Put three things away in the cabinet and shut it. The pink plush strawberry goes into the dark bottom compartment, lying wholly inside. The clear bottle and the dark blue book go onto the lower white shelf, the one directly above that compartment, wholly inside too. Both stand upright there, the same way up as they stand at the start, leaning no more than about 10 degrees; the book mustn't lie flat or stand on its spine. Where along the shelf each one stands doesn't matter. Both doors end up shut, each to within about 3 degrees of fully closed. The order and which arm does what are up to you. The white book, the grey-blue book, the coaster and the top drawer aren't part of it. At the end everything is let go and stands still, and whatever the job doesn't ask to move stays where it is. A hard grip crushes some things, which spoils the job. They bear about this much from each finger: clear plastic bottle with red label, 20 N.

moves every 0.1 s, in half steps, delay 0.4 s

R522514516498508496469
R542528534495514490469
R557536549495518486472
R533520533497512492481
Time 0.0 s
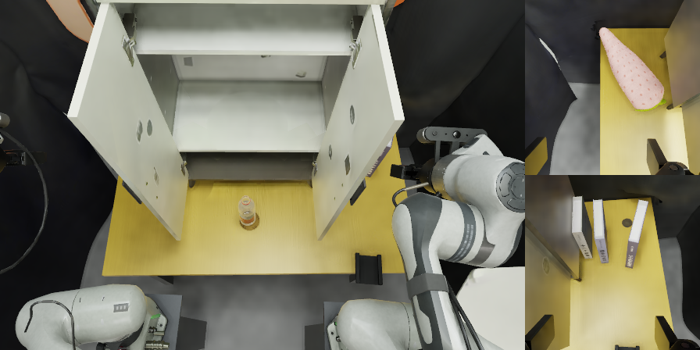C567 R591694338502587548600501494088e568647190 L359696348504588548600497497088e406638207

R531518525499512492490
R537526530499514490500
R551542545497516488500
R533528533497510492500
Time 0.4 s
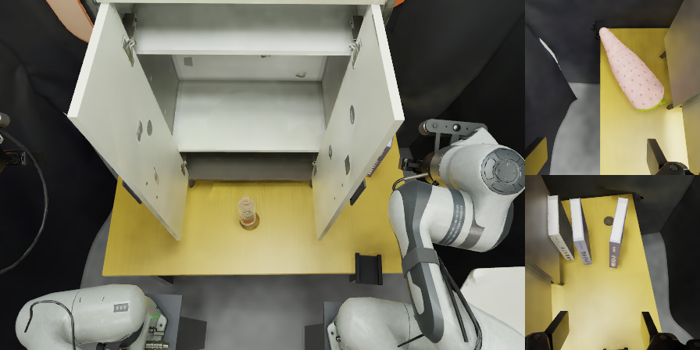C567 R599700345511588545599495485062e566639199 L359696348504588548600497497088e406638207

R529520529499510492500
R531528531499514490500
R545548544499516488500
R530532535499510494500
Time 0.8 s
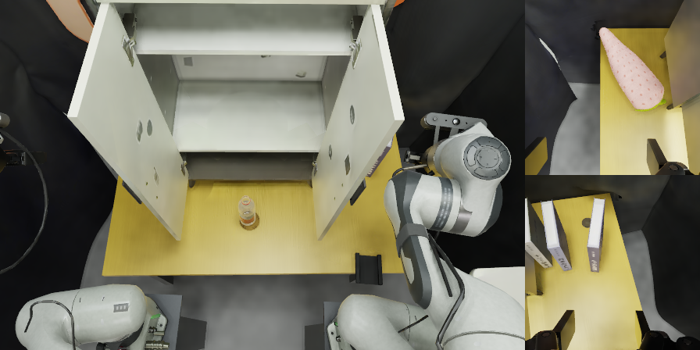C567 R607706351520588542597489477057e563632210 L359696348504588548600497497088e406638207

R525524530501510494500
R525532532501512492500
R535554545501514490500
R524536536501508494500
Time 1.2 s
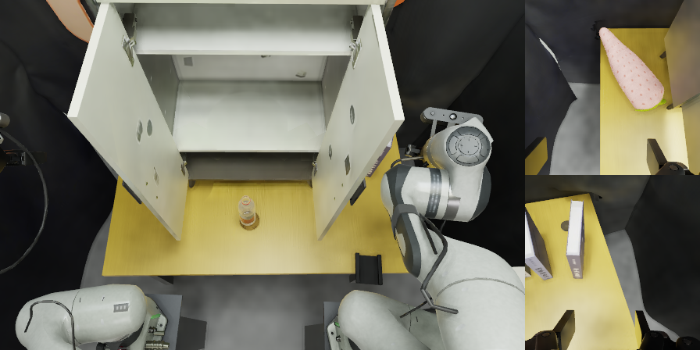C567 R613713358529587539593483468057e562626223 L359696348504588548600497497088e406638207

R517528530501506494500
R513538531503508494500
R519562544503510494500
R516542535504506498500
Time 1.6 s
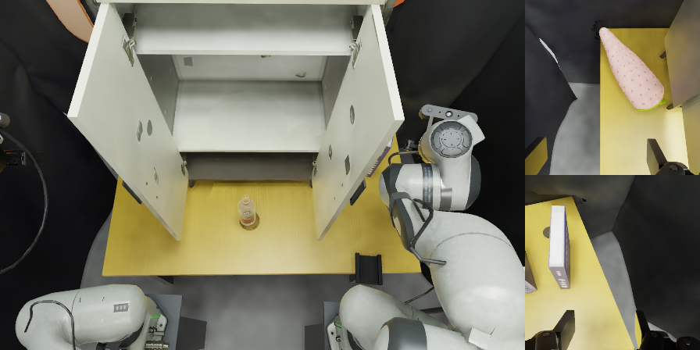C567 R619721364536586537590479461057e562622237 L359696348504588548600497497088e406638207

R503532530504502498500
R491542529506500499500
R490568539506500501500
R501544530
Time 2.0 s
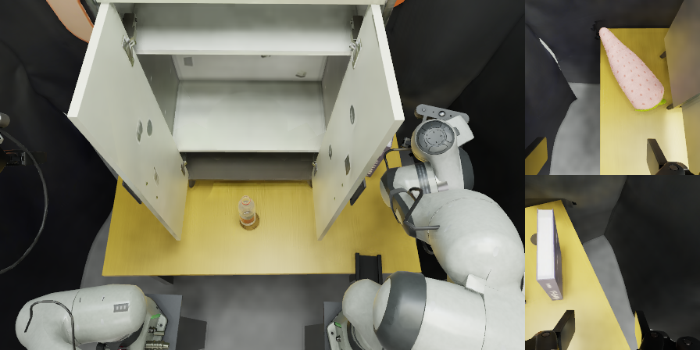C567 R622730371541584537587477456057e564621251 L359696348504588548600497497088e406638207

R491532527506498503500
R471540527509494505500
R465564532509492509500
R488542525507496507500
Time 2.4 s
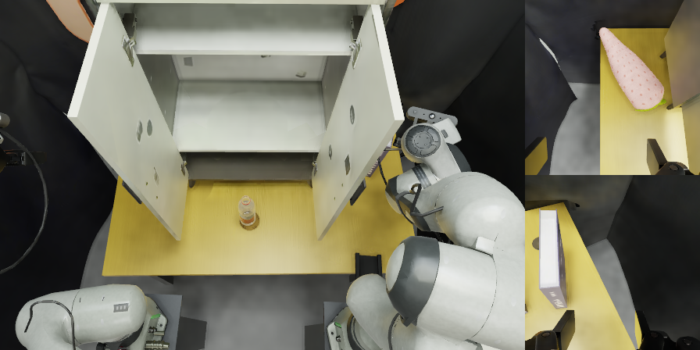C567 R621740377540583539587479455057e571621262 L359696348504588548600497497088e406638207

R485532528509494505500
R471538529511490507500
R467556533511488511500
R487540527507490509500
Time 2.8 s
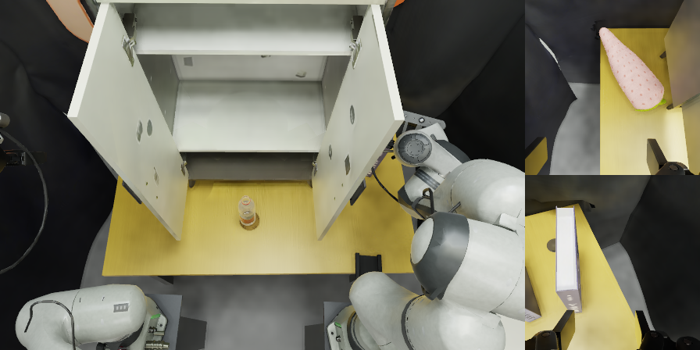C567 R616749382535583544589485457057e581623270 L359696348504588548600497497088e406638207

R493524527509492505500
R492518525508494503500
R497526526508494503500
R500524522504496504500
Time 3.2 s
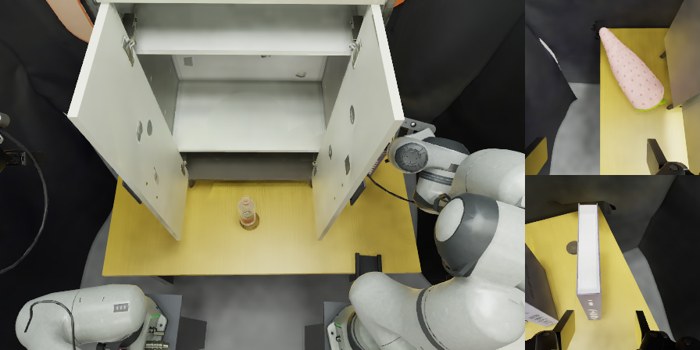C567 R611758387527582551592492463057e592627278 L359696348504588548600497497088e406638207

R500514518504496502500
R497510514504498502500
R497510512504498502500
R499512512504498502500
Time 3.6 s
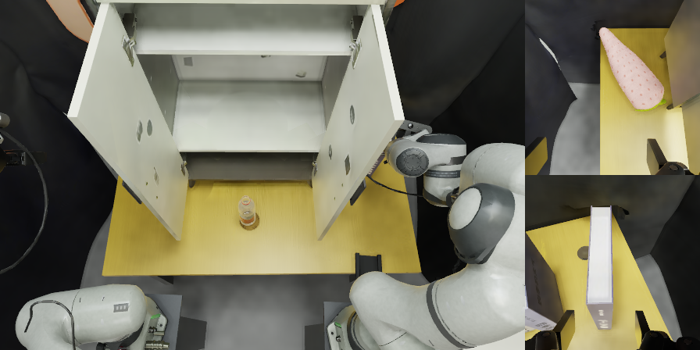C567 R610762392523580556594496467057e599631282 L359696348504588548600497497088e406638207

R499510512504498502500
R499512512504496502500
R499506508
R500502504
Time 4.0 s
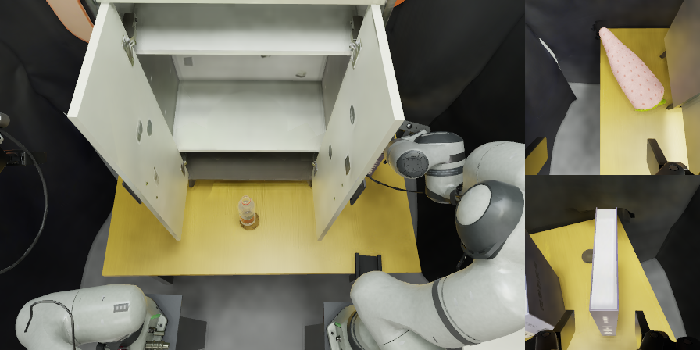C567 R609765394521578558595498469057e604634284 L359696348504588548600497497088e406638207

hold
hold
hold
hold
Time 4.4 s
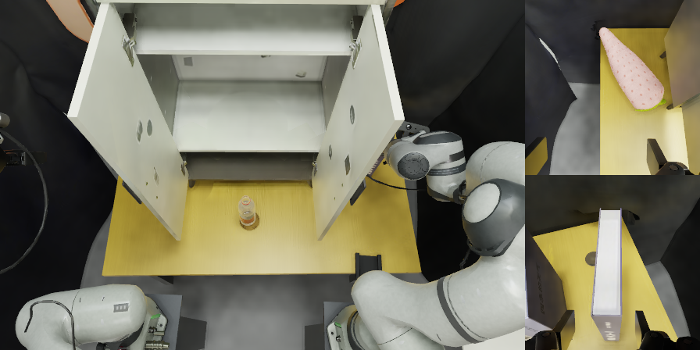C567 R609767396519577560595500470057e607636285 L359696348504588548600497497088e406638207

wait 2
R509512525506502499500
R517526553510502497500
R513528549508500499500
R513530545508498499500
R517522551510498497500
R514528557508500499500
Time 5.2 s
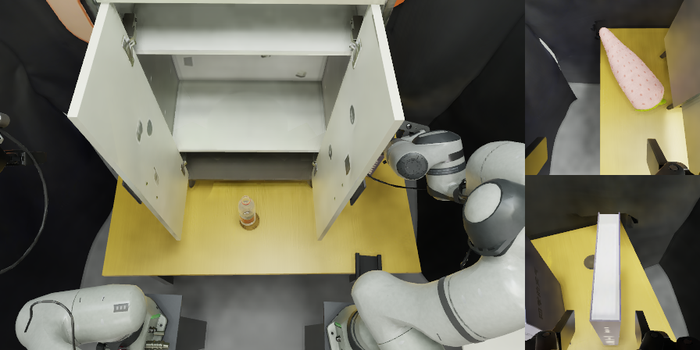C567 R610767399521576562595499469057e608638286 L359696348504588548600497497088e406638207

R511536547
R512522535
R509516531
R504520522
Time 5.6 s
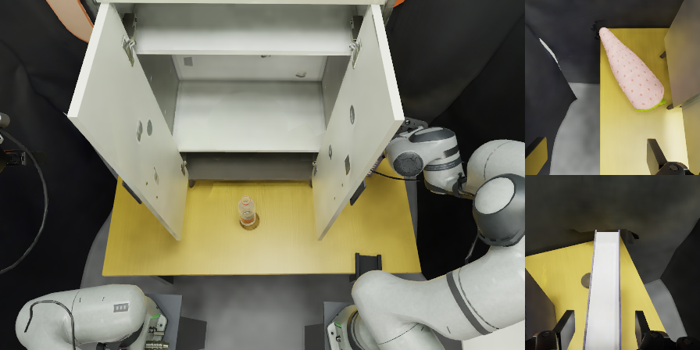C567 R613773409522571567595500469057e616646291 L359696348504588548600497497088e406638207

R506518519
R503510510
R500504504
R498504500500498500460
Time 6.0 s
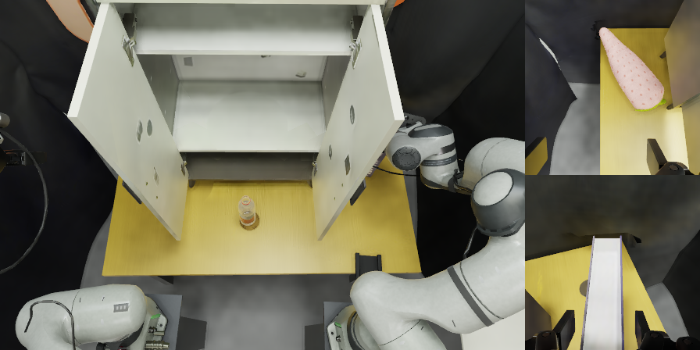C567 R615777416522571567595500469057e620653296 L359696348504588548600497497088e406638207

R500504500500500500460
R500504500500500500460
R500502500500500500460
R500502500500500500464
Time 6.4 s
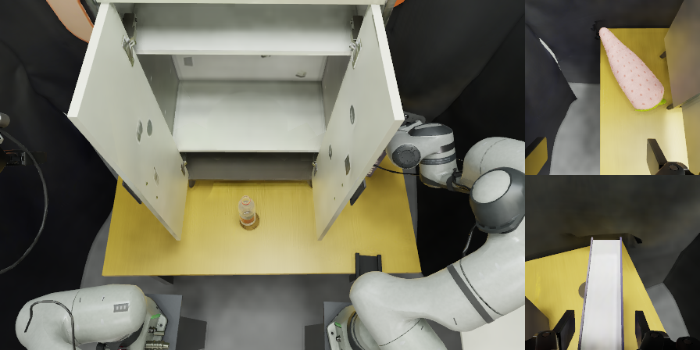C567 R616778418521571567595500470054e621655298 L359696348504588548600497497088e406638207

R500502500500500500464
R500502500500500500464
hold
hold
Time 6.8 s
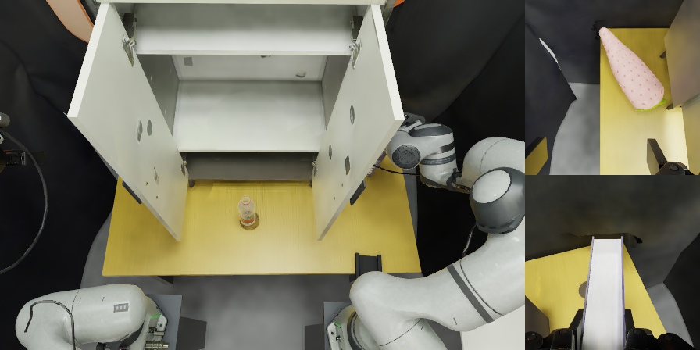C567 R616779418521571567595500470036e621655298 L359696348504588548600497497088e406638207

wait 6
R504476496
R507450493498502500490
R511426491
R512416495500504498490
R507408493500510498490
R509396489498514498490
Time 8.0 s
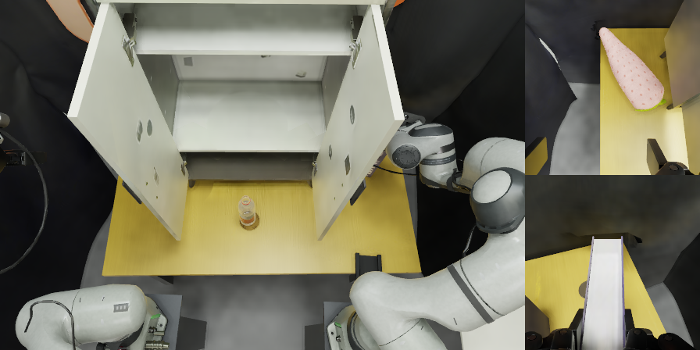C567 R616778417521571567595500469036e620654297 L359696348504588548600497497088e406638207

R509374491500516498490
R509372489502518498490
R511384485500520500490
R510382483502520500490
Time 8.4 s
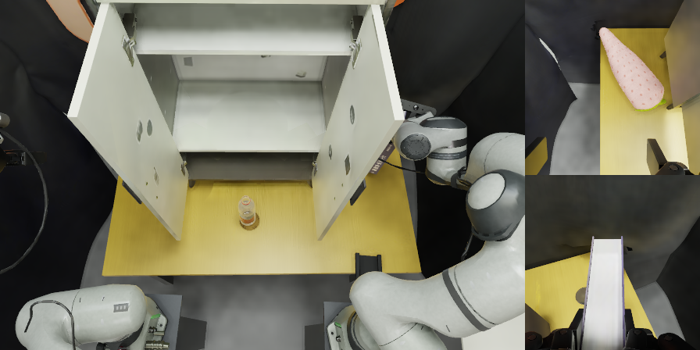C567 R619762415525572565594500465036e612643292 L359696348504588548600497497088e406638207

R512376483502520498490
R512376481502518498490
R514382477502516498490
R516382476502512498490
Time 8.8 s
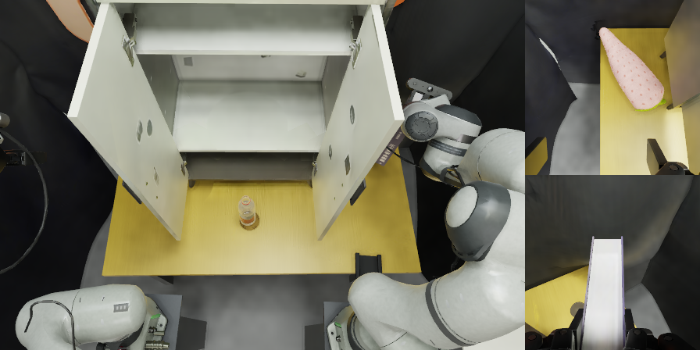C567 R621739413534572561588499452036e596630282 L359696348504588548600497497088e406638207

R521382470502510498490
R519382468502506500490
R516382460
R515386454
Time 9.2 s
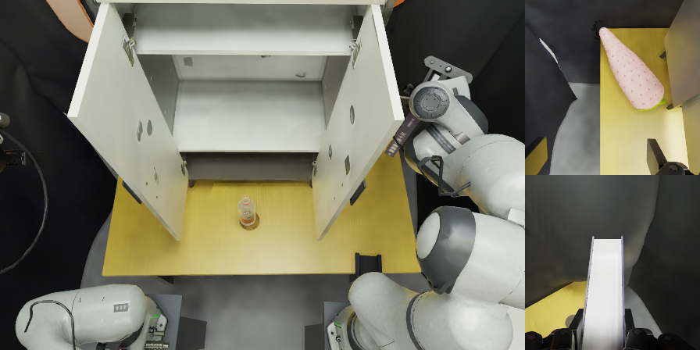C567 R625713408543571556581498441036e579623269 L359696348504588548600497497088e406638207

R511388445502496502490
R504392441502492502490
R497396434502490502490
R493400428502490500490
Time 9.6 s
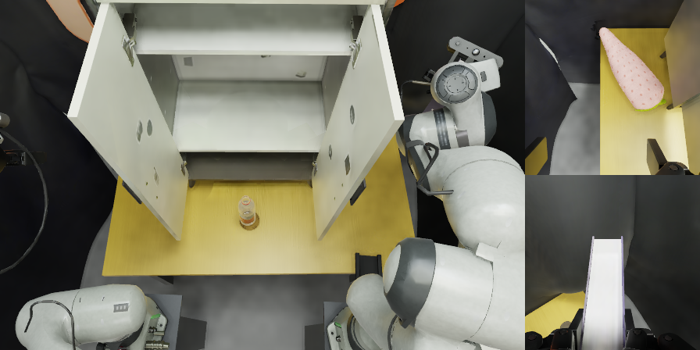C567 R629694401544571555579498439036e568621259 L359696348504588548600497497088e406638207

R484406421504488502490
R480410418504486502490
R475414414504484502490
R473418414502484500490
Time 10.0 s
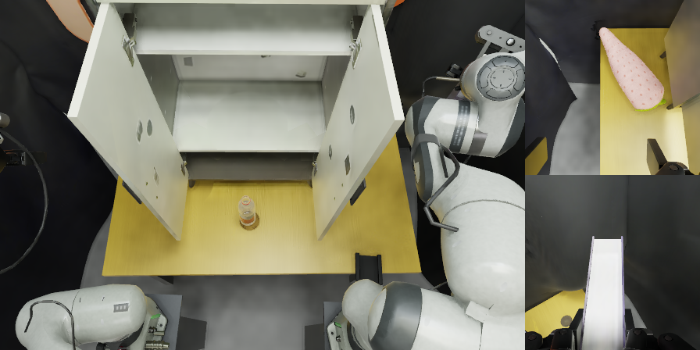C567 R630675389541572556582498443036e561621243 L359696348504588548600497497088e406638207

R467422413504482500490
R465428411504482500490
R476454446504490502490
R492478483
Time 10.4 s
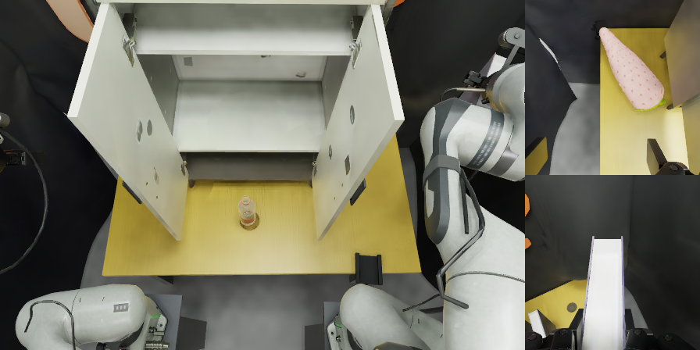C567 R626659372534572560588498452036e557626225 L359696348504588548600497497088e406638207

R503492512
R505486508
R500478498
R498488496
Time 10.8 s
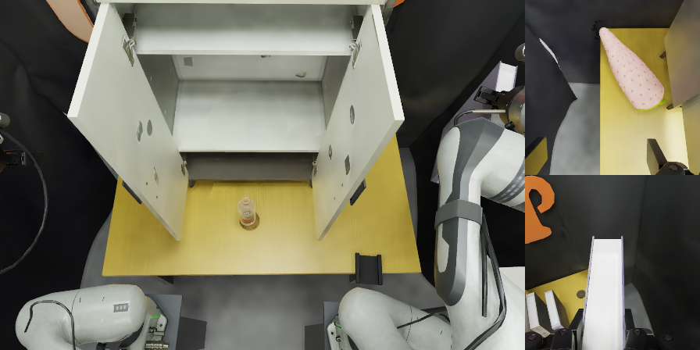C567 R620650357528573563592499461036e555633210 L359696348504588548600497497088e406638207

hold
R500498504
R500498504
hold
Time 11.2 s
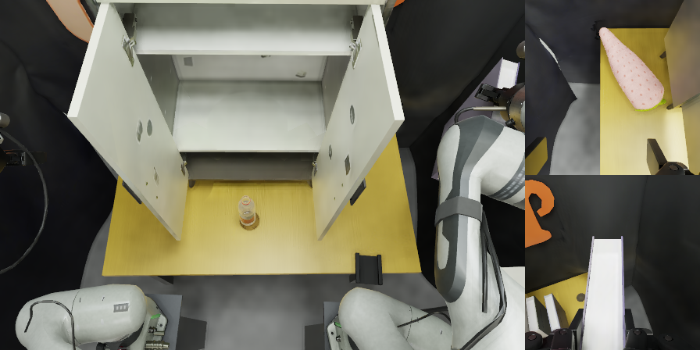C567 R621649358529572564592499460036e556632211 L359696348504588548600497497088e406638207

hold
hold
hold
hold
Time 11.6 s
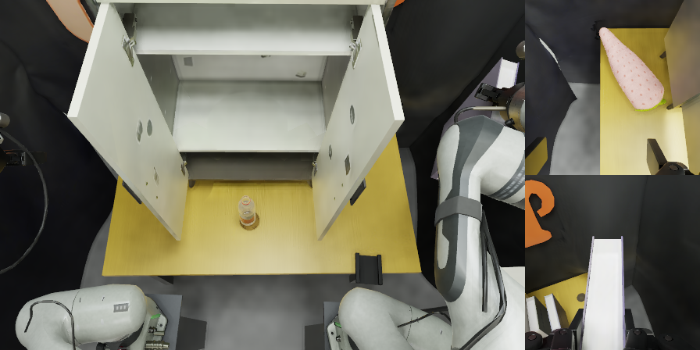C567 R621649359528571564592499460036e555633210 L359696348504588548600497497088e406638207

R475474454500492500490
R451450410502486500490
R431440374502484502490
R433452378500486502490
R439466396498488500490
R437462396500486500490
R426464389500486500490
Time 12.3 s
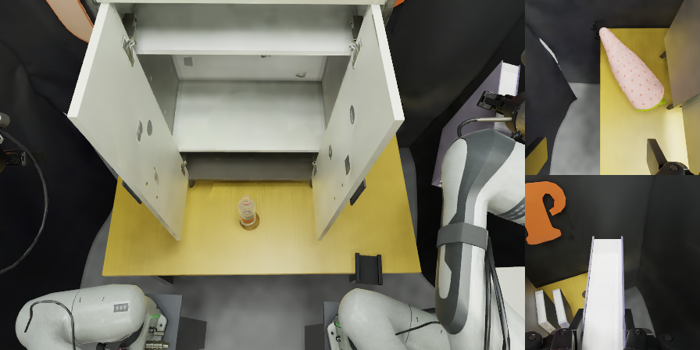C567 R615641347525570567594499466036e554639203 L359696348504588548600497497088e406638207

R423468391500486500490
R418470400498488500490
R412470406500488500490
R401474412498488500490
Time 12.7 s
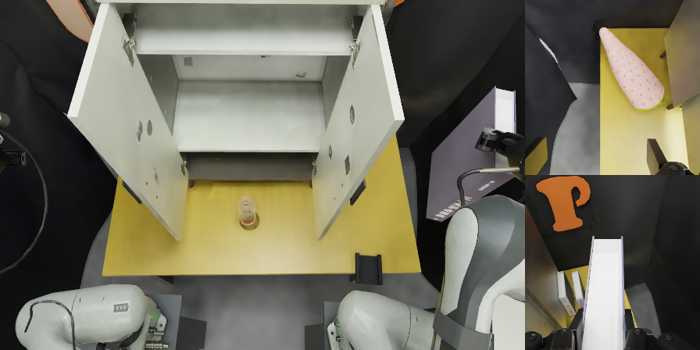C567 R601633324518570569597500475036e552654188 L359696348504588548600497497088e406638207

R397476418500488500490
R387480433498488502490
R382482444500488502490
R372498469498490500490
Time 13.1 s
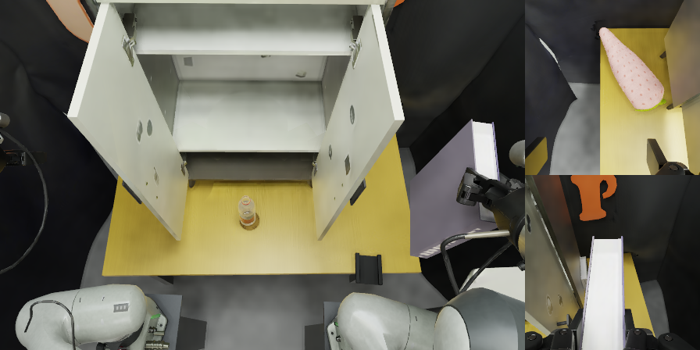C567 R583626303511570571599500485036e553666180 L359696348504588548600497497088e406638207

R370506485498492500490
R373524519498492500490
R381534538500494500490
R396550565
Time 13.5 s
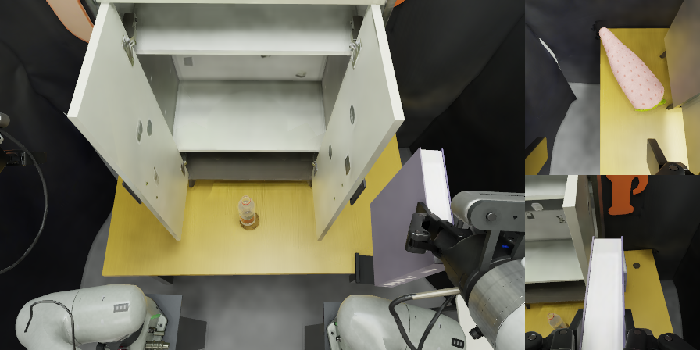C567 R559622289504570571600500494036e553673177 L359696348504588548600497497088e406638207

R405558576502498500490e486500503
R418568585e490496505
R426572586
R434580587
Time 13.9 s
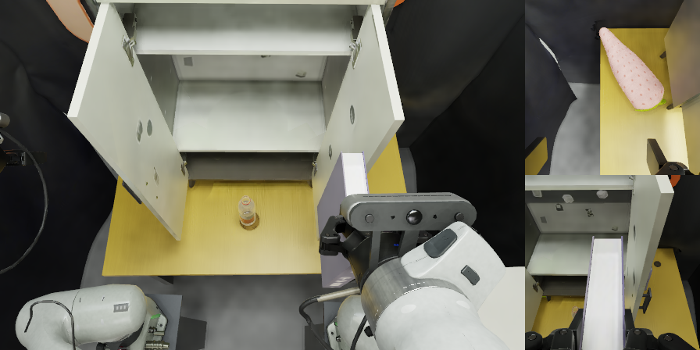C567 R530629294500571571600500500036e549674177 L359696348504588548600497497088e406638207

R443582592
R451590591e481484514
R454594587500500500490e487478513
R462600580
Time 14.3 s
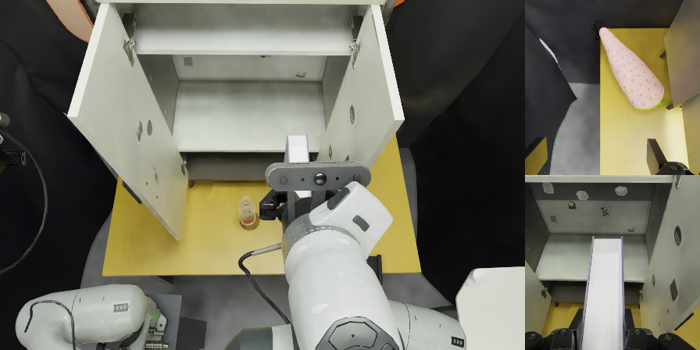C567 R515642309499571571600500502036e547674178 L359696348504588548600497497088e406638207

R470600579
R481600590502500500490
R484598598
R493584609
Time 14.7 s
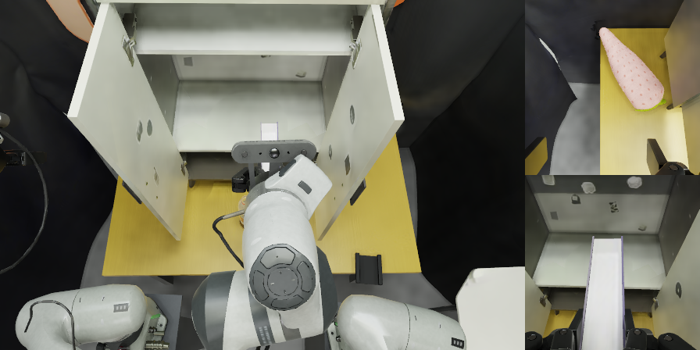C567 R504661326499571570600499502036e542671181 L359696348504588548600497497088e406638207

R496572617502498500490
R500546625
R503530628
R504514616
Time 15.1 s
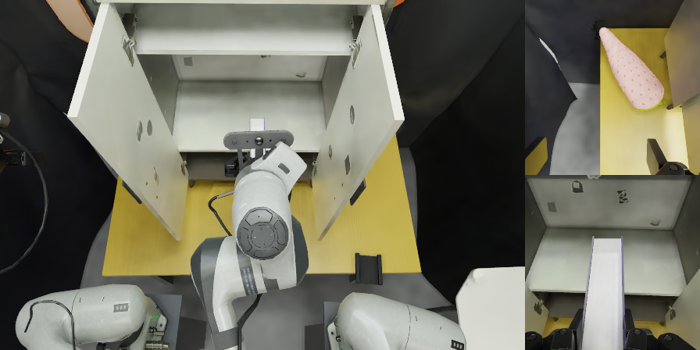C567 R498682343498571570600500503036e535665188 L359696348504588548600497497088e406638207

R503512606e474444603
R503508586e485456588
R502504578
R505500566
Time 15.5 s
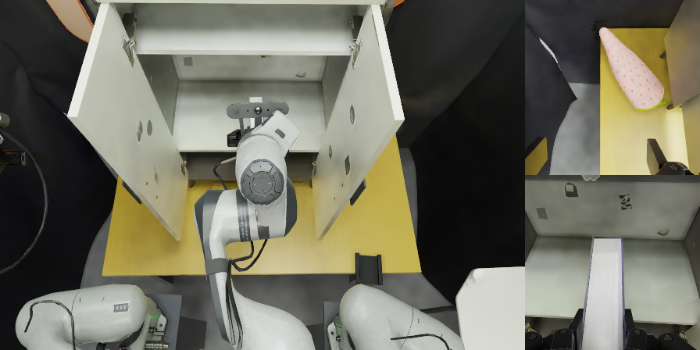C567 R498692368498571571600500504036e526652206 L359696348504588548600497497088e406638207

R504500562
R506508538
R506514521
R506518503
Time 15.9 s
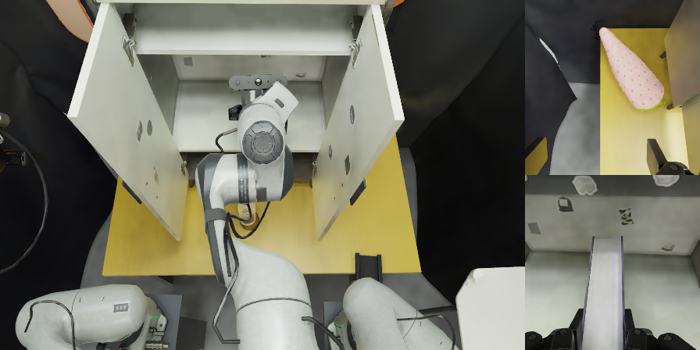C567 R497694385497571571600500504036e522643224 L359696348504588548600497497088e406638207

R504514502
R508506503
R509500505
R508500503
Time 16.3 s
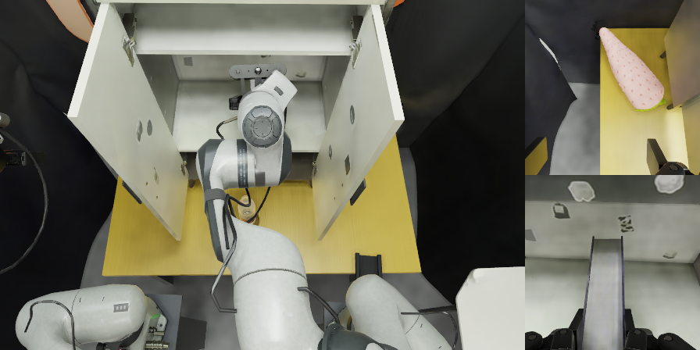C567 R497696391497571571600500504036e521642232 L359696348504588548600497497088e406638207

R506500503
R506500503
R506500503
R506500501
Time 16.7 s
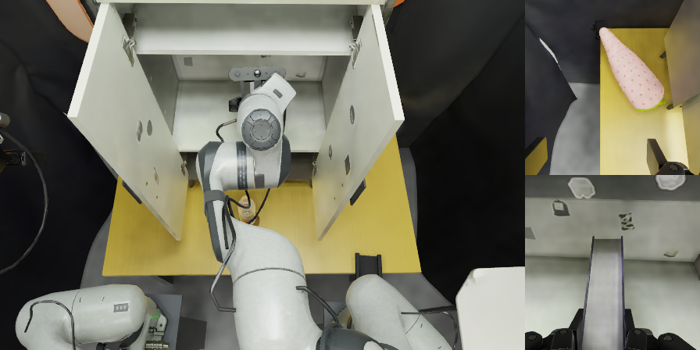C567 R497697391498571571600500504036e520642232 L359696348504588548600497497088e406638207

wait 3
R502498500500500500523 L511512531499486508500
R500498500500500500523 L522522560496472517500
R500500500500500500523 L529542590492464523500
R500510496498500500517 L523546592492464521500
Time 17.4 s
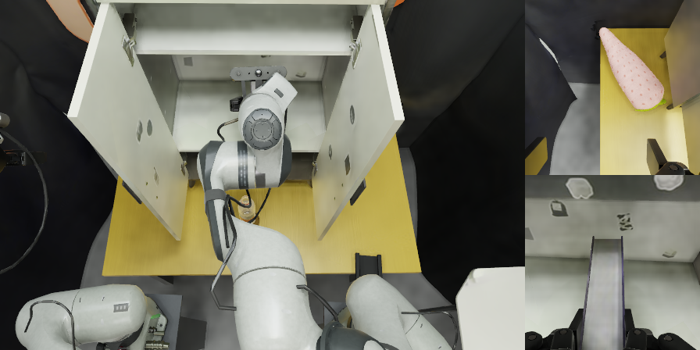C567 R498697392498571571600499504036e521642232 L359696348504588548600497497088e407637208

R501510470498500500509 L515550593494468519500
R500502444 L518554595494470519500
R501496409 L516562599495474513500
R502496395502502500500 L512564599495476511500
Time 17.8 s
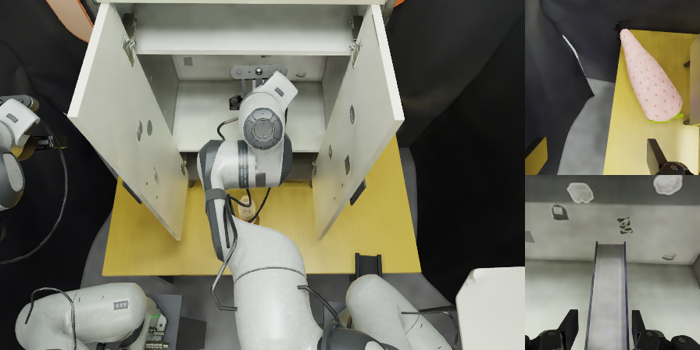C567 R498696392498570571600500504055e521642231 L364702360486589544598507516088e411630220

R503498391 L508562598494482505500
R505500389 L510564598496484502500
R505546425502502500460 L510568598496488498500
R504590461504502500460 L508568596496490498500
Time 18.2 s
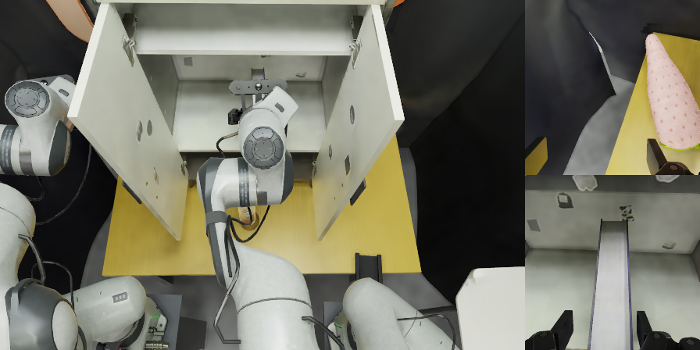C567 R497696380497570571600500504060e524645220 L368714380469588536592518535088e414621247

R508622501508502499460 L506570596497490494500
R503614514508500499460e487466548 L505570594497492492500
R499610514506500501461e485452572 L505576592497494490500
R501610514504500502470 L503578590499496490500
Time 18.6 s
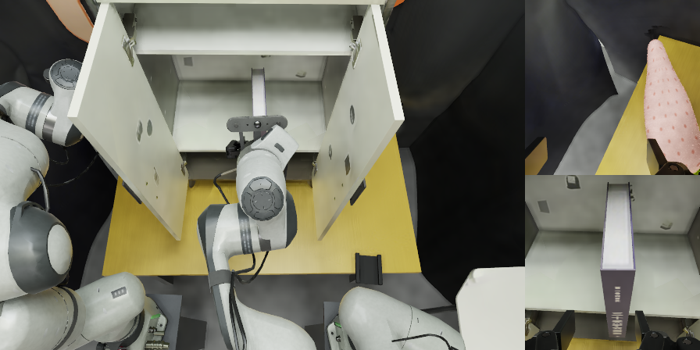C567 R497701361497569572600500504052e529653202 L371729399465589529588520543088e406622273

R502594516504500500479 L501582586499496490500
R498580518504500500488 L498586583499496488500
R497550530 L498590579499498488500
R498530538 L497592575501500488500
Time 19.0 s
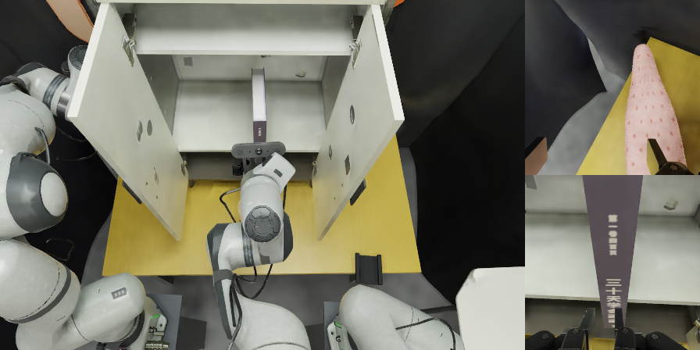C567 R498725362498566575600500504016e527647211 L372744417470592526587515548088e396631296

R497510534 L495596567501500490500
R496506521 L492600565501500490500
R495504515 L490604559501500490500
R498502518 L489606553501500490500
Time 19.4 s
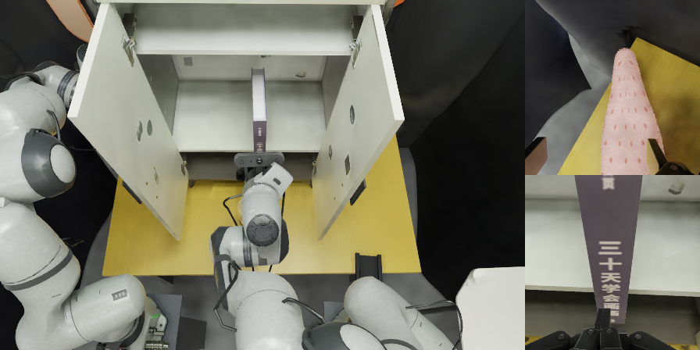C567 R498738366498564576600499503000e523640229 L372763433477594525587508549088e390646314

R501502528 L491560531
R501500532 L497514514
R500502536 L502482502
R500502540 L504492496
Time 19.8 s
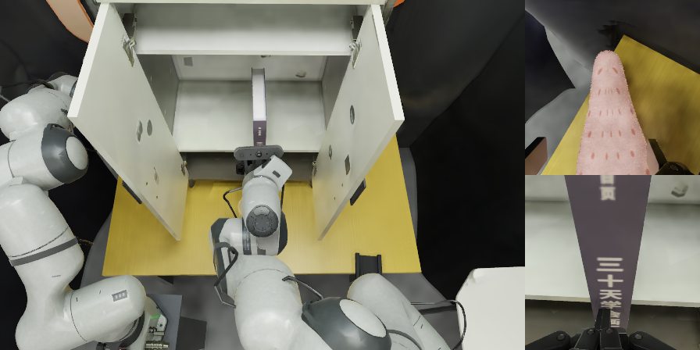C567 R498739370498564576600499504000e522639237 L370784444485596525587501550088e385663326

R498502544 L504508498
R501502546
R499500548 L498494502
R499500548 L500496500
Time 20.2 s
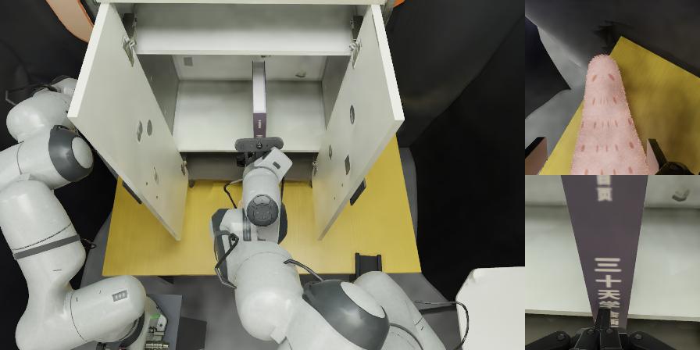C567 R498739377498565576600499503000e522638243 L370788447486596525587500549088e384669329

R499502528
R499504510
R496504440
R499502386
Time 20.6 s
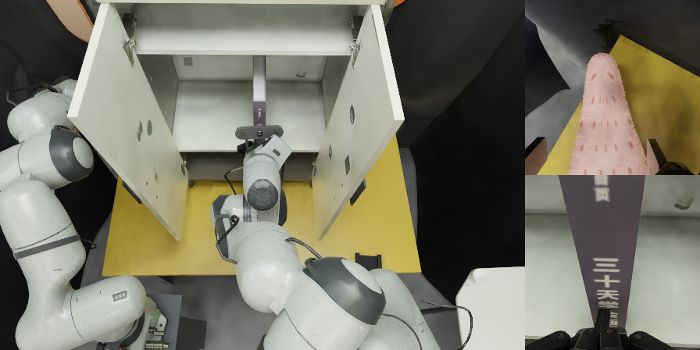C567 R498739386498564576600499503000e521639251 L370789447486596525587500550088e384670329

R487512351496504498540
R478520362490506497540
R466526381488510497540e488606302
R466534379486510499540
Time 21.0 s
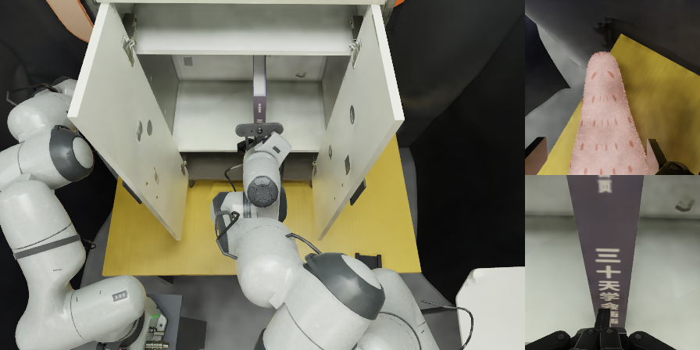C567 R498739382498565576600500504000e521640247 L370789447486596525587500550088e384670329

R471550388486510499540
R461560395488510503540
R467590435492512505540
R479616470496512502535
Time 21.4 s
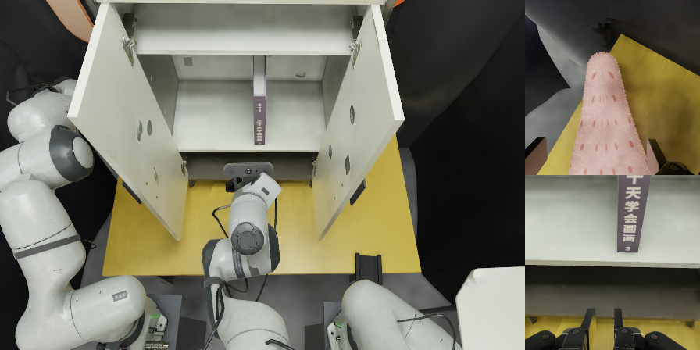C567 R492744354501570572600499500024e521652212 L370789447486596525587500550088e384670329

R498630522496516498526
R503628550496518498518
R502576538498510498509
R497526512
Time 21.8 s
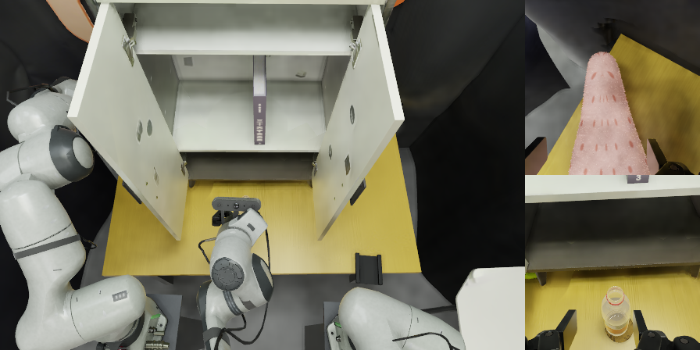C567 R485759334504575566600501493058e524664197 L370789447486596525587500550088e384670329

R497492488
R505498485
R506504501
R502504504
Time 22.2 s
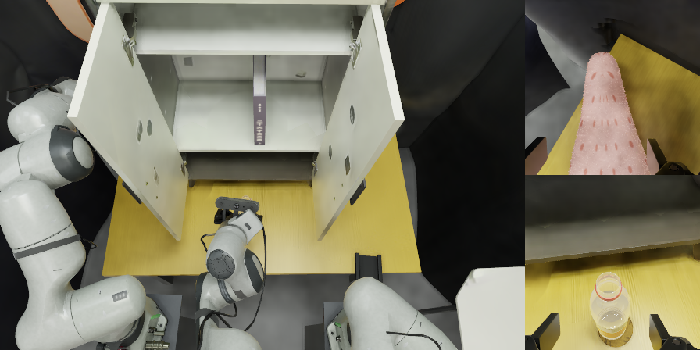C567 R485779341510576564599499485080e509673208 L370789447486596525587500550088e384670329

hold
hold
hold
hold
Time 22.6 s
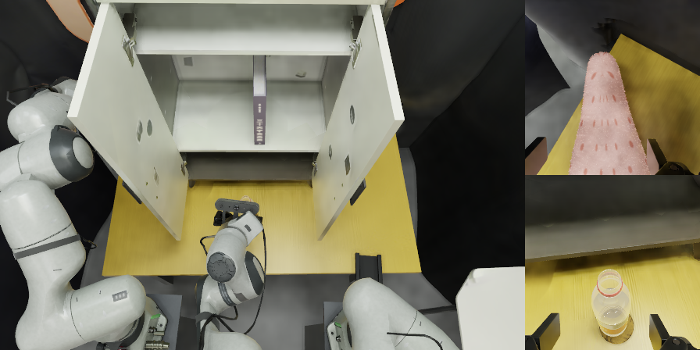C567 R485778340510576564599500485080e511672206 L370789447486596525587500550088e384670329

hold
hold
R504520522
R508540543
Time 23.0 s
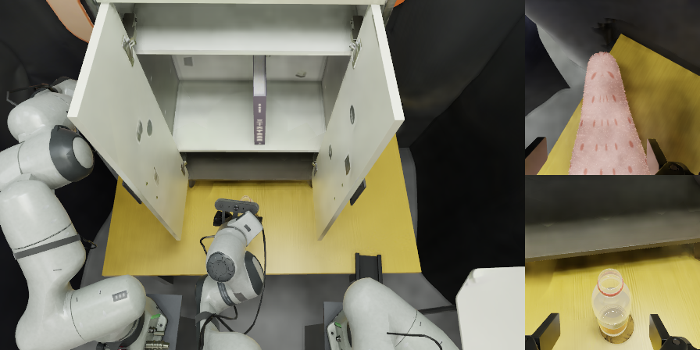C567 R485779340510576564599500485080e510673207 L370789447486596525587500550088e384670329

R507542550
R503538546
R499534526
R502534522
R502528524500500500479
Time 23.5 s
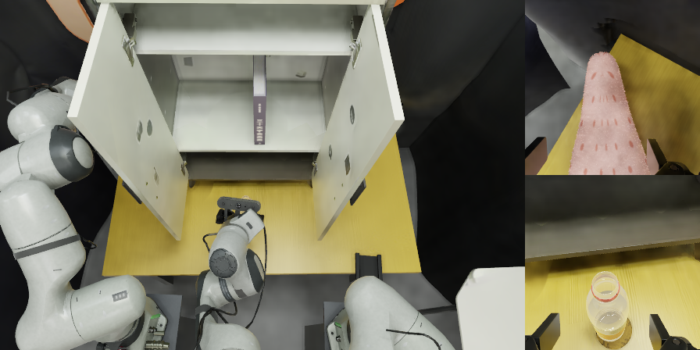C567 R487783344511576564599499485080e506674212 L370789447486596525587500550088e384670329

R498522520500500502479
R497520510500500502482
R499518508500498500491
R499510508
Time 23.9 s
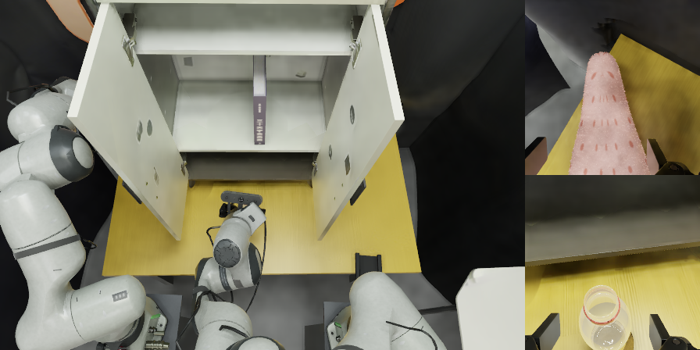C567 R488790351511577563599499485079e500675224 L370789447486596525587500550088e384670329

R499508508
R499510506
R499512506
R499512510
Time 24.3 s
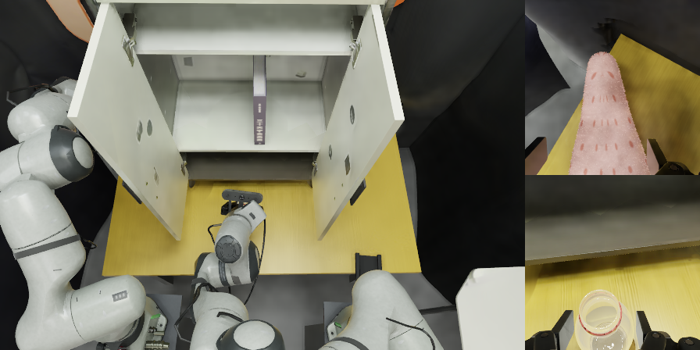C567 R488795353510577563599499485059e498677230 L370789447486596525587500550088e384670329

R501510508
R499504506
Re500506498
hold
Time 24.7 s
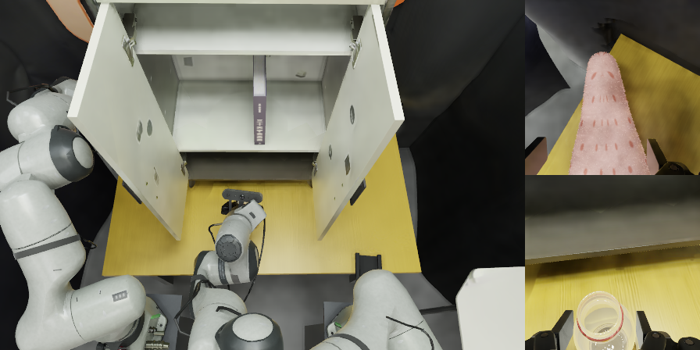C567 R488797354510577563599499485059e497677232 L370789447486596525587500550088e384670329

hold
hold
hold
hold
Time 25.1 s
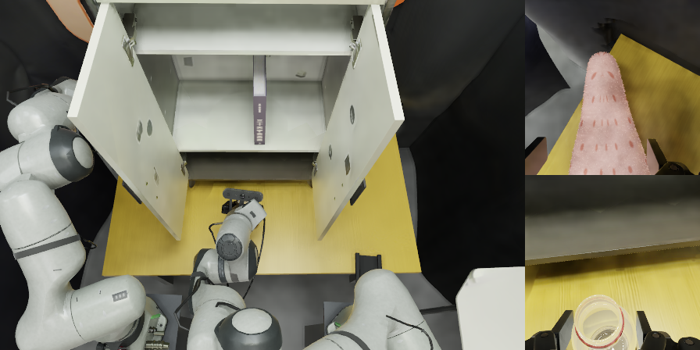C567 R488797355510577563599499485059e496678234 L370789447486596525587500550088e384670329

hold
hold
R500506498
R500512496
R500516498
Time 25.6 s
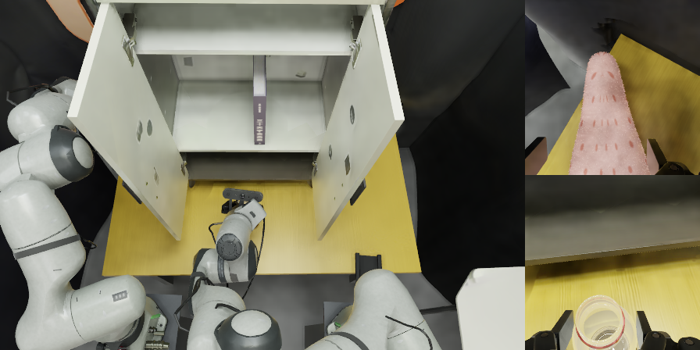C567 R488797355510577563599499485059e496678233 L370789447486596525587500550088e384670329

R500514502
R500516502
R500520498
R500526496
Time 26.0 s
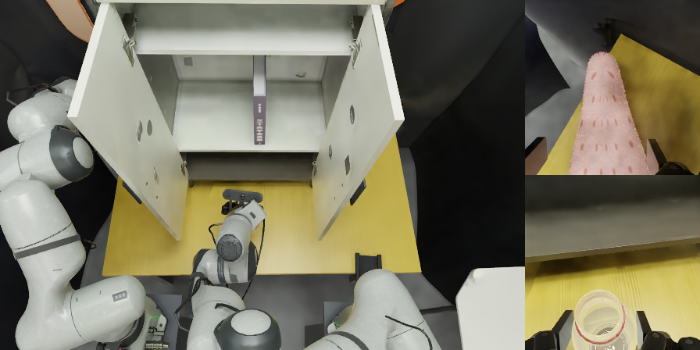C567 R488799354510577563599499485059e496679234 L370789447486596525587500550088e384670329

R500500500500500500500
R500500500
hold
hold
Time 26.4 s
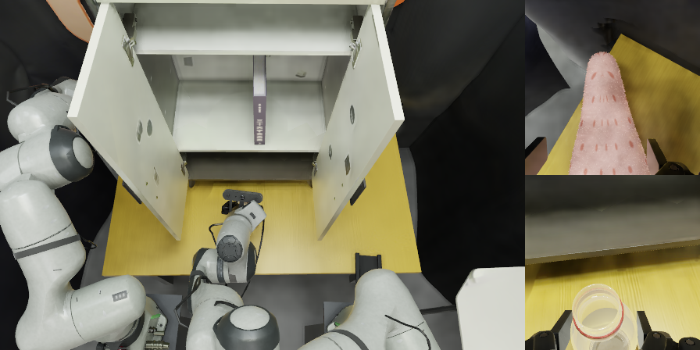C567 R488799355510576564599500486060e496680235 L370789447486596525587500550088e384670329

R500486498
R500472498
R502440496
R501422494
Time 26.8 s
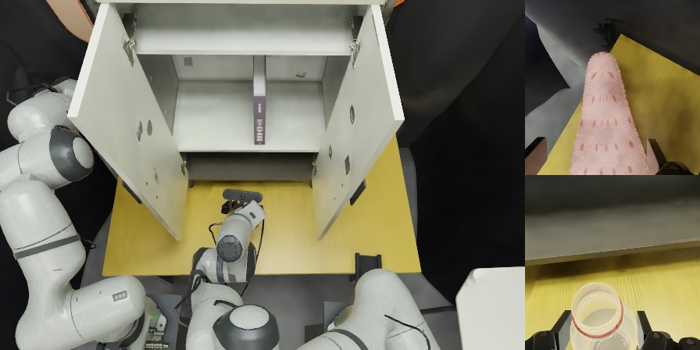C567 R488799356510576564599500486060e496680235 L370789447486596525587500550088e384670329

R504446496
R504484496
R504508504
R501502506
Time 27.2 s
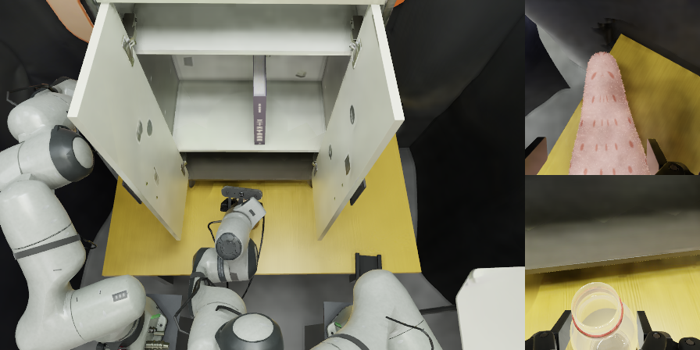C567 R487791356509576565599500486060e497677231 L370789447486596525587500550088e384670329

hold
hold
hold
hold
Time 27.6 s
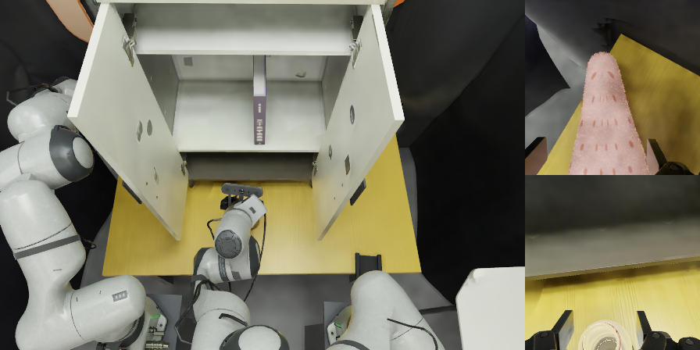C567 R488787355510576564599500485059e500674227 L370789447486596525587500550088e384670329

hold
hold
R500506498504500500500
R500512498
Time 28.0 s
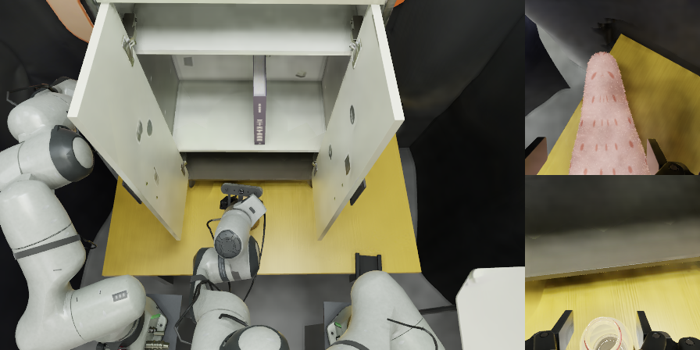C567 R488787355510576564599500486059e500674227 L370789447486596525587500550088e384670329

R502516498506500499500
R500514500506500499500
R498514500506500499500
R498514498506500499500
R500514498
R500514498506502499500
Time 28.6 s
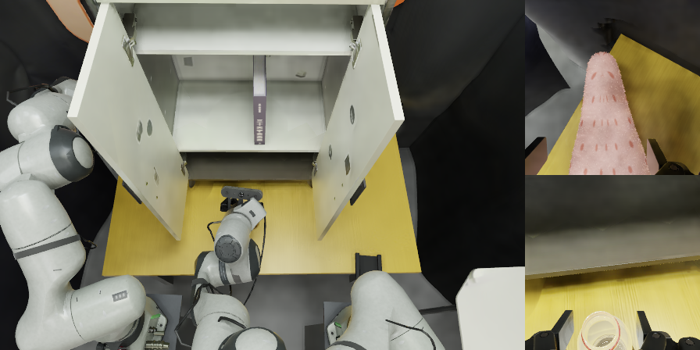C567 R488789355510574566599499486059e499677226 L370789447486596525587500550088e384670329

R498514500e497526490
R498516500506500499500e497532488
R500514496504500500500
R500510502506500499500
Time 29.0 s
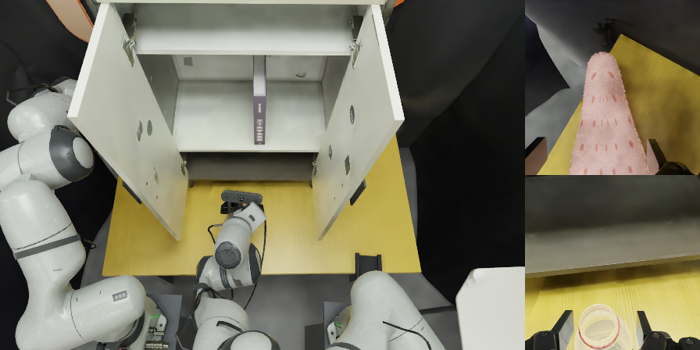C567 R488791354511572569599499485059e498681225 L370789447486596525587500550088e384670329

R500514498
R500516496506500499500
R498514498
R500512502
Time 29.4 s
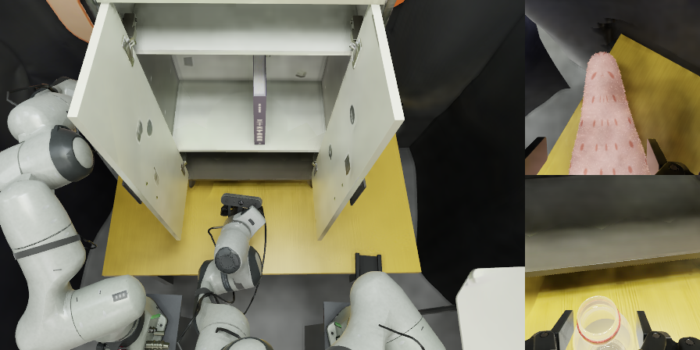C567 R488794354511569571599499485059e498686222 L370789447486596525587500550088e384670329

R498512500
R498510502
R500512502
R500512502
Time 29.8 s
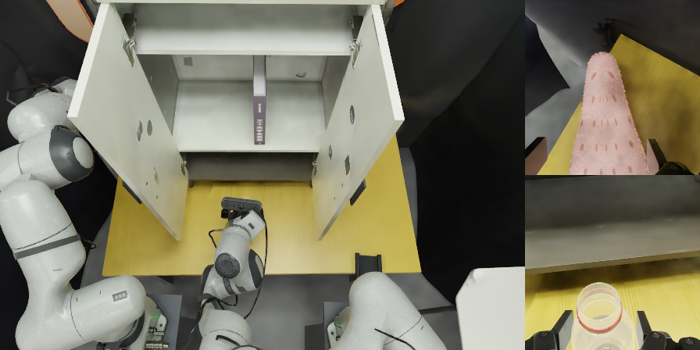C567 R488797354512567574599499485059e498691220 L370789447486596525587500550088e384670329

R498512500
R498512500
R500516498
R502520500
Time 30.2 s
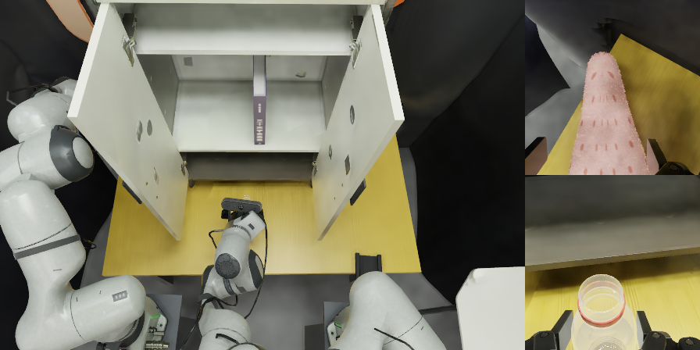C567 R488798354512567573599499485059e497692221 L370789447486596525587500550088e384670329

R500500500500500500500
R500500500
hold
hold
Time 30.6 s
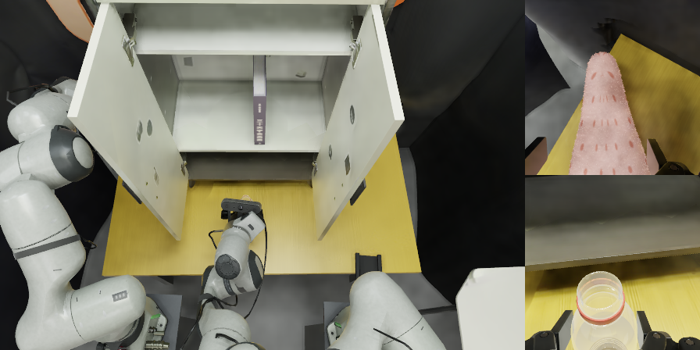C567 R488799354511566574599500485059e497693221 L370789447486596525587500550088e384670329

hold
hold
R500496500
R500490500
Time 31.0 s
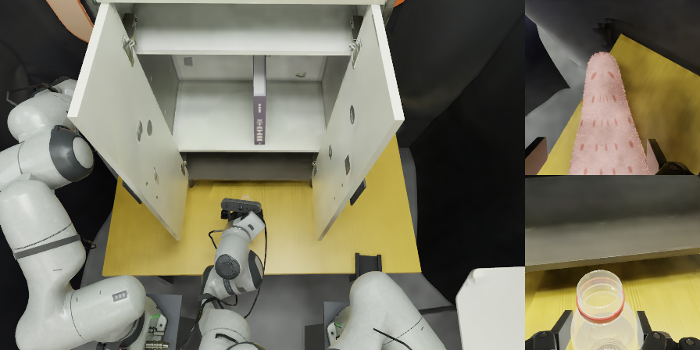C567 R488799354511566574599500485059e497693221 L370789447486596525587500550088e384670329

R500474500
R500462498
R500446496
R502436496
R502458496
R502486496
R500504502
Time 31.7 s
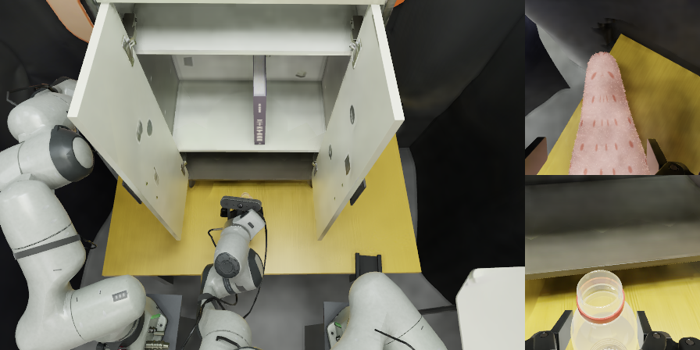C567 R488793354511566574599500485059e498691219 L370789447486596525587500550088e384670329

R500502504
hold
hold
hold
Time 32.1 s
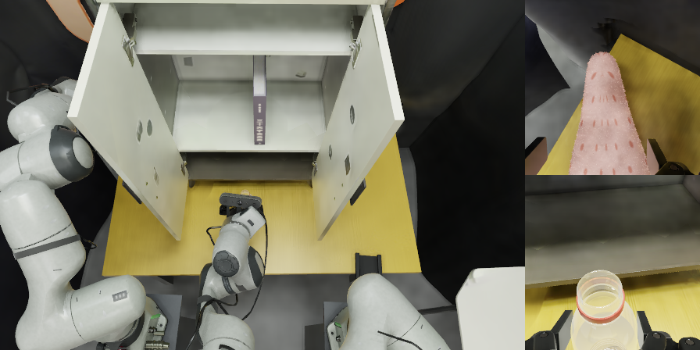C567 R488786353512566574599500485059e501686215 L370789447486596525587500550088e384670329

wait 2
R489472509500498500500 L497526508
R478446516500494500500 L491554515
R472430517496494500500 L488574521
R484460506494496501500 L492542517
R485462508496496500500 L494532517500498502500
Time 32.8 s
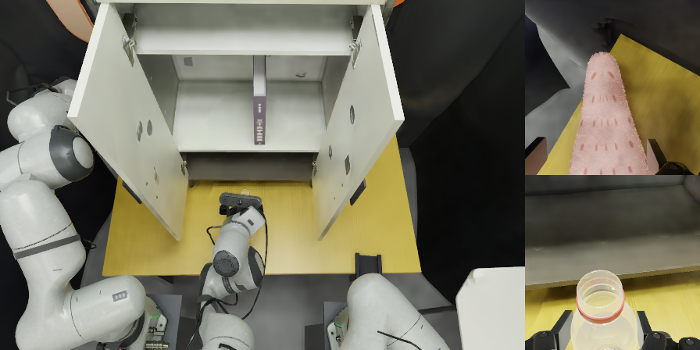C567 R487786354511566574599500485059e501686216 L370790447486596525587500550088e384671329

R481452512500494500500 L492540517
R472432517498494500500 L490568519
R483460508496496500500 L493548515
R487462507496496498500 L491528515
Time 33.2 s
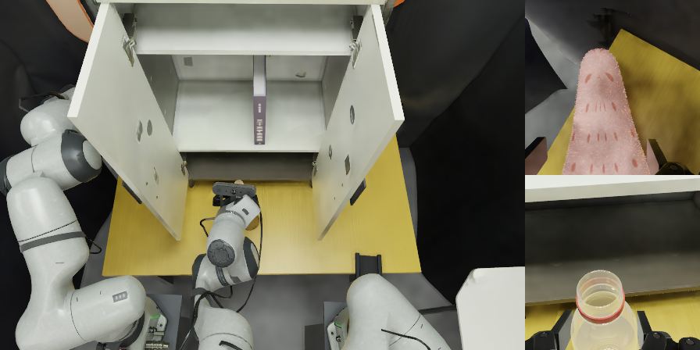C567 R483775357508567574599500489059e502679216 L368801450486596525587499550088e384682333

R481452510498494498500 L493524515
R474430517496492500500 L493550515
R482458506494494501500 L497540510
R488462505496494500500 L495520511
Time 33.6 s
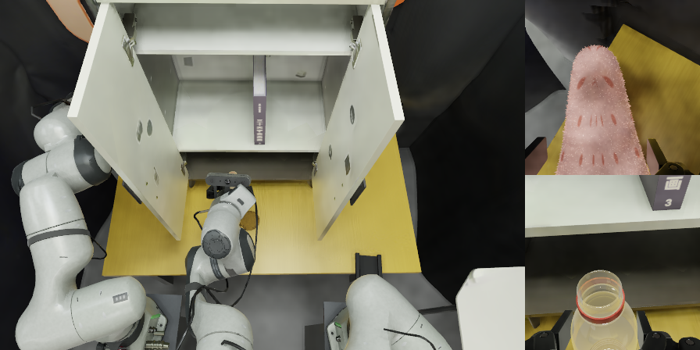C567 R479765360505568573600500492059e504674216 L366811453486596525586499550088e385693335

R484450506498494498500 L495512511
R475428509496490500500 L495528509
R484456502494494501500 L499526506
R490460503496494500500 L499514506
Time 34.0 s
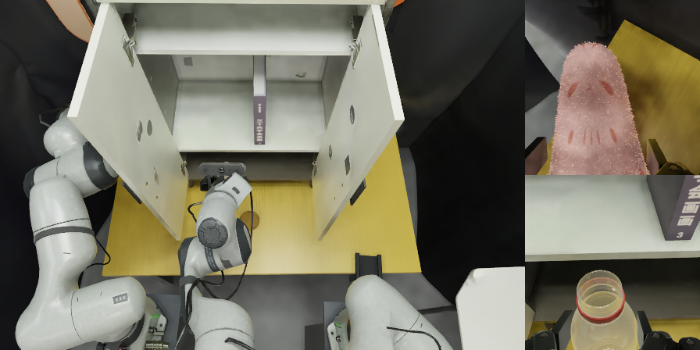C567 R475755363502569572600500497059e506668217 L365819455486596525586499550088e385702336

R486450501498492498500 L497504508
R478428500496488500500 L499516506
R488456497494492501500 L498516504
R494460505494494499500 L500504504
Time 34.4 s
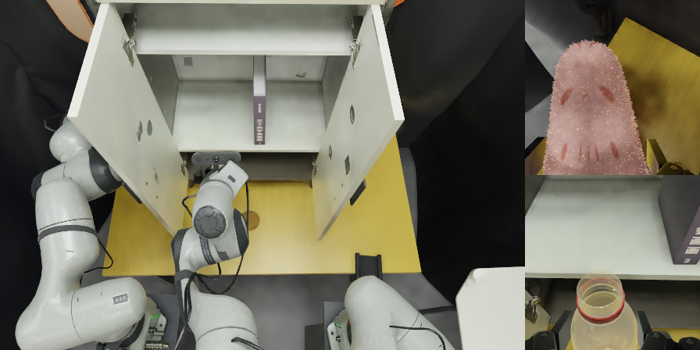C567 R471744364498570571600500502059e509663217 L365823456486596525586500550088e386708336

R491450507496492496500 L500494504
R481426508494488501500 L502496502
R490454503494492501500
R498464516494492499500 L502500500500500500460
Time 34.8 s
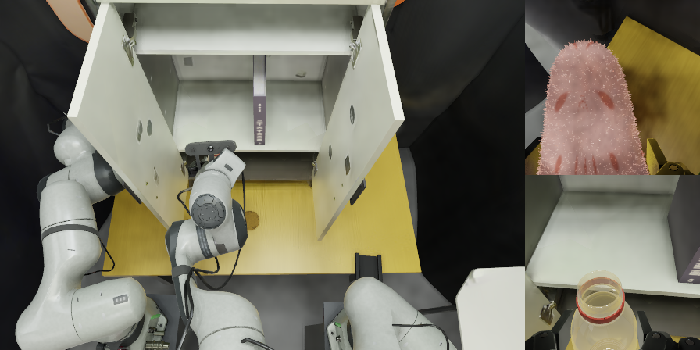C567 R468733365494572570600500508059e513657217 L364826457486596525586500550088e387712336

R495460531496492496500 L500498500500500502460
R490440541494490501500 L500498500500500502460
R498458557492492501500 L502498500500500500460
R500482564496494498500 L500500500500498500460
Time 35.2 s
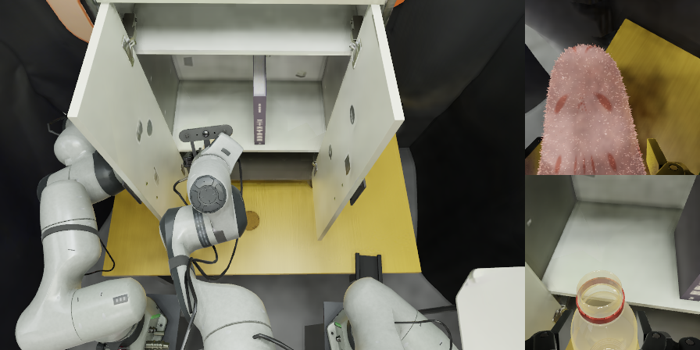C567 R466722367491574567599500514059e516652220 L364825457486596525586500550086e387712336

R499496570 L500500500500500500460
R493500569 L500500500500500500460
R493504567
R495506555
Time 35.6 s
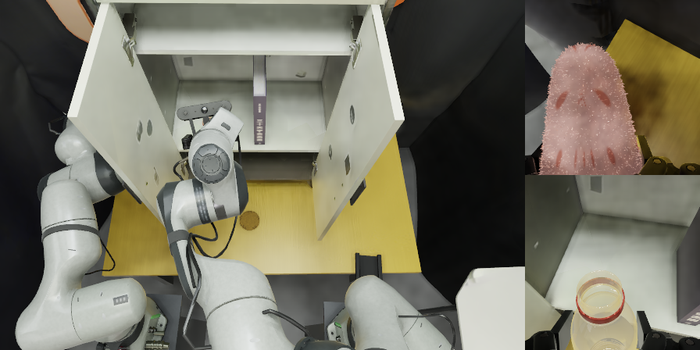C567 R466713376487576564598500519059e517647228 L364825457485596525586500550072e387711336

R496506557 L498472496
R494506557 L495444492
R496508557 L493422487
R497506549 L494424484
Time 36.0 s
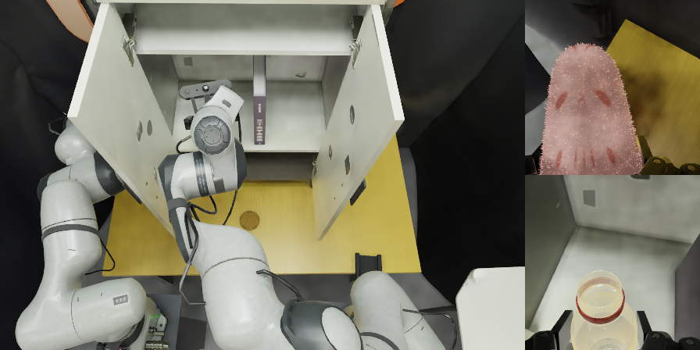C567 R466713391488576564598499520059e513647241 L364825457485596525586500551072e387710336

R493504527 L499448486
R493508511 L490450485498504502490
R498512504 L482442482498506504490
R496514500 L476430478498506504490
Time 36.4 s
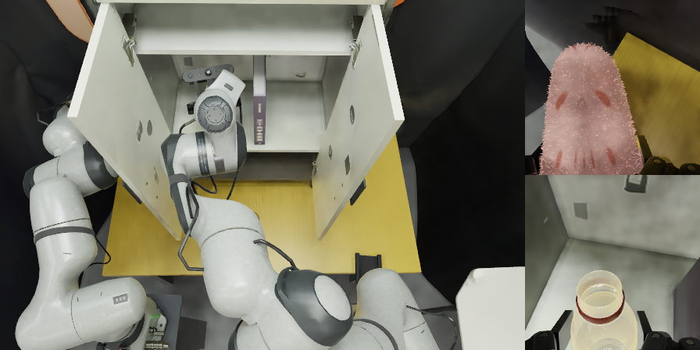C567 R466714402488576564598499520059e511649251 L363813456485596525586500551072e386698336

R496510500 L486454483
R498508500 L490460481496506502490
R500506500 L492454479494508503490
R500508500 L485430471494508505490
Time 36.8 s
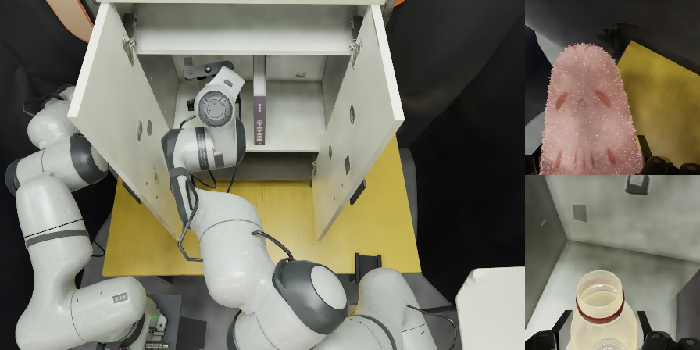C567 R466716405488576564598499520059e510650254 L361801453484596525588502548072e384686334

R500506500 L488444477496506502490
R498504498 L495460474496506502490
L497458472494508505490
R498504498 L493432467495510507490
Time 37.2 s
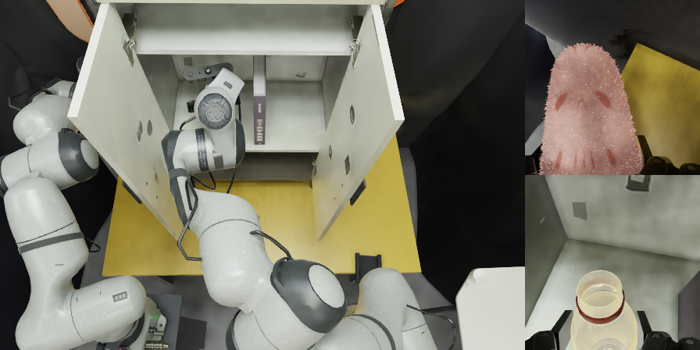C567 R466718405488576564598499520059e509650254 L358791450483596523589506544072e383676331

L493446473494506505490
L499460470494508505490
L503462468494510505490
L502436460493510507490
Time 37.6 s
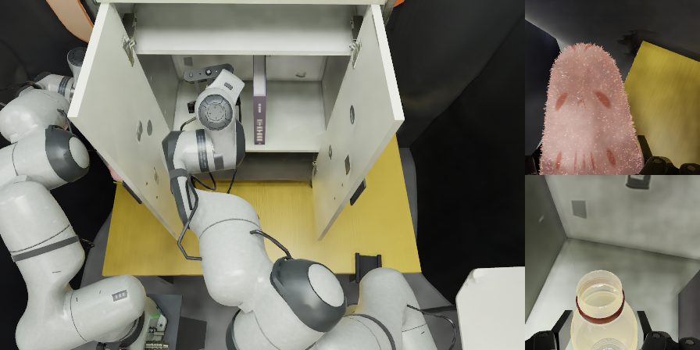C567 R466718405488576564598499520059e509650255 L356780444481596521591510539072e383666326

L499448468494506505490
R500502500498500500529 L505462467494508505490
R500502500498500500529 L508466463494510505490
R500500500498500500526 L507442453493512507490
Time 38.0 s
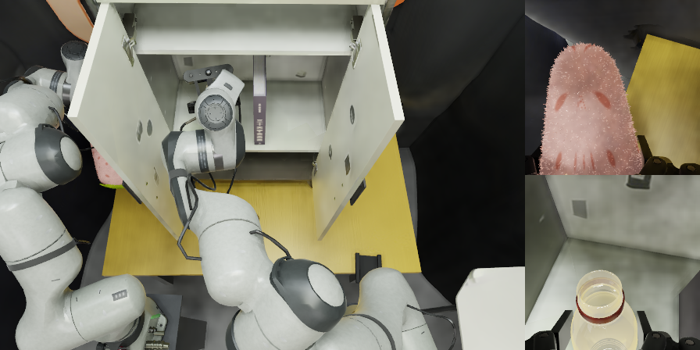C567 R465719405487576564598499520059e509650254 L355770438478596519593515533072e385657321

R498498502500500500517 L505450465494508505490
R500500500500500500509 L509464465494508505490
L512468461494510505490
L513446448493512507490
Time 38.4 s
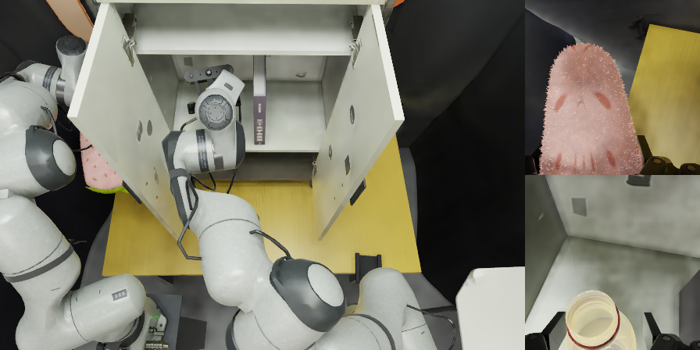C567 R466719405487577563598499520075e509651255 L356761431476596516594520526072e387648315

L508452461495508507490
R503496488 L510466463494508505490
R506492475 L512470459494512505490
R507488465 L517452446495514507490
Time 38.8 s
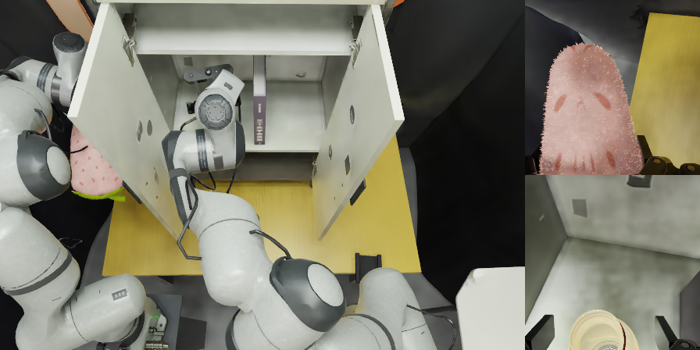C567 R465719405487576563598499520088e509651254 L358752423473595514595524519072e390640308

R505490473 L510456459496508504490
R509488471 L512468461494508503490
R510486463 L514472458494512503490
R511482447 L518454444494514505490
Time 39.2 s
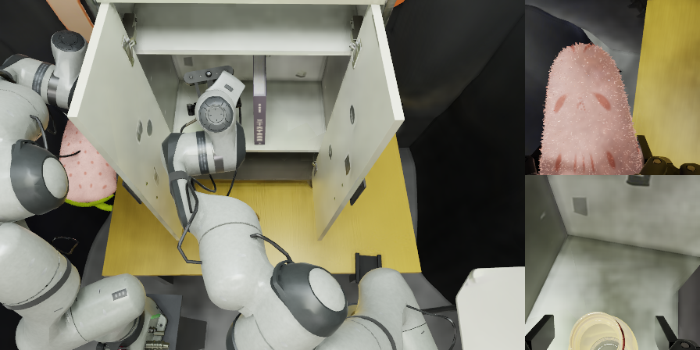C567 R466718402487577563598499520088e510650252 L360743415470595512595529511072e394633300

R508488461 L516460456496510504490
R512488463 L512470459496510502490
R514484456 L514474456494514501490
R514478438 L518458442494516501490
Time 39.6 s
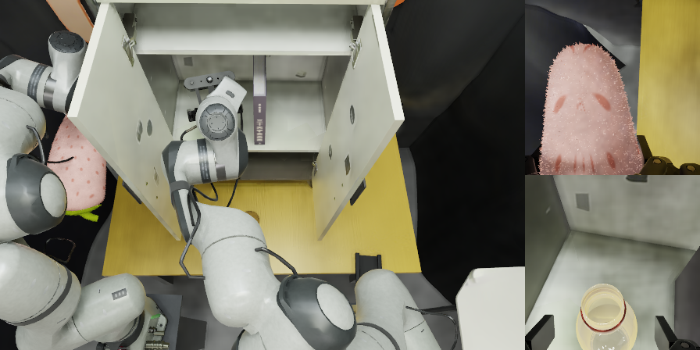C567 R467715395487576563598500520088e512647246 L363736406468594511595532502072e398628291

R509486451 L514462456496510502490
R508496483 L514472458496510500490
R506502503 L515474454496514500490
R502502504 L518460442496516500490
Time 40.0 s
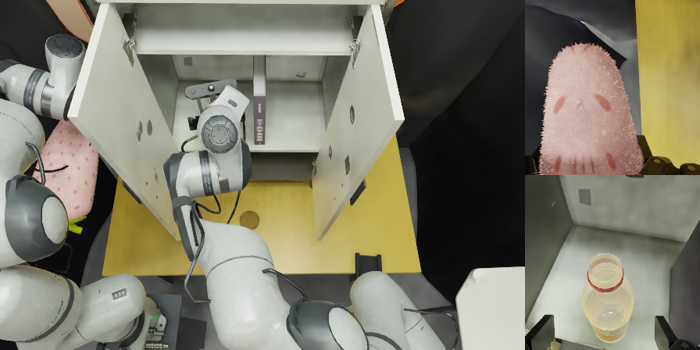C567 R469712387487576563598500520088e515645238 L365728396467594511594534492072e403623280

L514464454498512500490
L513480467498510498490
L508488475498510498490
L509482471498510498490
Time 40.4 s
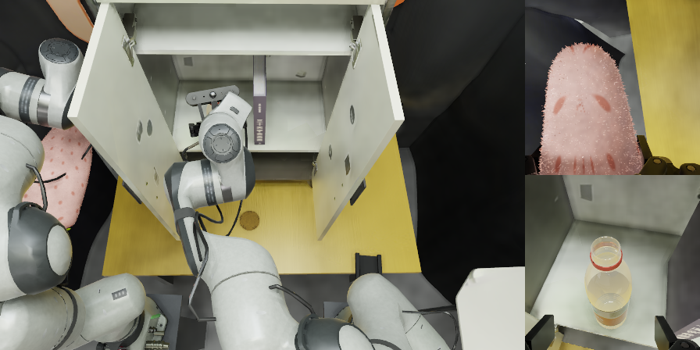C567 R470711383487576563598500520088e517644233 L368722387466593512592535483072e408621269

L509480473498508498490
L506488479498506498490
L505492485498506500490
L505492487
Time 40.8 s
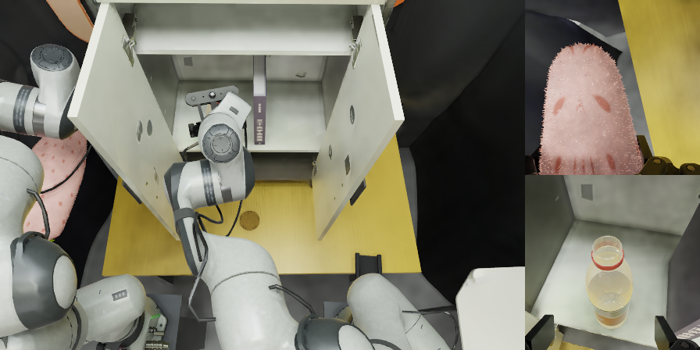C567 R470711383487576563598500520088e517644233 L370717380467594513591535476072e412620259

L507490487500504500490
L505490487500504498490
L505490487500504498490
L503494492
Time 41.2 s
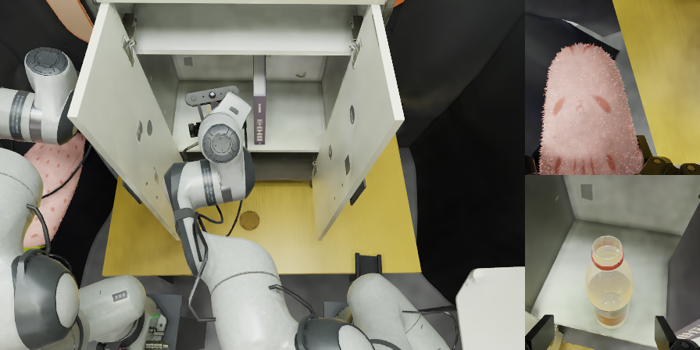C567 R470711383487576563598499520088e517644233 L371715376468594513589534471072e414620254

L504496498
hold
hold
hold
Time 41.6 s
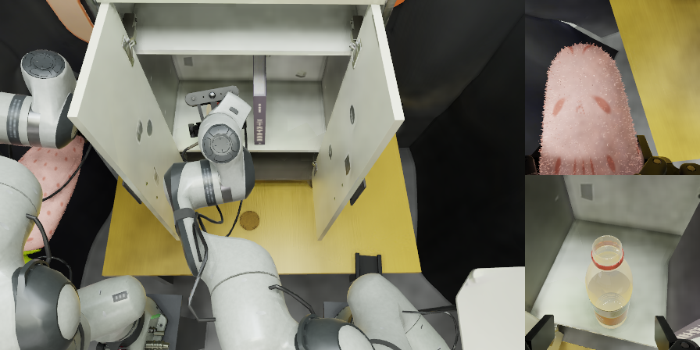C567 R470711383487576563598499520088e517644233 L372713373469594514589534469072e415621250

R529470467498498496500 L507478467496520496490
R558442434493498493500 L513460434493538491490
R573426404491496493460 L513450408495544490490
R571432406493494491460 L507458411495544494490
R572440414495494490460 L502474421496544496490
R570440415495494492460 L498474424498544496490
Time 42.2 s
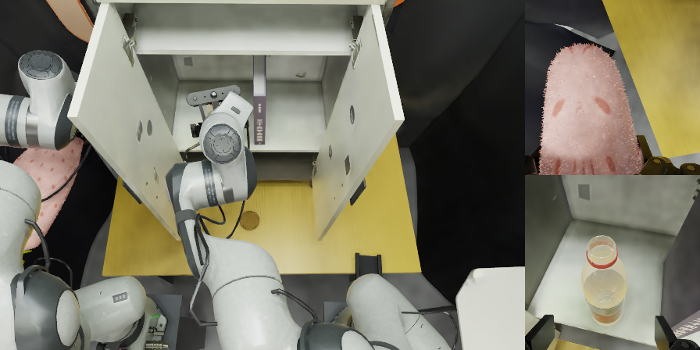C567 R474708380489577563598498521088e519644229 L373711370472595514586532460072e415622246

R570440413496492496460 L500474418500544498490
R571444410496492496460 L506476415500544498490
R571448406496490496460 L514480418502544498490
R569450407498490496460e569538429 L516482420502544496490
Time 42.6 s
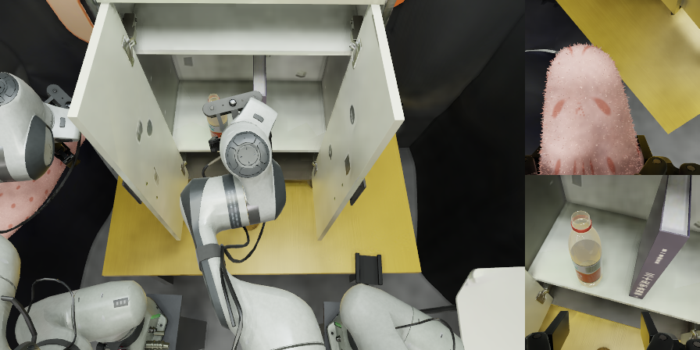C567 R488693361491581558597493524062e531645210 L374702352481596518569527433072e416628223

R569452407498488498469e574542432 L532484418503542494490
R569454407498486500478 L542484417503542492490
R573454406500484500488 L566486421501542488490
R575458410500484500500 L583488423498540484490
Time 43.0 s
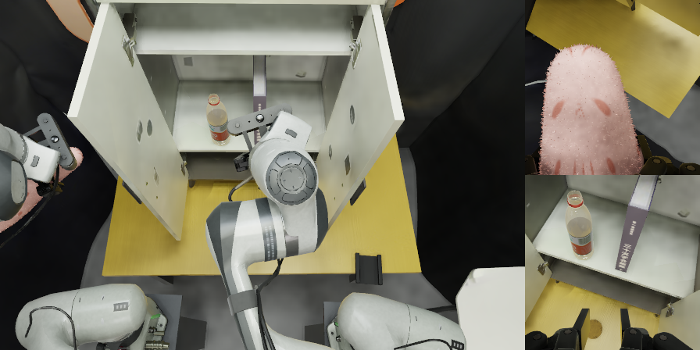C567 R503681342490582556595491530026e543652194 L376697335490597524545526414071e413642203

R580462414500484502500 L597488430496536482490
R586460419500482504500 L606488433496534480490
R598464438505478508500 L611492441494530481490
R608470453505476508500e577536482 L613494446492526483490
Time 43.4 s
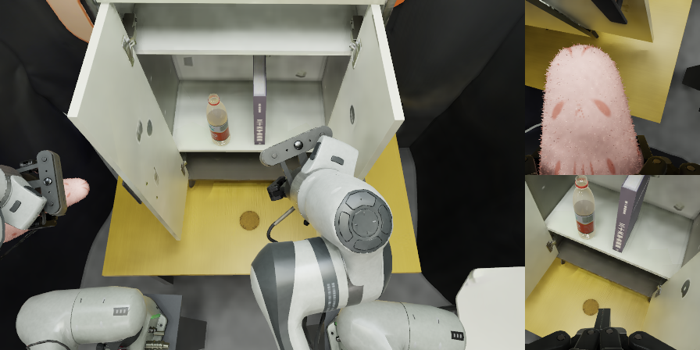C567 R517671323484582554591491540000e557662181 L387694319506596526518524405071e406660187

R618482492505474510500e574508497 L616498450490524485490
R616486518507474509500 L618498452490522485490
R610494555509474511500 L620502456490520485490e478506502
R602500574509476509500 L621502460490518485490e480498504
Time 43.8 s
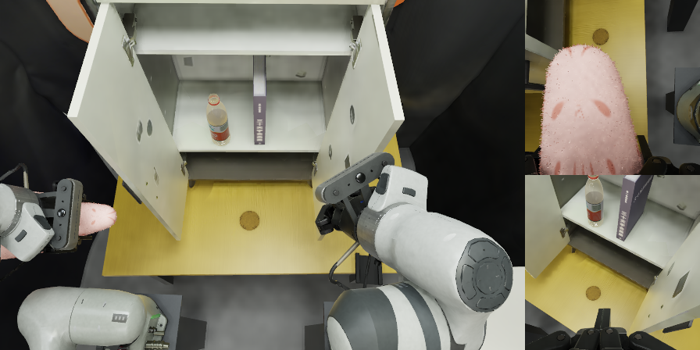C567 R536662308474580553585494552000e570673174 L410692305526595518497520402071e397672182

R578508599507476511500 L619506462491514487490
R563510610509474513500 L621506464491514487490
R509516614512474515500 L623512465491512489490
R469518610512474517500 L623514467491510491490
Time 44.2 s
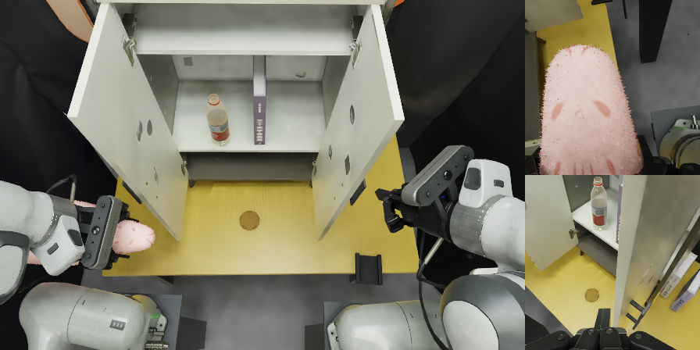C567 R559661312458575551575497566000e583670176 L434692295539592505481514403071e389675182

R464508564507486509500 L622522470493506495490
R494502525 L620526472494502497490
R509490491 L620538478
R503498494 L619544484498496502490
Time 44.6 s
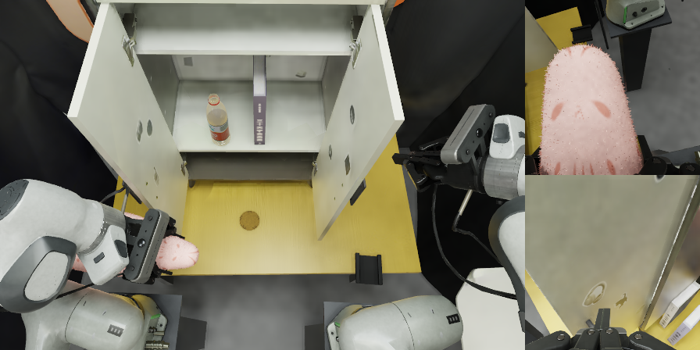C567 R567664334441566546561500579000e597656188 L459694286547588494472509404071e385672185

R496502504 L612560497503490506490
R499498506 L607570507505486510490
L591584529507484511490
L583590544507482513490e588434531
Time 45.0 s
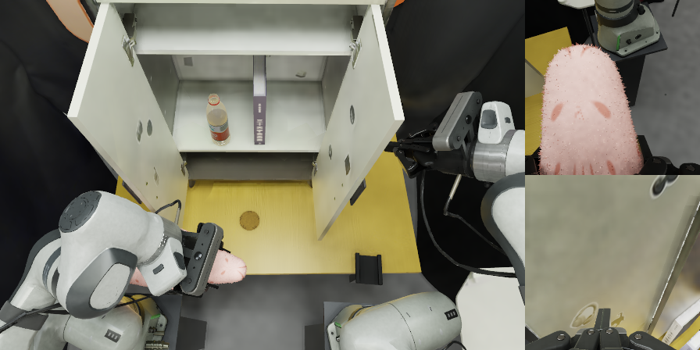C567 R565665339438564545558500581000e602652193 L483700280549586489470506405071e385665188

L569592563509482513490e601432540
L561594566509484513490
L550596573509484513490
L544596578509484513490
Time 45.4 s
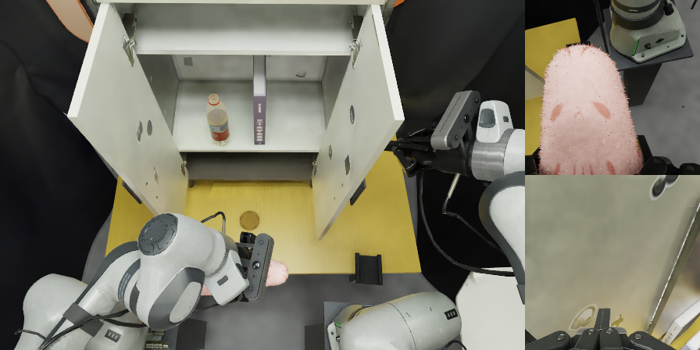C567 R564664339438564545558500581000e602651193 L503716282544590497478507403071e396654193

L542594582511486513490
L538594583513488511490
L535596585515490511490
L531596585517490510490e618512571
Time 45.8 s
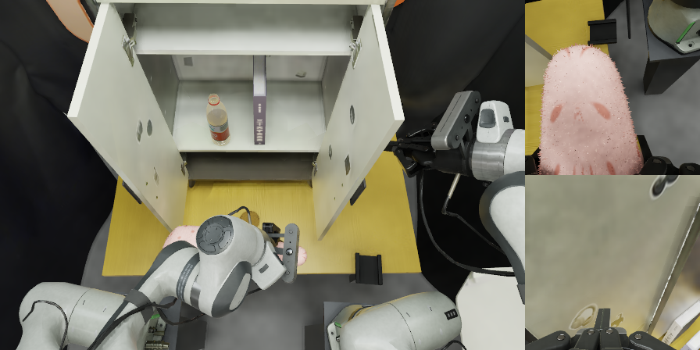C567 R564665339438564545558500581000e602651193 L514735296534594507489512401071e417643202

L529594588521490510490e618538554
L527592588525492508490
L518588583535496505490
L512584577542498502490
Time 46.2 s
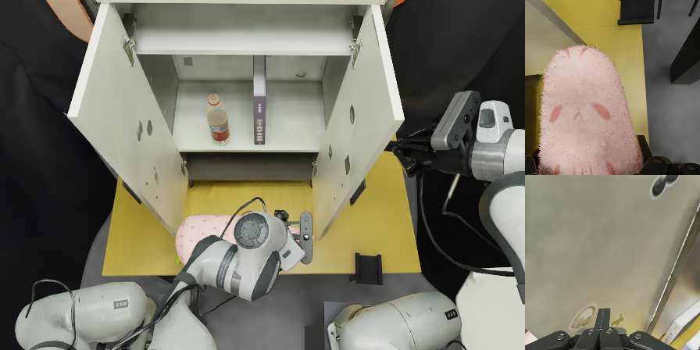C567 R564665339438564545558500581000e602651193 L520754313525595519496521402071e441641215

L505556552546502495490
L501532534539504492490
L498512516523504494490
L503506508508502497490e508536477
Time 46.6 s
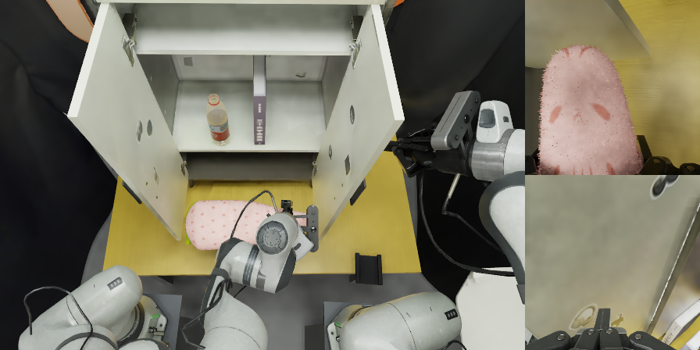C567 R564665339438564545558500581000e602651193 L524772331519590540499541409071e462652222

L501498506e501516486
L498496502
hold
hold
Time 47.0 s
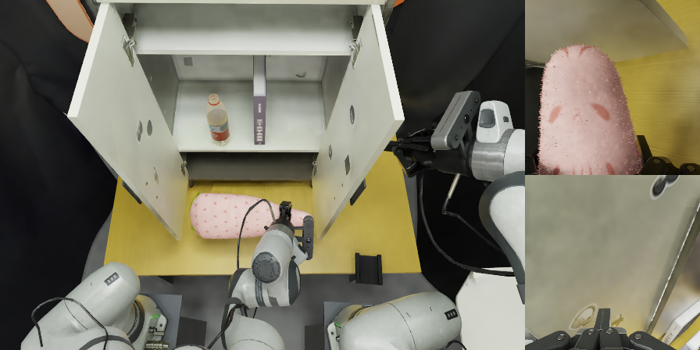C567 R564665339438564545558500581000e602651193 L524779336523578558499560420071e471666220

hold
hold
hold
hold
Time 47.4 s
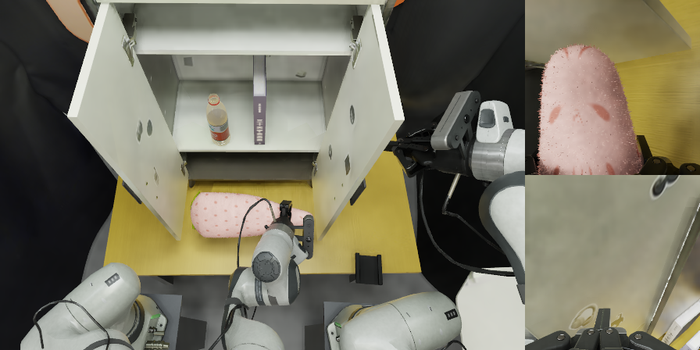C567 R564665339438564545558500581000e602651193 L524779337523578558499560420071e471669218

L495504513507512507490
L490508525512522515490
L498510538510530515490
L508508541503532512490
L516502557495534509490
L515506567491532509490
L510512575491526511490e539534552
L504516576493522511490e540536556
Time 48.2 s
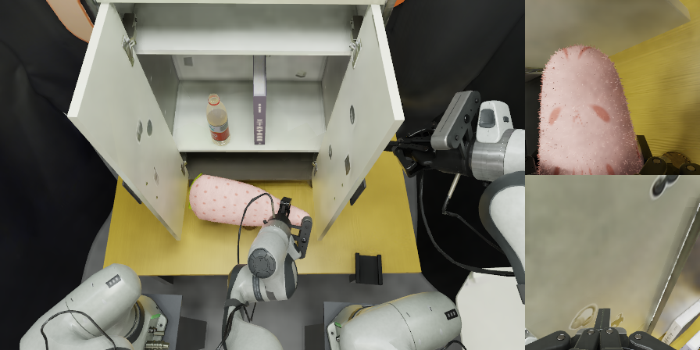C567 R564665339438564545558500581000e602651193 L522780342525577559480564426071e473678214

L500516558495516511490
L493516555499512508490
L490516561501512510490
L486520560503510508490
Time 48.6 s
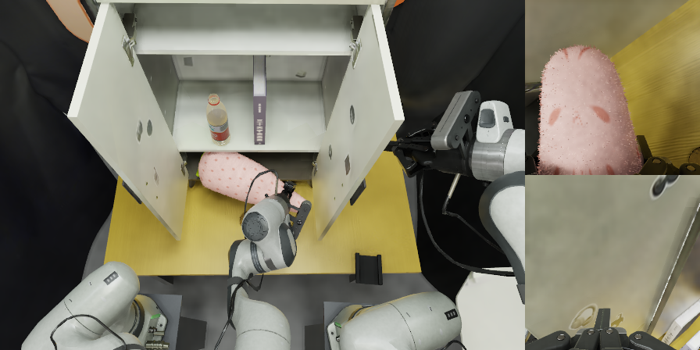C567 R564665339438564545558500581000e602651193 L524782355530582549460557429071e479684221

L484524562505508508490
L484522558507508507490
L489518535505504506490
L493516531504504504490
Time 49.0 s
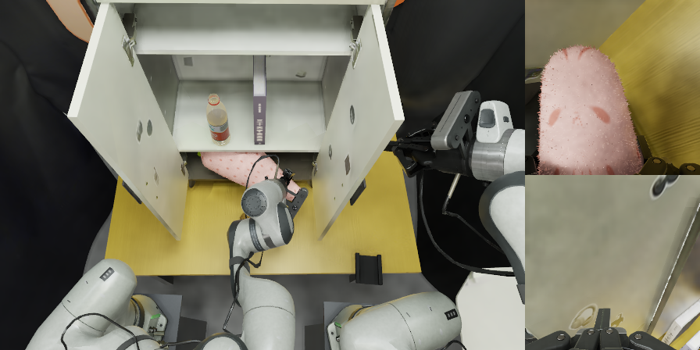C567 R564665339438564545558500581000e602651193 L521786367528585545449553432071e484690230

L493512529506506503490
L489524529506504503490
L492532525
L505520510
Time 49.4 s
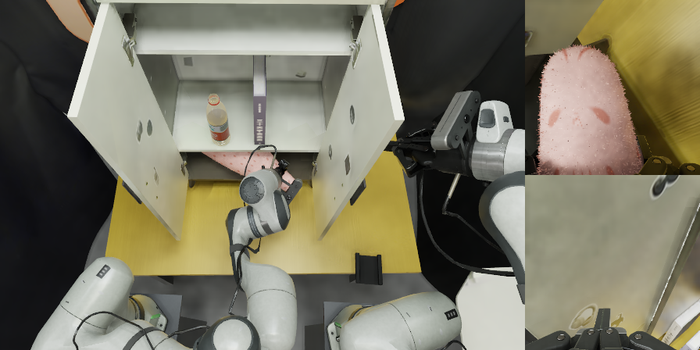C567 R564665339438564545558500581000e602651193 L517790377525585547444552436071e487697237

L504502504
L502498500502500498517
L502498500502500498517
L502498500500502500517e500492504
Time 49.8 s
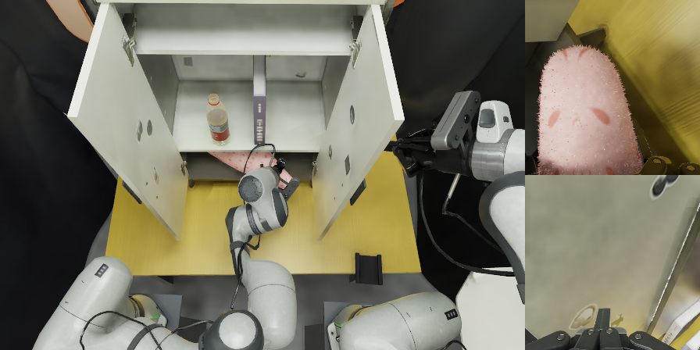C567 R564665339438564545558500581000e602651193 L515794381524584549442553438071e488701240

L502500500500502500510e501492506
hold
hold
hold
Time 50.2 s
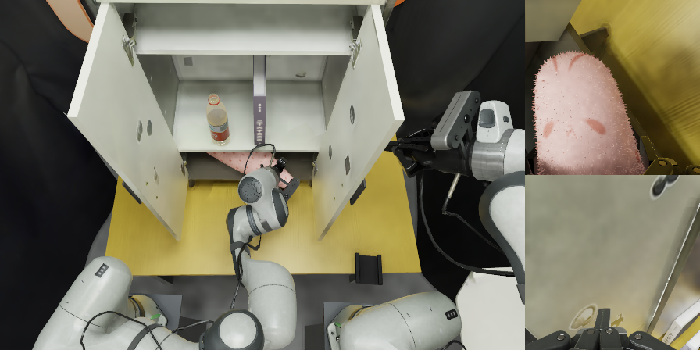C567 R564665339438564545558500581000e602651193 L515794381524583550442553438082e488702240

hold
hold
hold
hold
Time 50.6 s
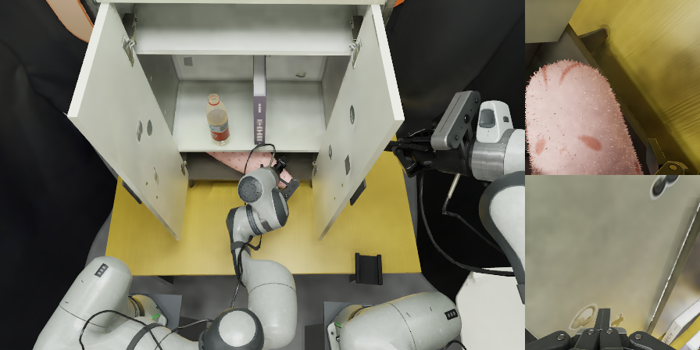C567 R564665339438564545558500581000e602651193 L515794381525584549442553439088e488701240

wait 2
L495484488
L490470477
L484452461
L483446455
L481446456
L482448458e479474448
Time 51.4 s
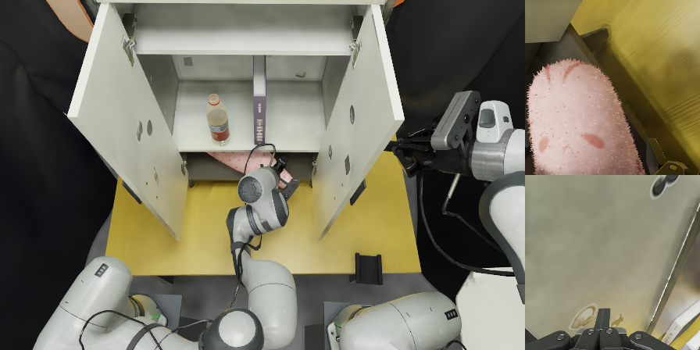C567 R564665339438564545558500581000e602651193 L515793381525583550442554439088e487700239

L493474452506486497460e475504434
L507500445514474497460
L516520440520468498460
L517518446520468498460
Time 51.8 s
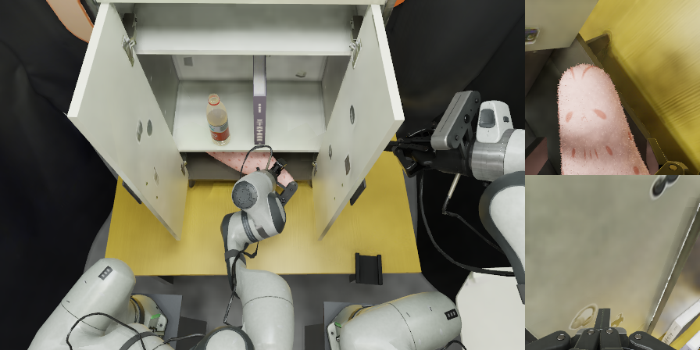C567 R564665339438564545558500581000e602651193 L512782373525583550442554439088e484692230

L512510457520468500460
L514510456520470500460
L511532469514478501460
L504552483508486501467
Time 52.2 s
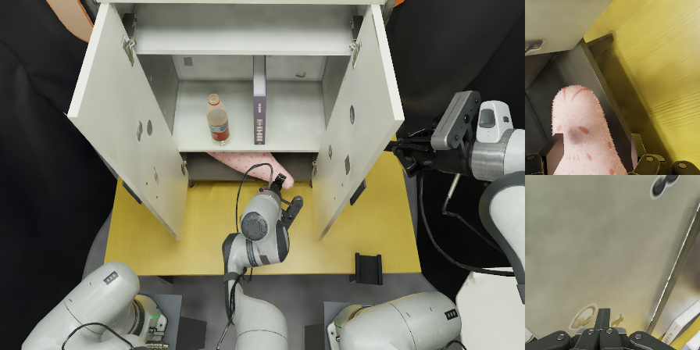C567 R564665339438564545558500581000e602651193 L514782362518576562455562436058e479695218

L496550524504492502477
L501538550502498500488
L503514568e542490576
L505502572e542480582
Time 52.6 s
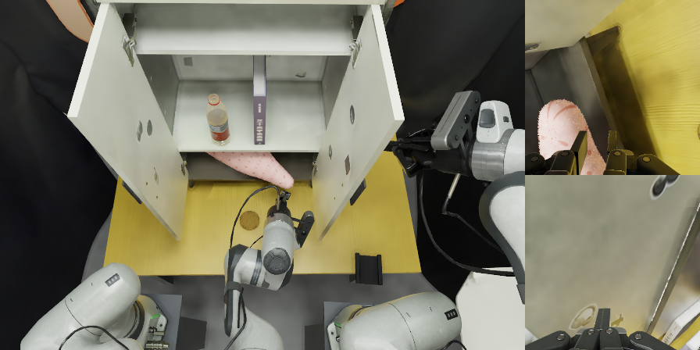C567 R564665339438564545558500581000e602651193 L517786355506569572466570437017e477698214

L505498568
L504500564
L500504564
L502502562e518500560
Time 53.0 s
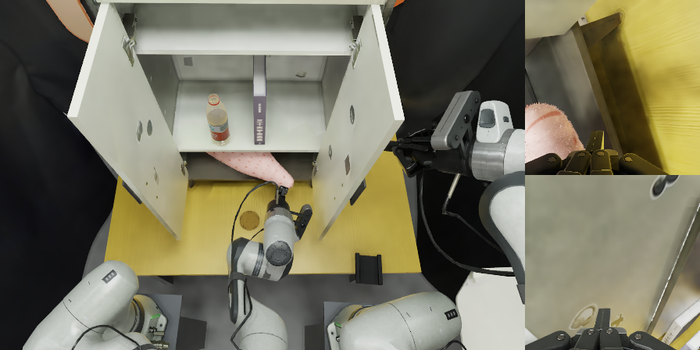C567 R564665339438564545558500581000e602651193 L516793365504567574467571437000e481705222

L504500542e513484549
L505498532
L504500524
L501500526
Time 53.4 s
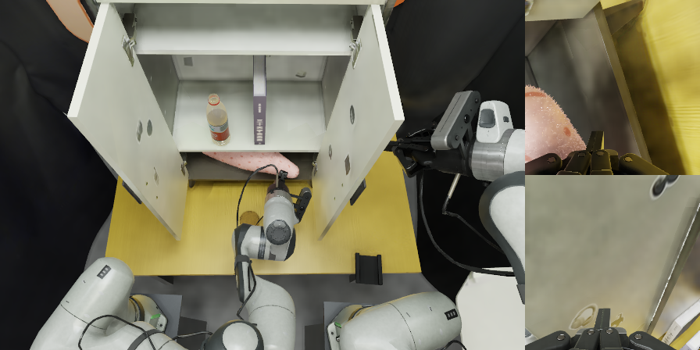C567 R564665339438564545558500581000e602651193 L516793379504567574467571437000e486705234

L501500528e505490534
L502498522e505482534
L504498516
L503500514
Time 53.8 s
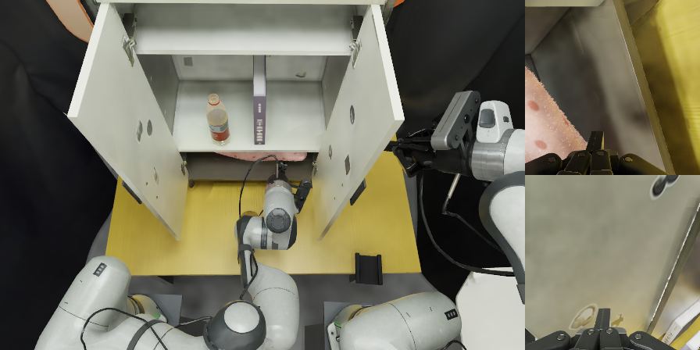C567 R564665339438564545558500581000e602651193 L516793386505568574468571437000e488704242

L501502510
L501502514
L501500514e502488522
L503498510e502486518
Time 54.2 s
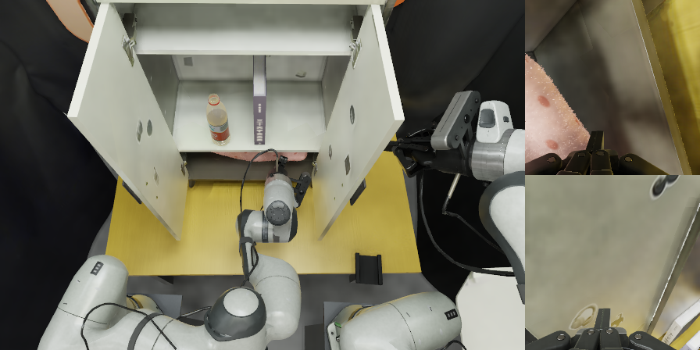C567 R564665339438564545558500581000e602651193 L516793390505568573468571437000e489702248

hold
hold
L500500496
hold
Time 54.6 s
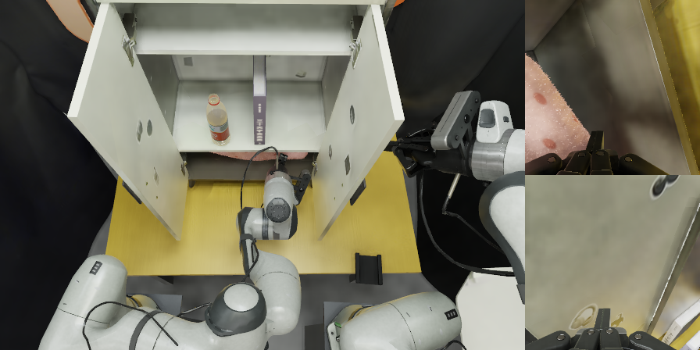C567 R564665339438564545558500581000e602651193 L516793393505568574468571437000e489703250

hold
hold
hold
hold
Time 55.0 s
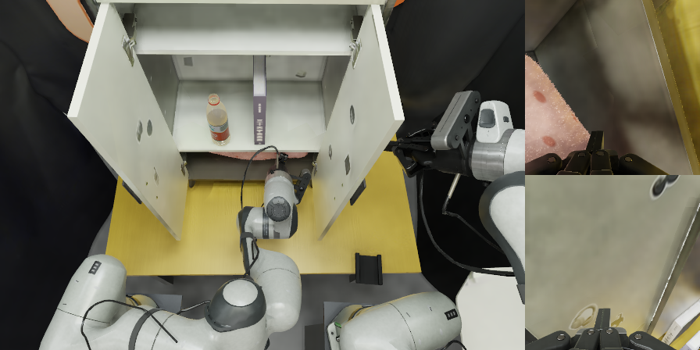C567 R564665339438564545558500581000e602651193 L516793393505568573467571437000e489702251

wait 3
L501500454
L501500409
L500498375
L496498382
L469454433492492503500
L449406471486486503500e468422439
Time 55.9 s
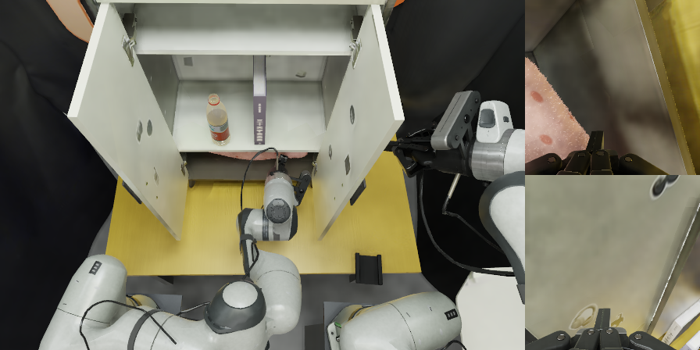C567 R564664339438564545558500581000e602651193 L517793388505568573467570437000e489700248

L430376483480482502500e460404442
L439382470480482502500
L442396460484482502500
L438394462484478502500
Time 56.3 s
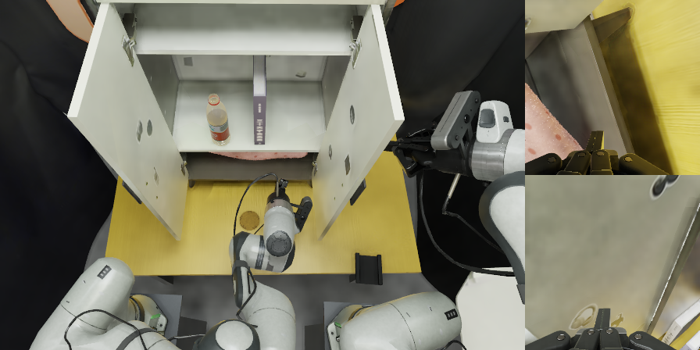C567 R564664339438564545558500581000e602651193 L514788369503569572468569435000e484692230

L437394456482480498500
L439394452479480496500e437438456
L442398444481480494500
L441398438481480494500
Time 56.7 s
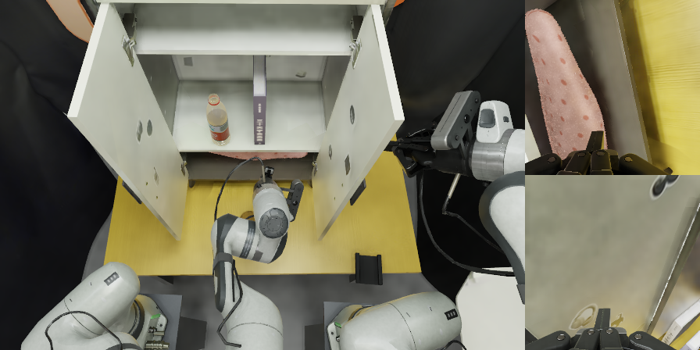C567 R564664339438564545558500581000e602651193 L499762362492579561479558421000e473674218

L445402429483482494500
L444406423483482492500
L446410419485484489500
L445412417487484487500e420498448
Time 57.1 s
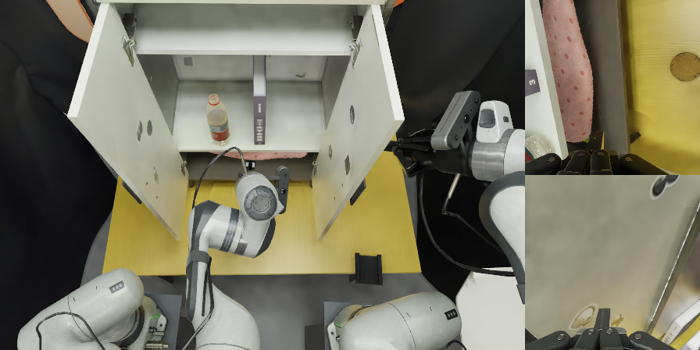C567 R564664339438564545558500581000e602651193 L488743353488586549492548413000e462665209

L445414415486486485500e418504448
L445418411486486485500
L441418413488486483500
L439418416490486483500
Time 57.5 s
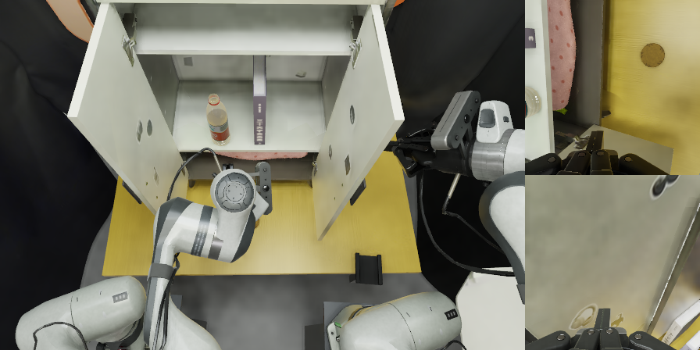C567 R564664339438564545558500581000e602651193 L477725338489592537506537407000e448662199

L435420418490488479500
L432422420490488477500e436528468
L423422429491488473500e439528474
L417424436493490471500
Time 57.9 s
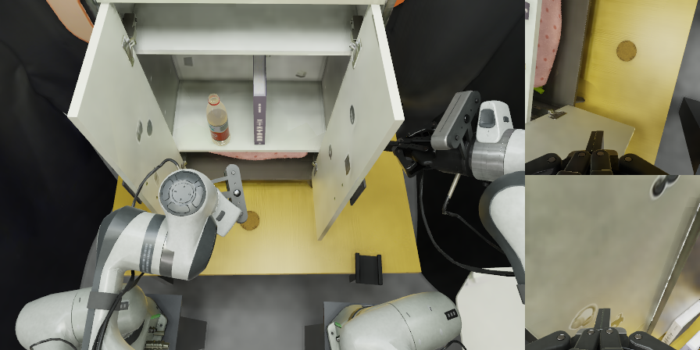C567 R564664339438564545558500581000e602651193 L465709321497596527520527406000e434665189

L405426457499490468500
L397428474501488466500
L392432507504488463500e478482504
L392434529506488461500e475458515
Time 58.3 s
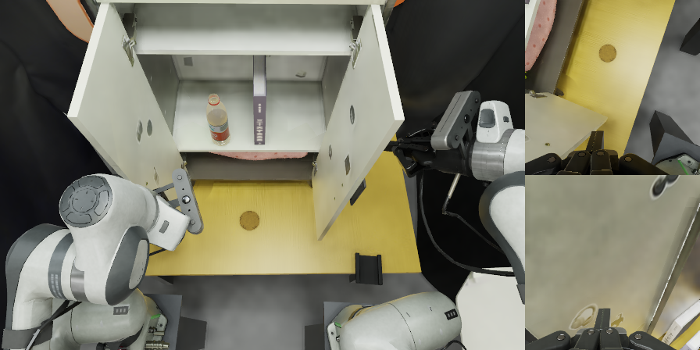C567 R564664339438564545558500581000e602651193 L450693306513597520532515406000e423671183

L410442563510488461500
L422446584512488461500
L448454606515488466500
L469456616515488468500
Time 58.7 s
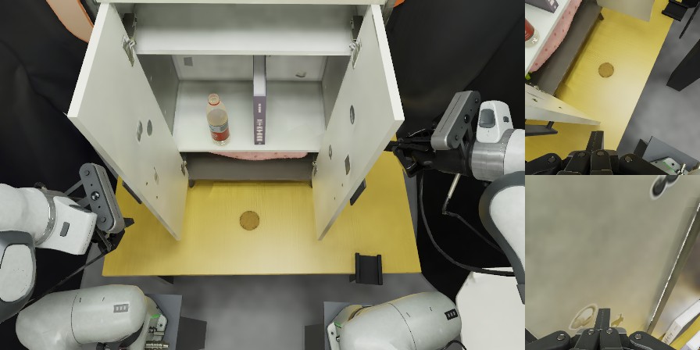C567 R564664339438564545558500581000e602651193 L430679303535591524543507410000e418671182

L498460623515488472500
L511462626516490474500
L511476573509494485500e465466530
L502488522504498496500e481492508
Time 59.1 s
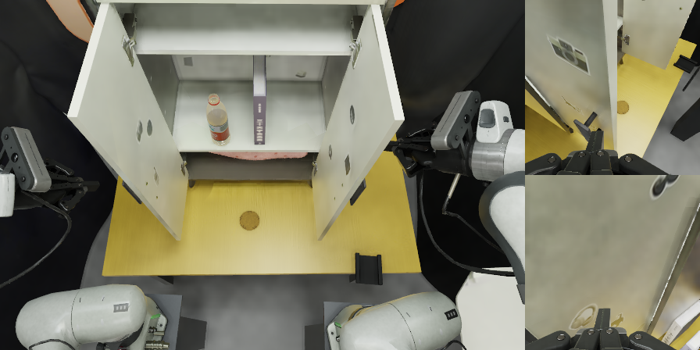C567 R564664339438564545558500581000e602651193 L415670321555576535552501415000e412657189

L497488488
L495490490
hold
L498496500
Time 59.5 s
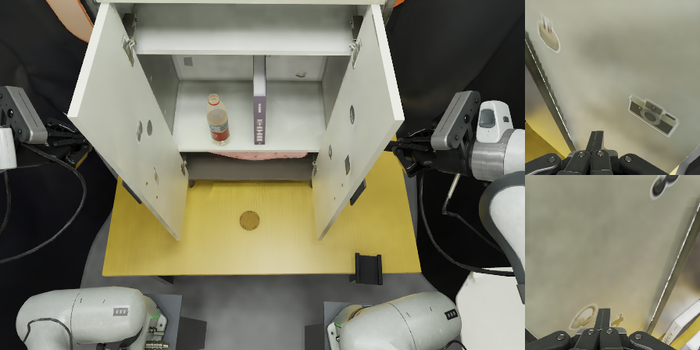C567 R564664339438564545558500581000e602651193 L417665342563565543557500418000e406646198

L498496500
hold
hold
R484500500 L516498498
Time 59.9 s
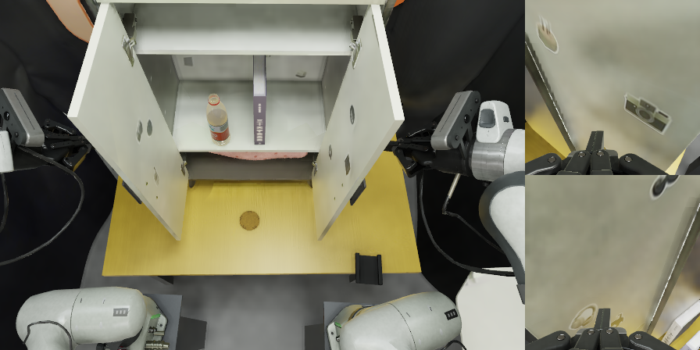C567 R564664339438564545558500581000e602651193 L416664340562565544557500418000e405647197

R468500499 L532498497
R452500499 L550500497
R452500499500504500500 L550500499500496498500
R445500497500510500500 L556500498500490498500
R439500496502514500500 L562500498502484500500
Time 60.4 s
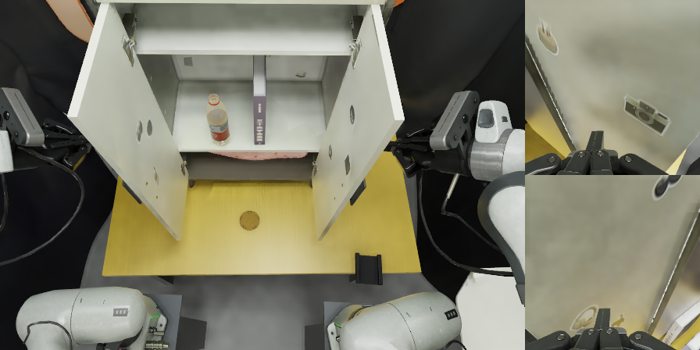C567 R563664339438564545558500581000e601651193 L418664340562565544557500418000e406647196

R428500499502518502500 L572502501502482500500
R426500503500518502500 L577504504500482500500
R450500505500512500500 L553502507500488500500
R451500513500512500500 L550500513500488500500
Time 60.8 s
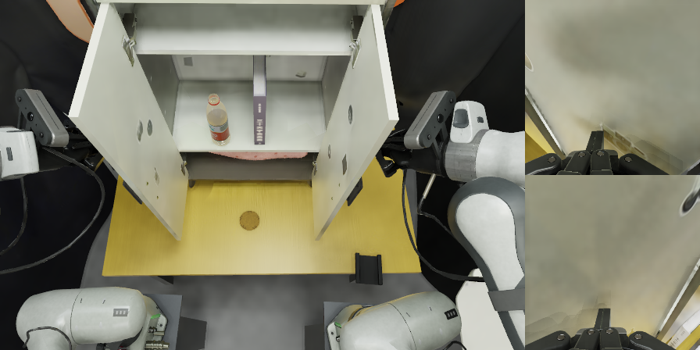C567 R553664339440565547562500579000e600651192 L428664340561565546561500421000e408651194

R446500522500516502500 L556500520500484498500
R432502525502518500500 L569502523500482500500
R435502531502518500500 L567502529500482500500
R444498538500518502500 L558500538500482498500
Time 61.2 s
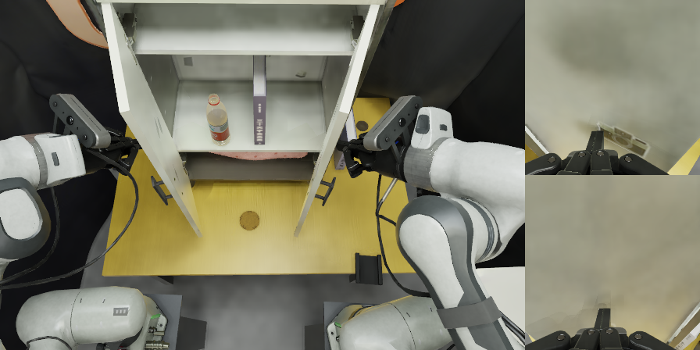C567 R540664340445565553570500572000e595651191 L441664341555565553569500428000e413656190

R444498540500518500500 L559500544500482500500
R445498548500518500500 L559500550500482500500
R449498551502520500500 L551498551500482500500e532466535
R453496555502518500500 L548498553502482500500e532466539
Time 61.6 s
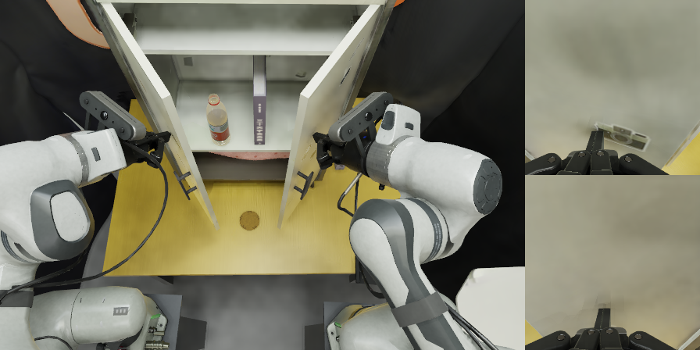C567 R527665346453564561579500561000e588645194 L454664346547565560579500438000e419655192

R458496559500518500500 L544498560502482500500
R464496562500518500500 L540500562500480500500
R473496553502516500500 L532500555498484500500
R479498550502516500500 L526498554500486500500
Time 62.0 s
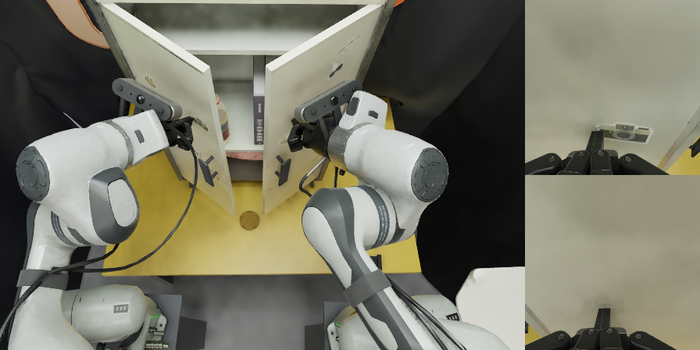C567 R517665355460564566585500552000e580637201 L464664355540565565585500448000e425650197

R483496550500516500500 L519498552500486498500
R485496550500514500500 L515500551500486500500
R489496547502512500500 L513500545500488500500
R493496531502510500500 L507498533500490500500
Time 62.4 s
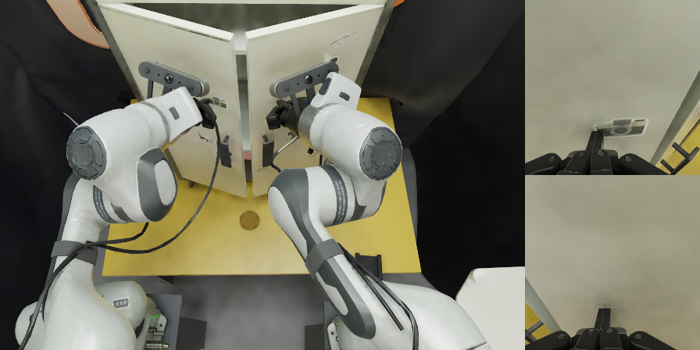C567 R510665366468564570591500541000e569631211 L471664366532565569591500458000e433644206

R494496525502508498500 L507500525500492500500
R497498514 L504500516
R501498506 L503500506
R510498481 L492502481
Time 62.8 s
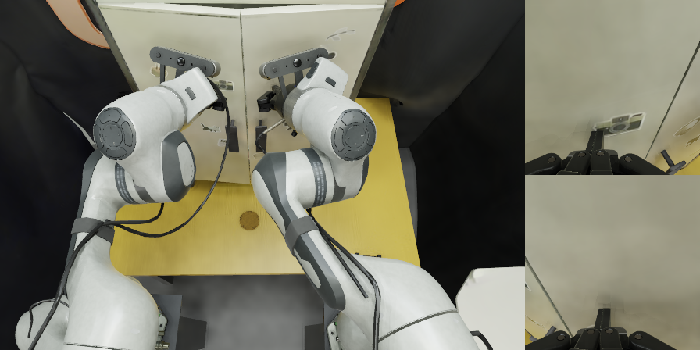C567 R508665376475564573595500532000e562627218 L474664376525564572595500467000e439640214

R520498460 L482500462
R532500438500500500540 L470502439500500500540
R533498430500500502540 L467502433500502500540
R523500453500500502540 L475504454500502500540
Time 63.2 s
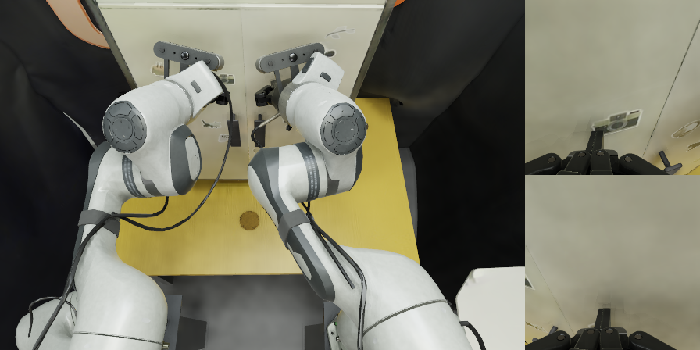C567 R507665378477564573595499530000e560628219 L474664378524565573595500469000e441641214

R524500455500498500540 L475502456500500500540
R526502455500500500540 L475502456500500500540
R529498447500500500540 L473500448500500500540e473538454
R513500465500500500540e523524468 L487502467500500500540
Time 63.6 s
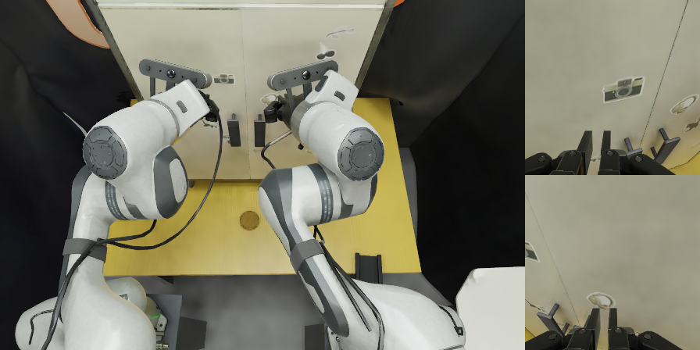C567 R513664367477564573595500530016e564633208 L468664367524564573595500469018e438647205

R512500479500500500540e518514482 L488504479498500500536
R514500482500500500534 L486502481498500500527
R514498475502500500526 L485500473500500500517
R511500473500500500517 L489500475500500500507
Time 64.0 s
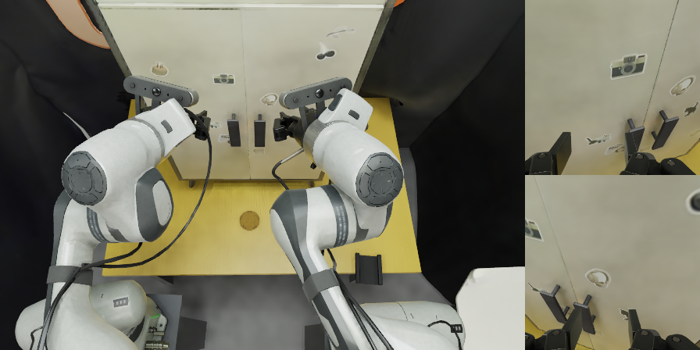C567 R518665357477564573595500530054e567639199 L464664358524564573595500469061e435654197

R510500483500500500508 L492504483
R509500485 L491502487
R507500485 L492502485
R508500483 L492502483
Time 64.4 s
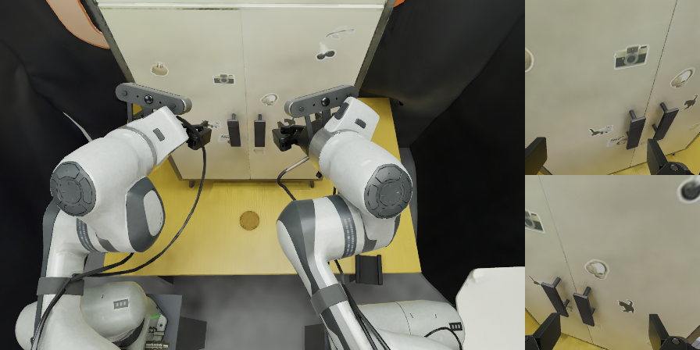C567 R520665354477564573595499530084e569641196 L461664355524564573595500469088e433656194

R509500485 L492502485
R505500489 L495502492
R503500494 L500502496
hold
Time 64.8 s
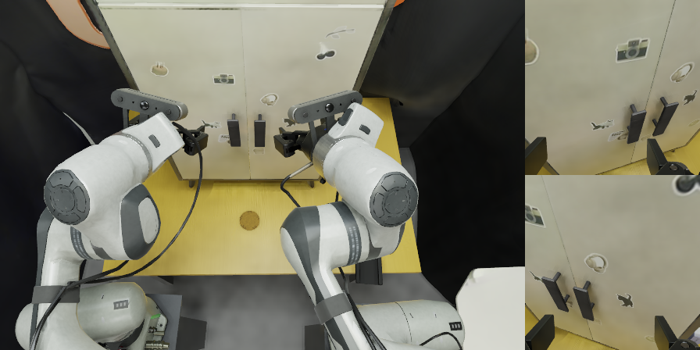C567 R521665352477564573595500530088e570644193 L460664352524565573595500469088e432659192

hold
hold
hold
hold
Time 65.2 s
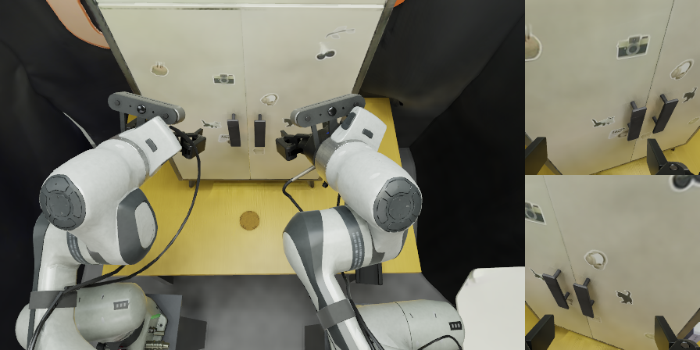C567 R522665350477564573595500530088e571645192 L459664351524565573595500469088e431660191

hold
hold
hold
hold
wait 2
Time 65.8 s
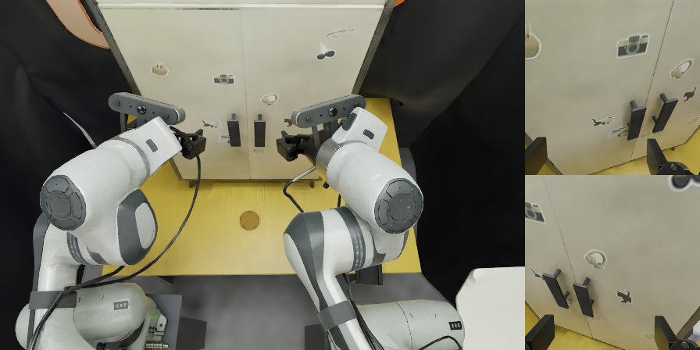C567 R522665350477564573595499530088e571646191 L459664351524565573595500469088e431661191

hold
hold
hold
hold
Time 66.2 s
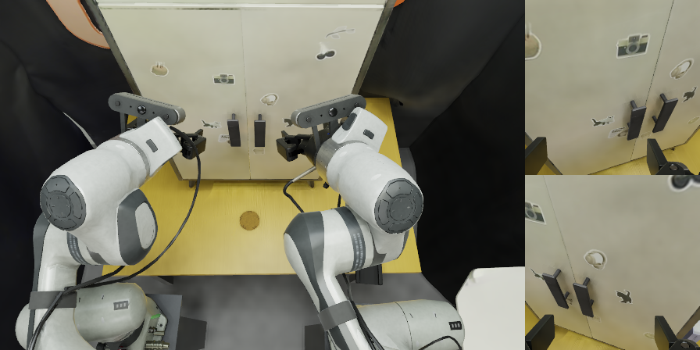C567 R522665350477564573595499530088e571646191 L459664351524565573595500469088e431661191

hold
hold
hold
hold
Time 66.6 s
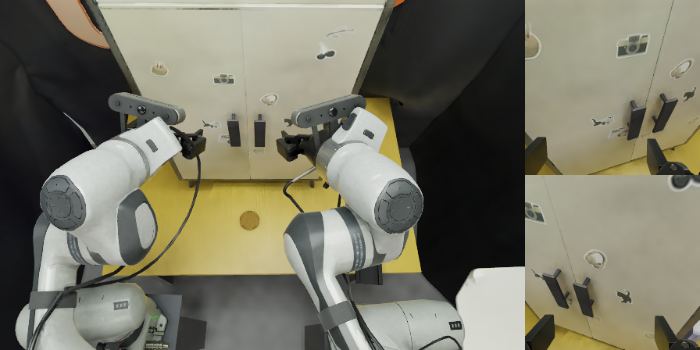C567 R522665350477564573595499530088e571646191 L459664351524565573595500469088e431661191

done
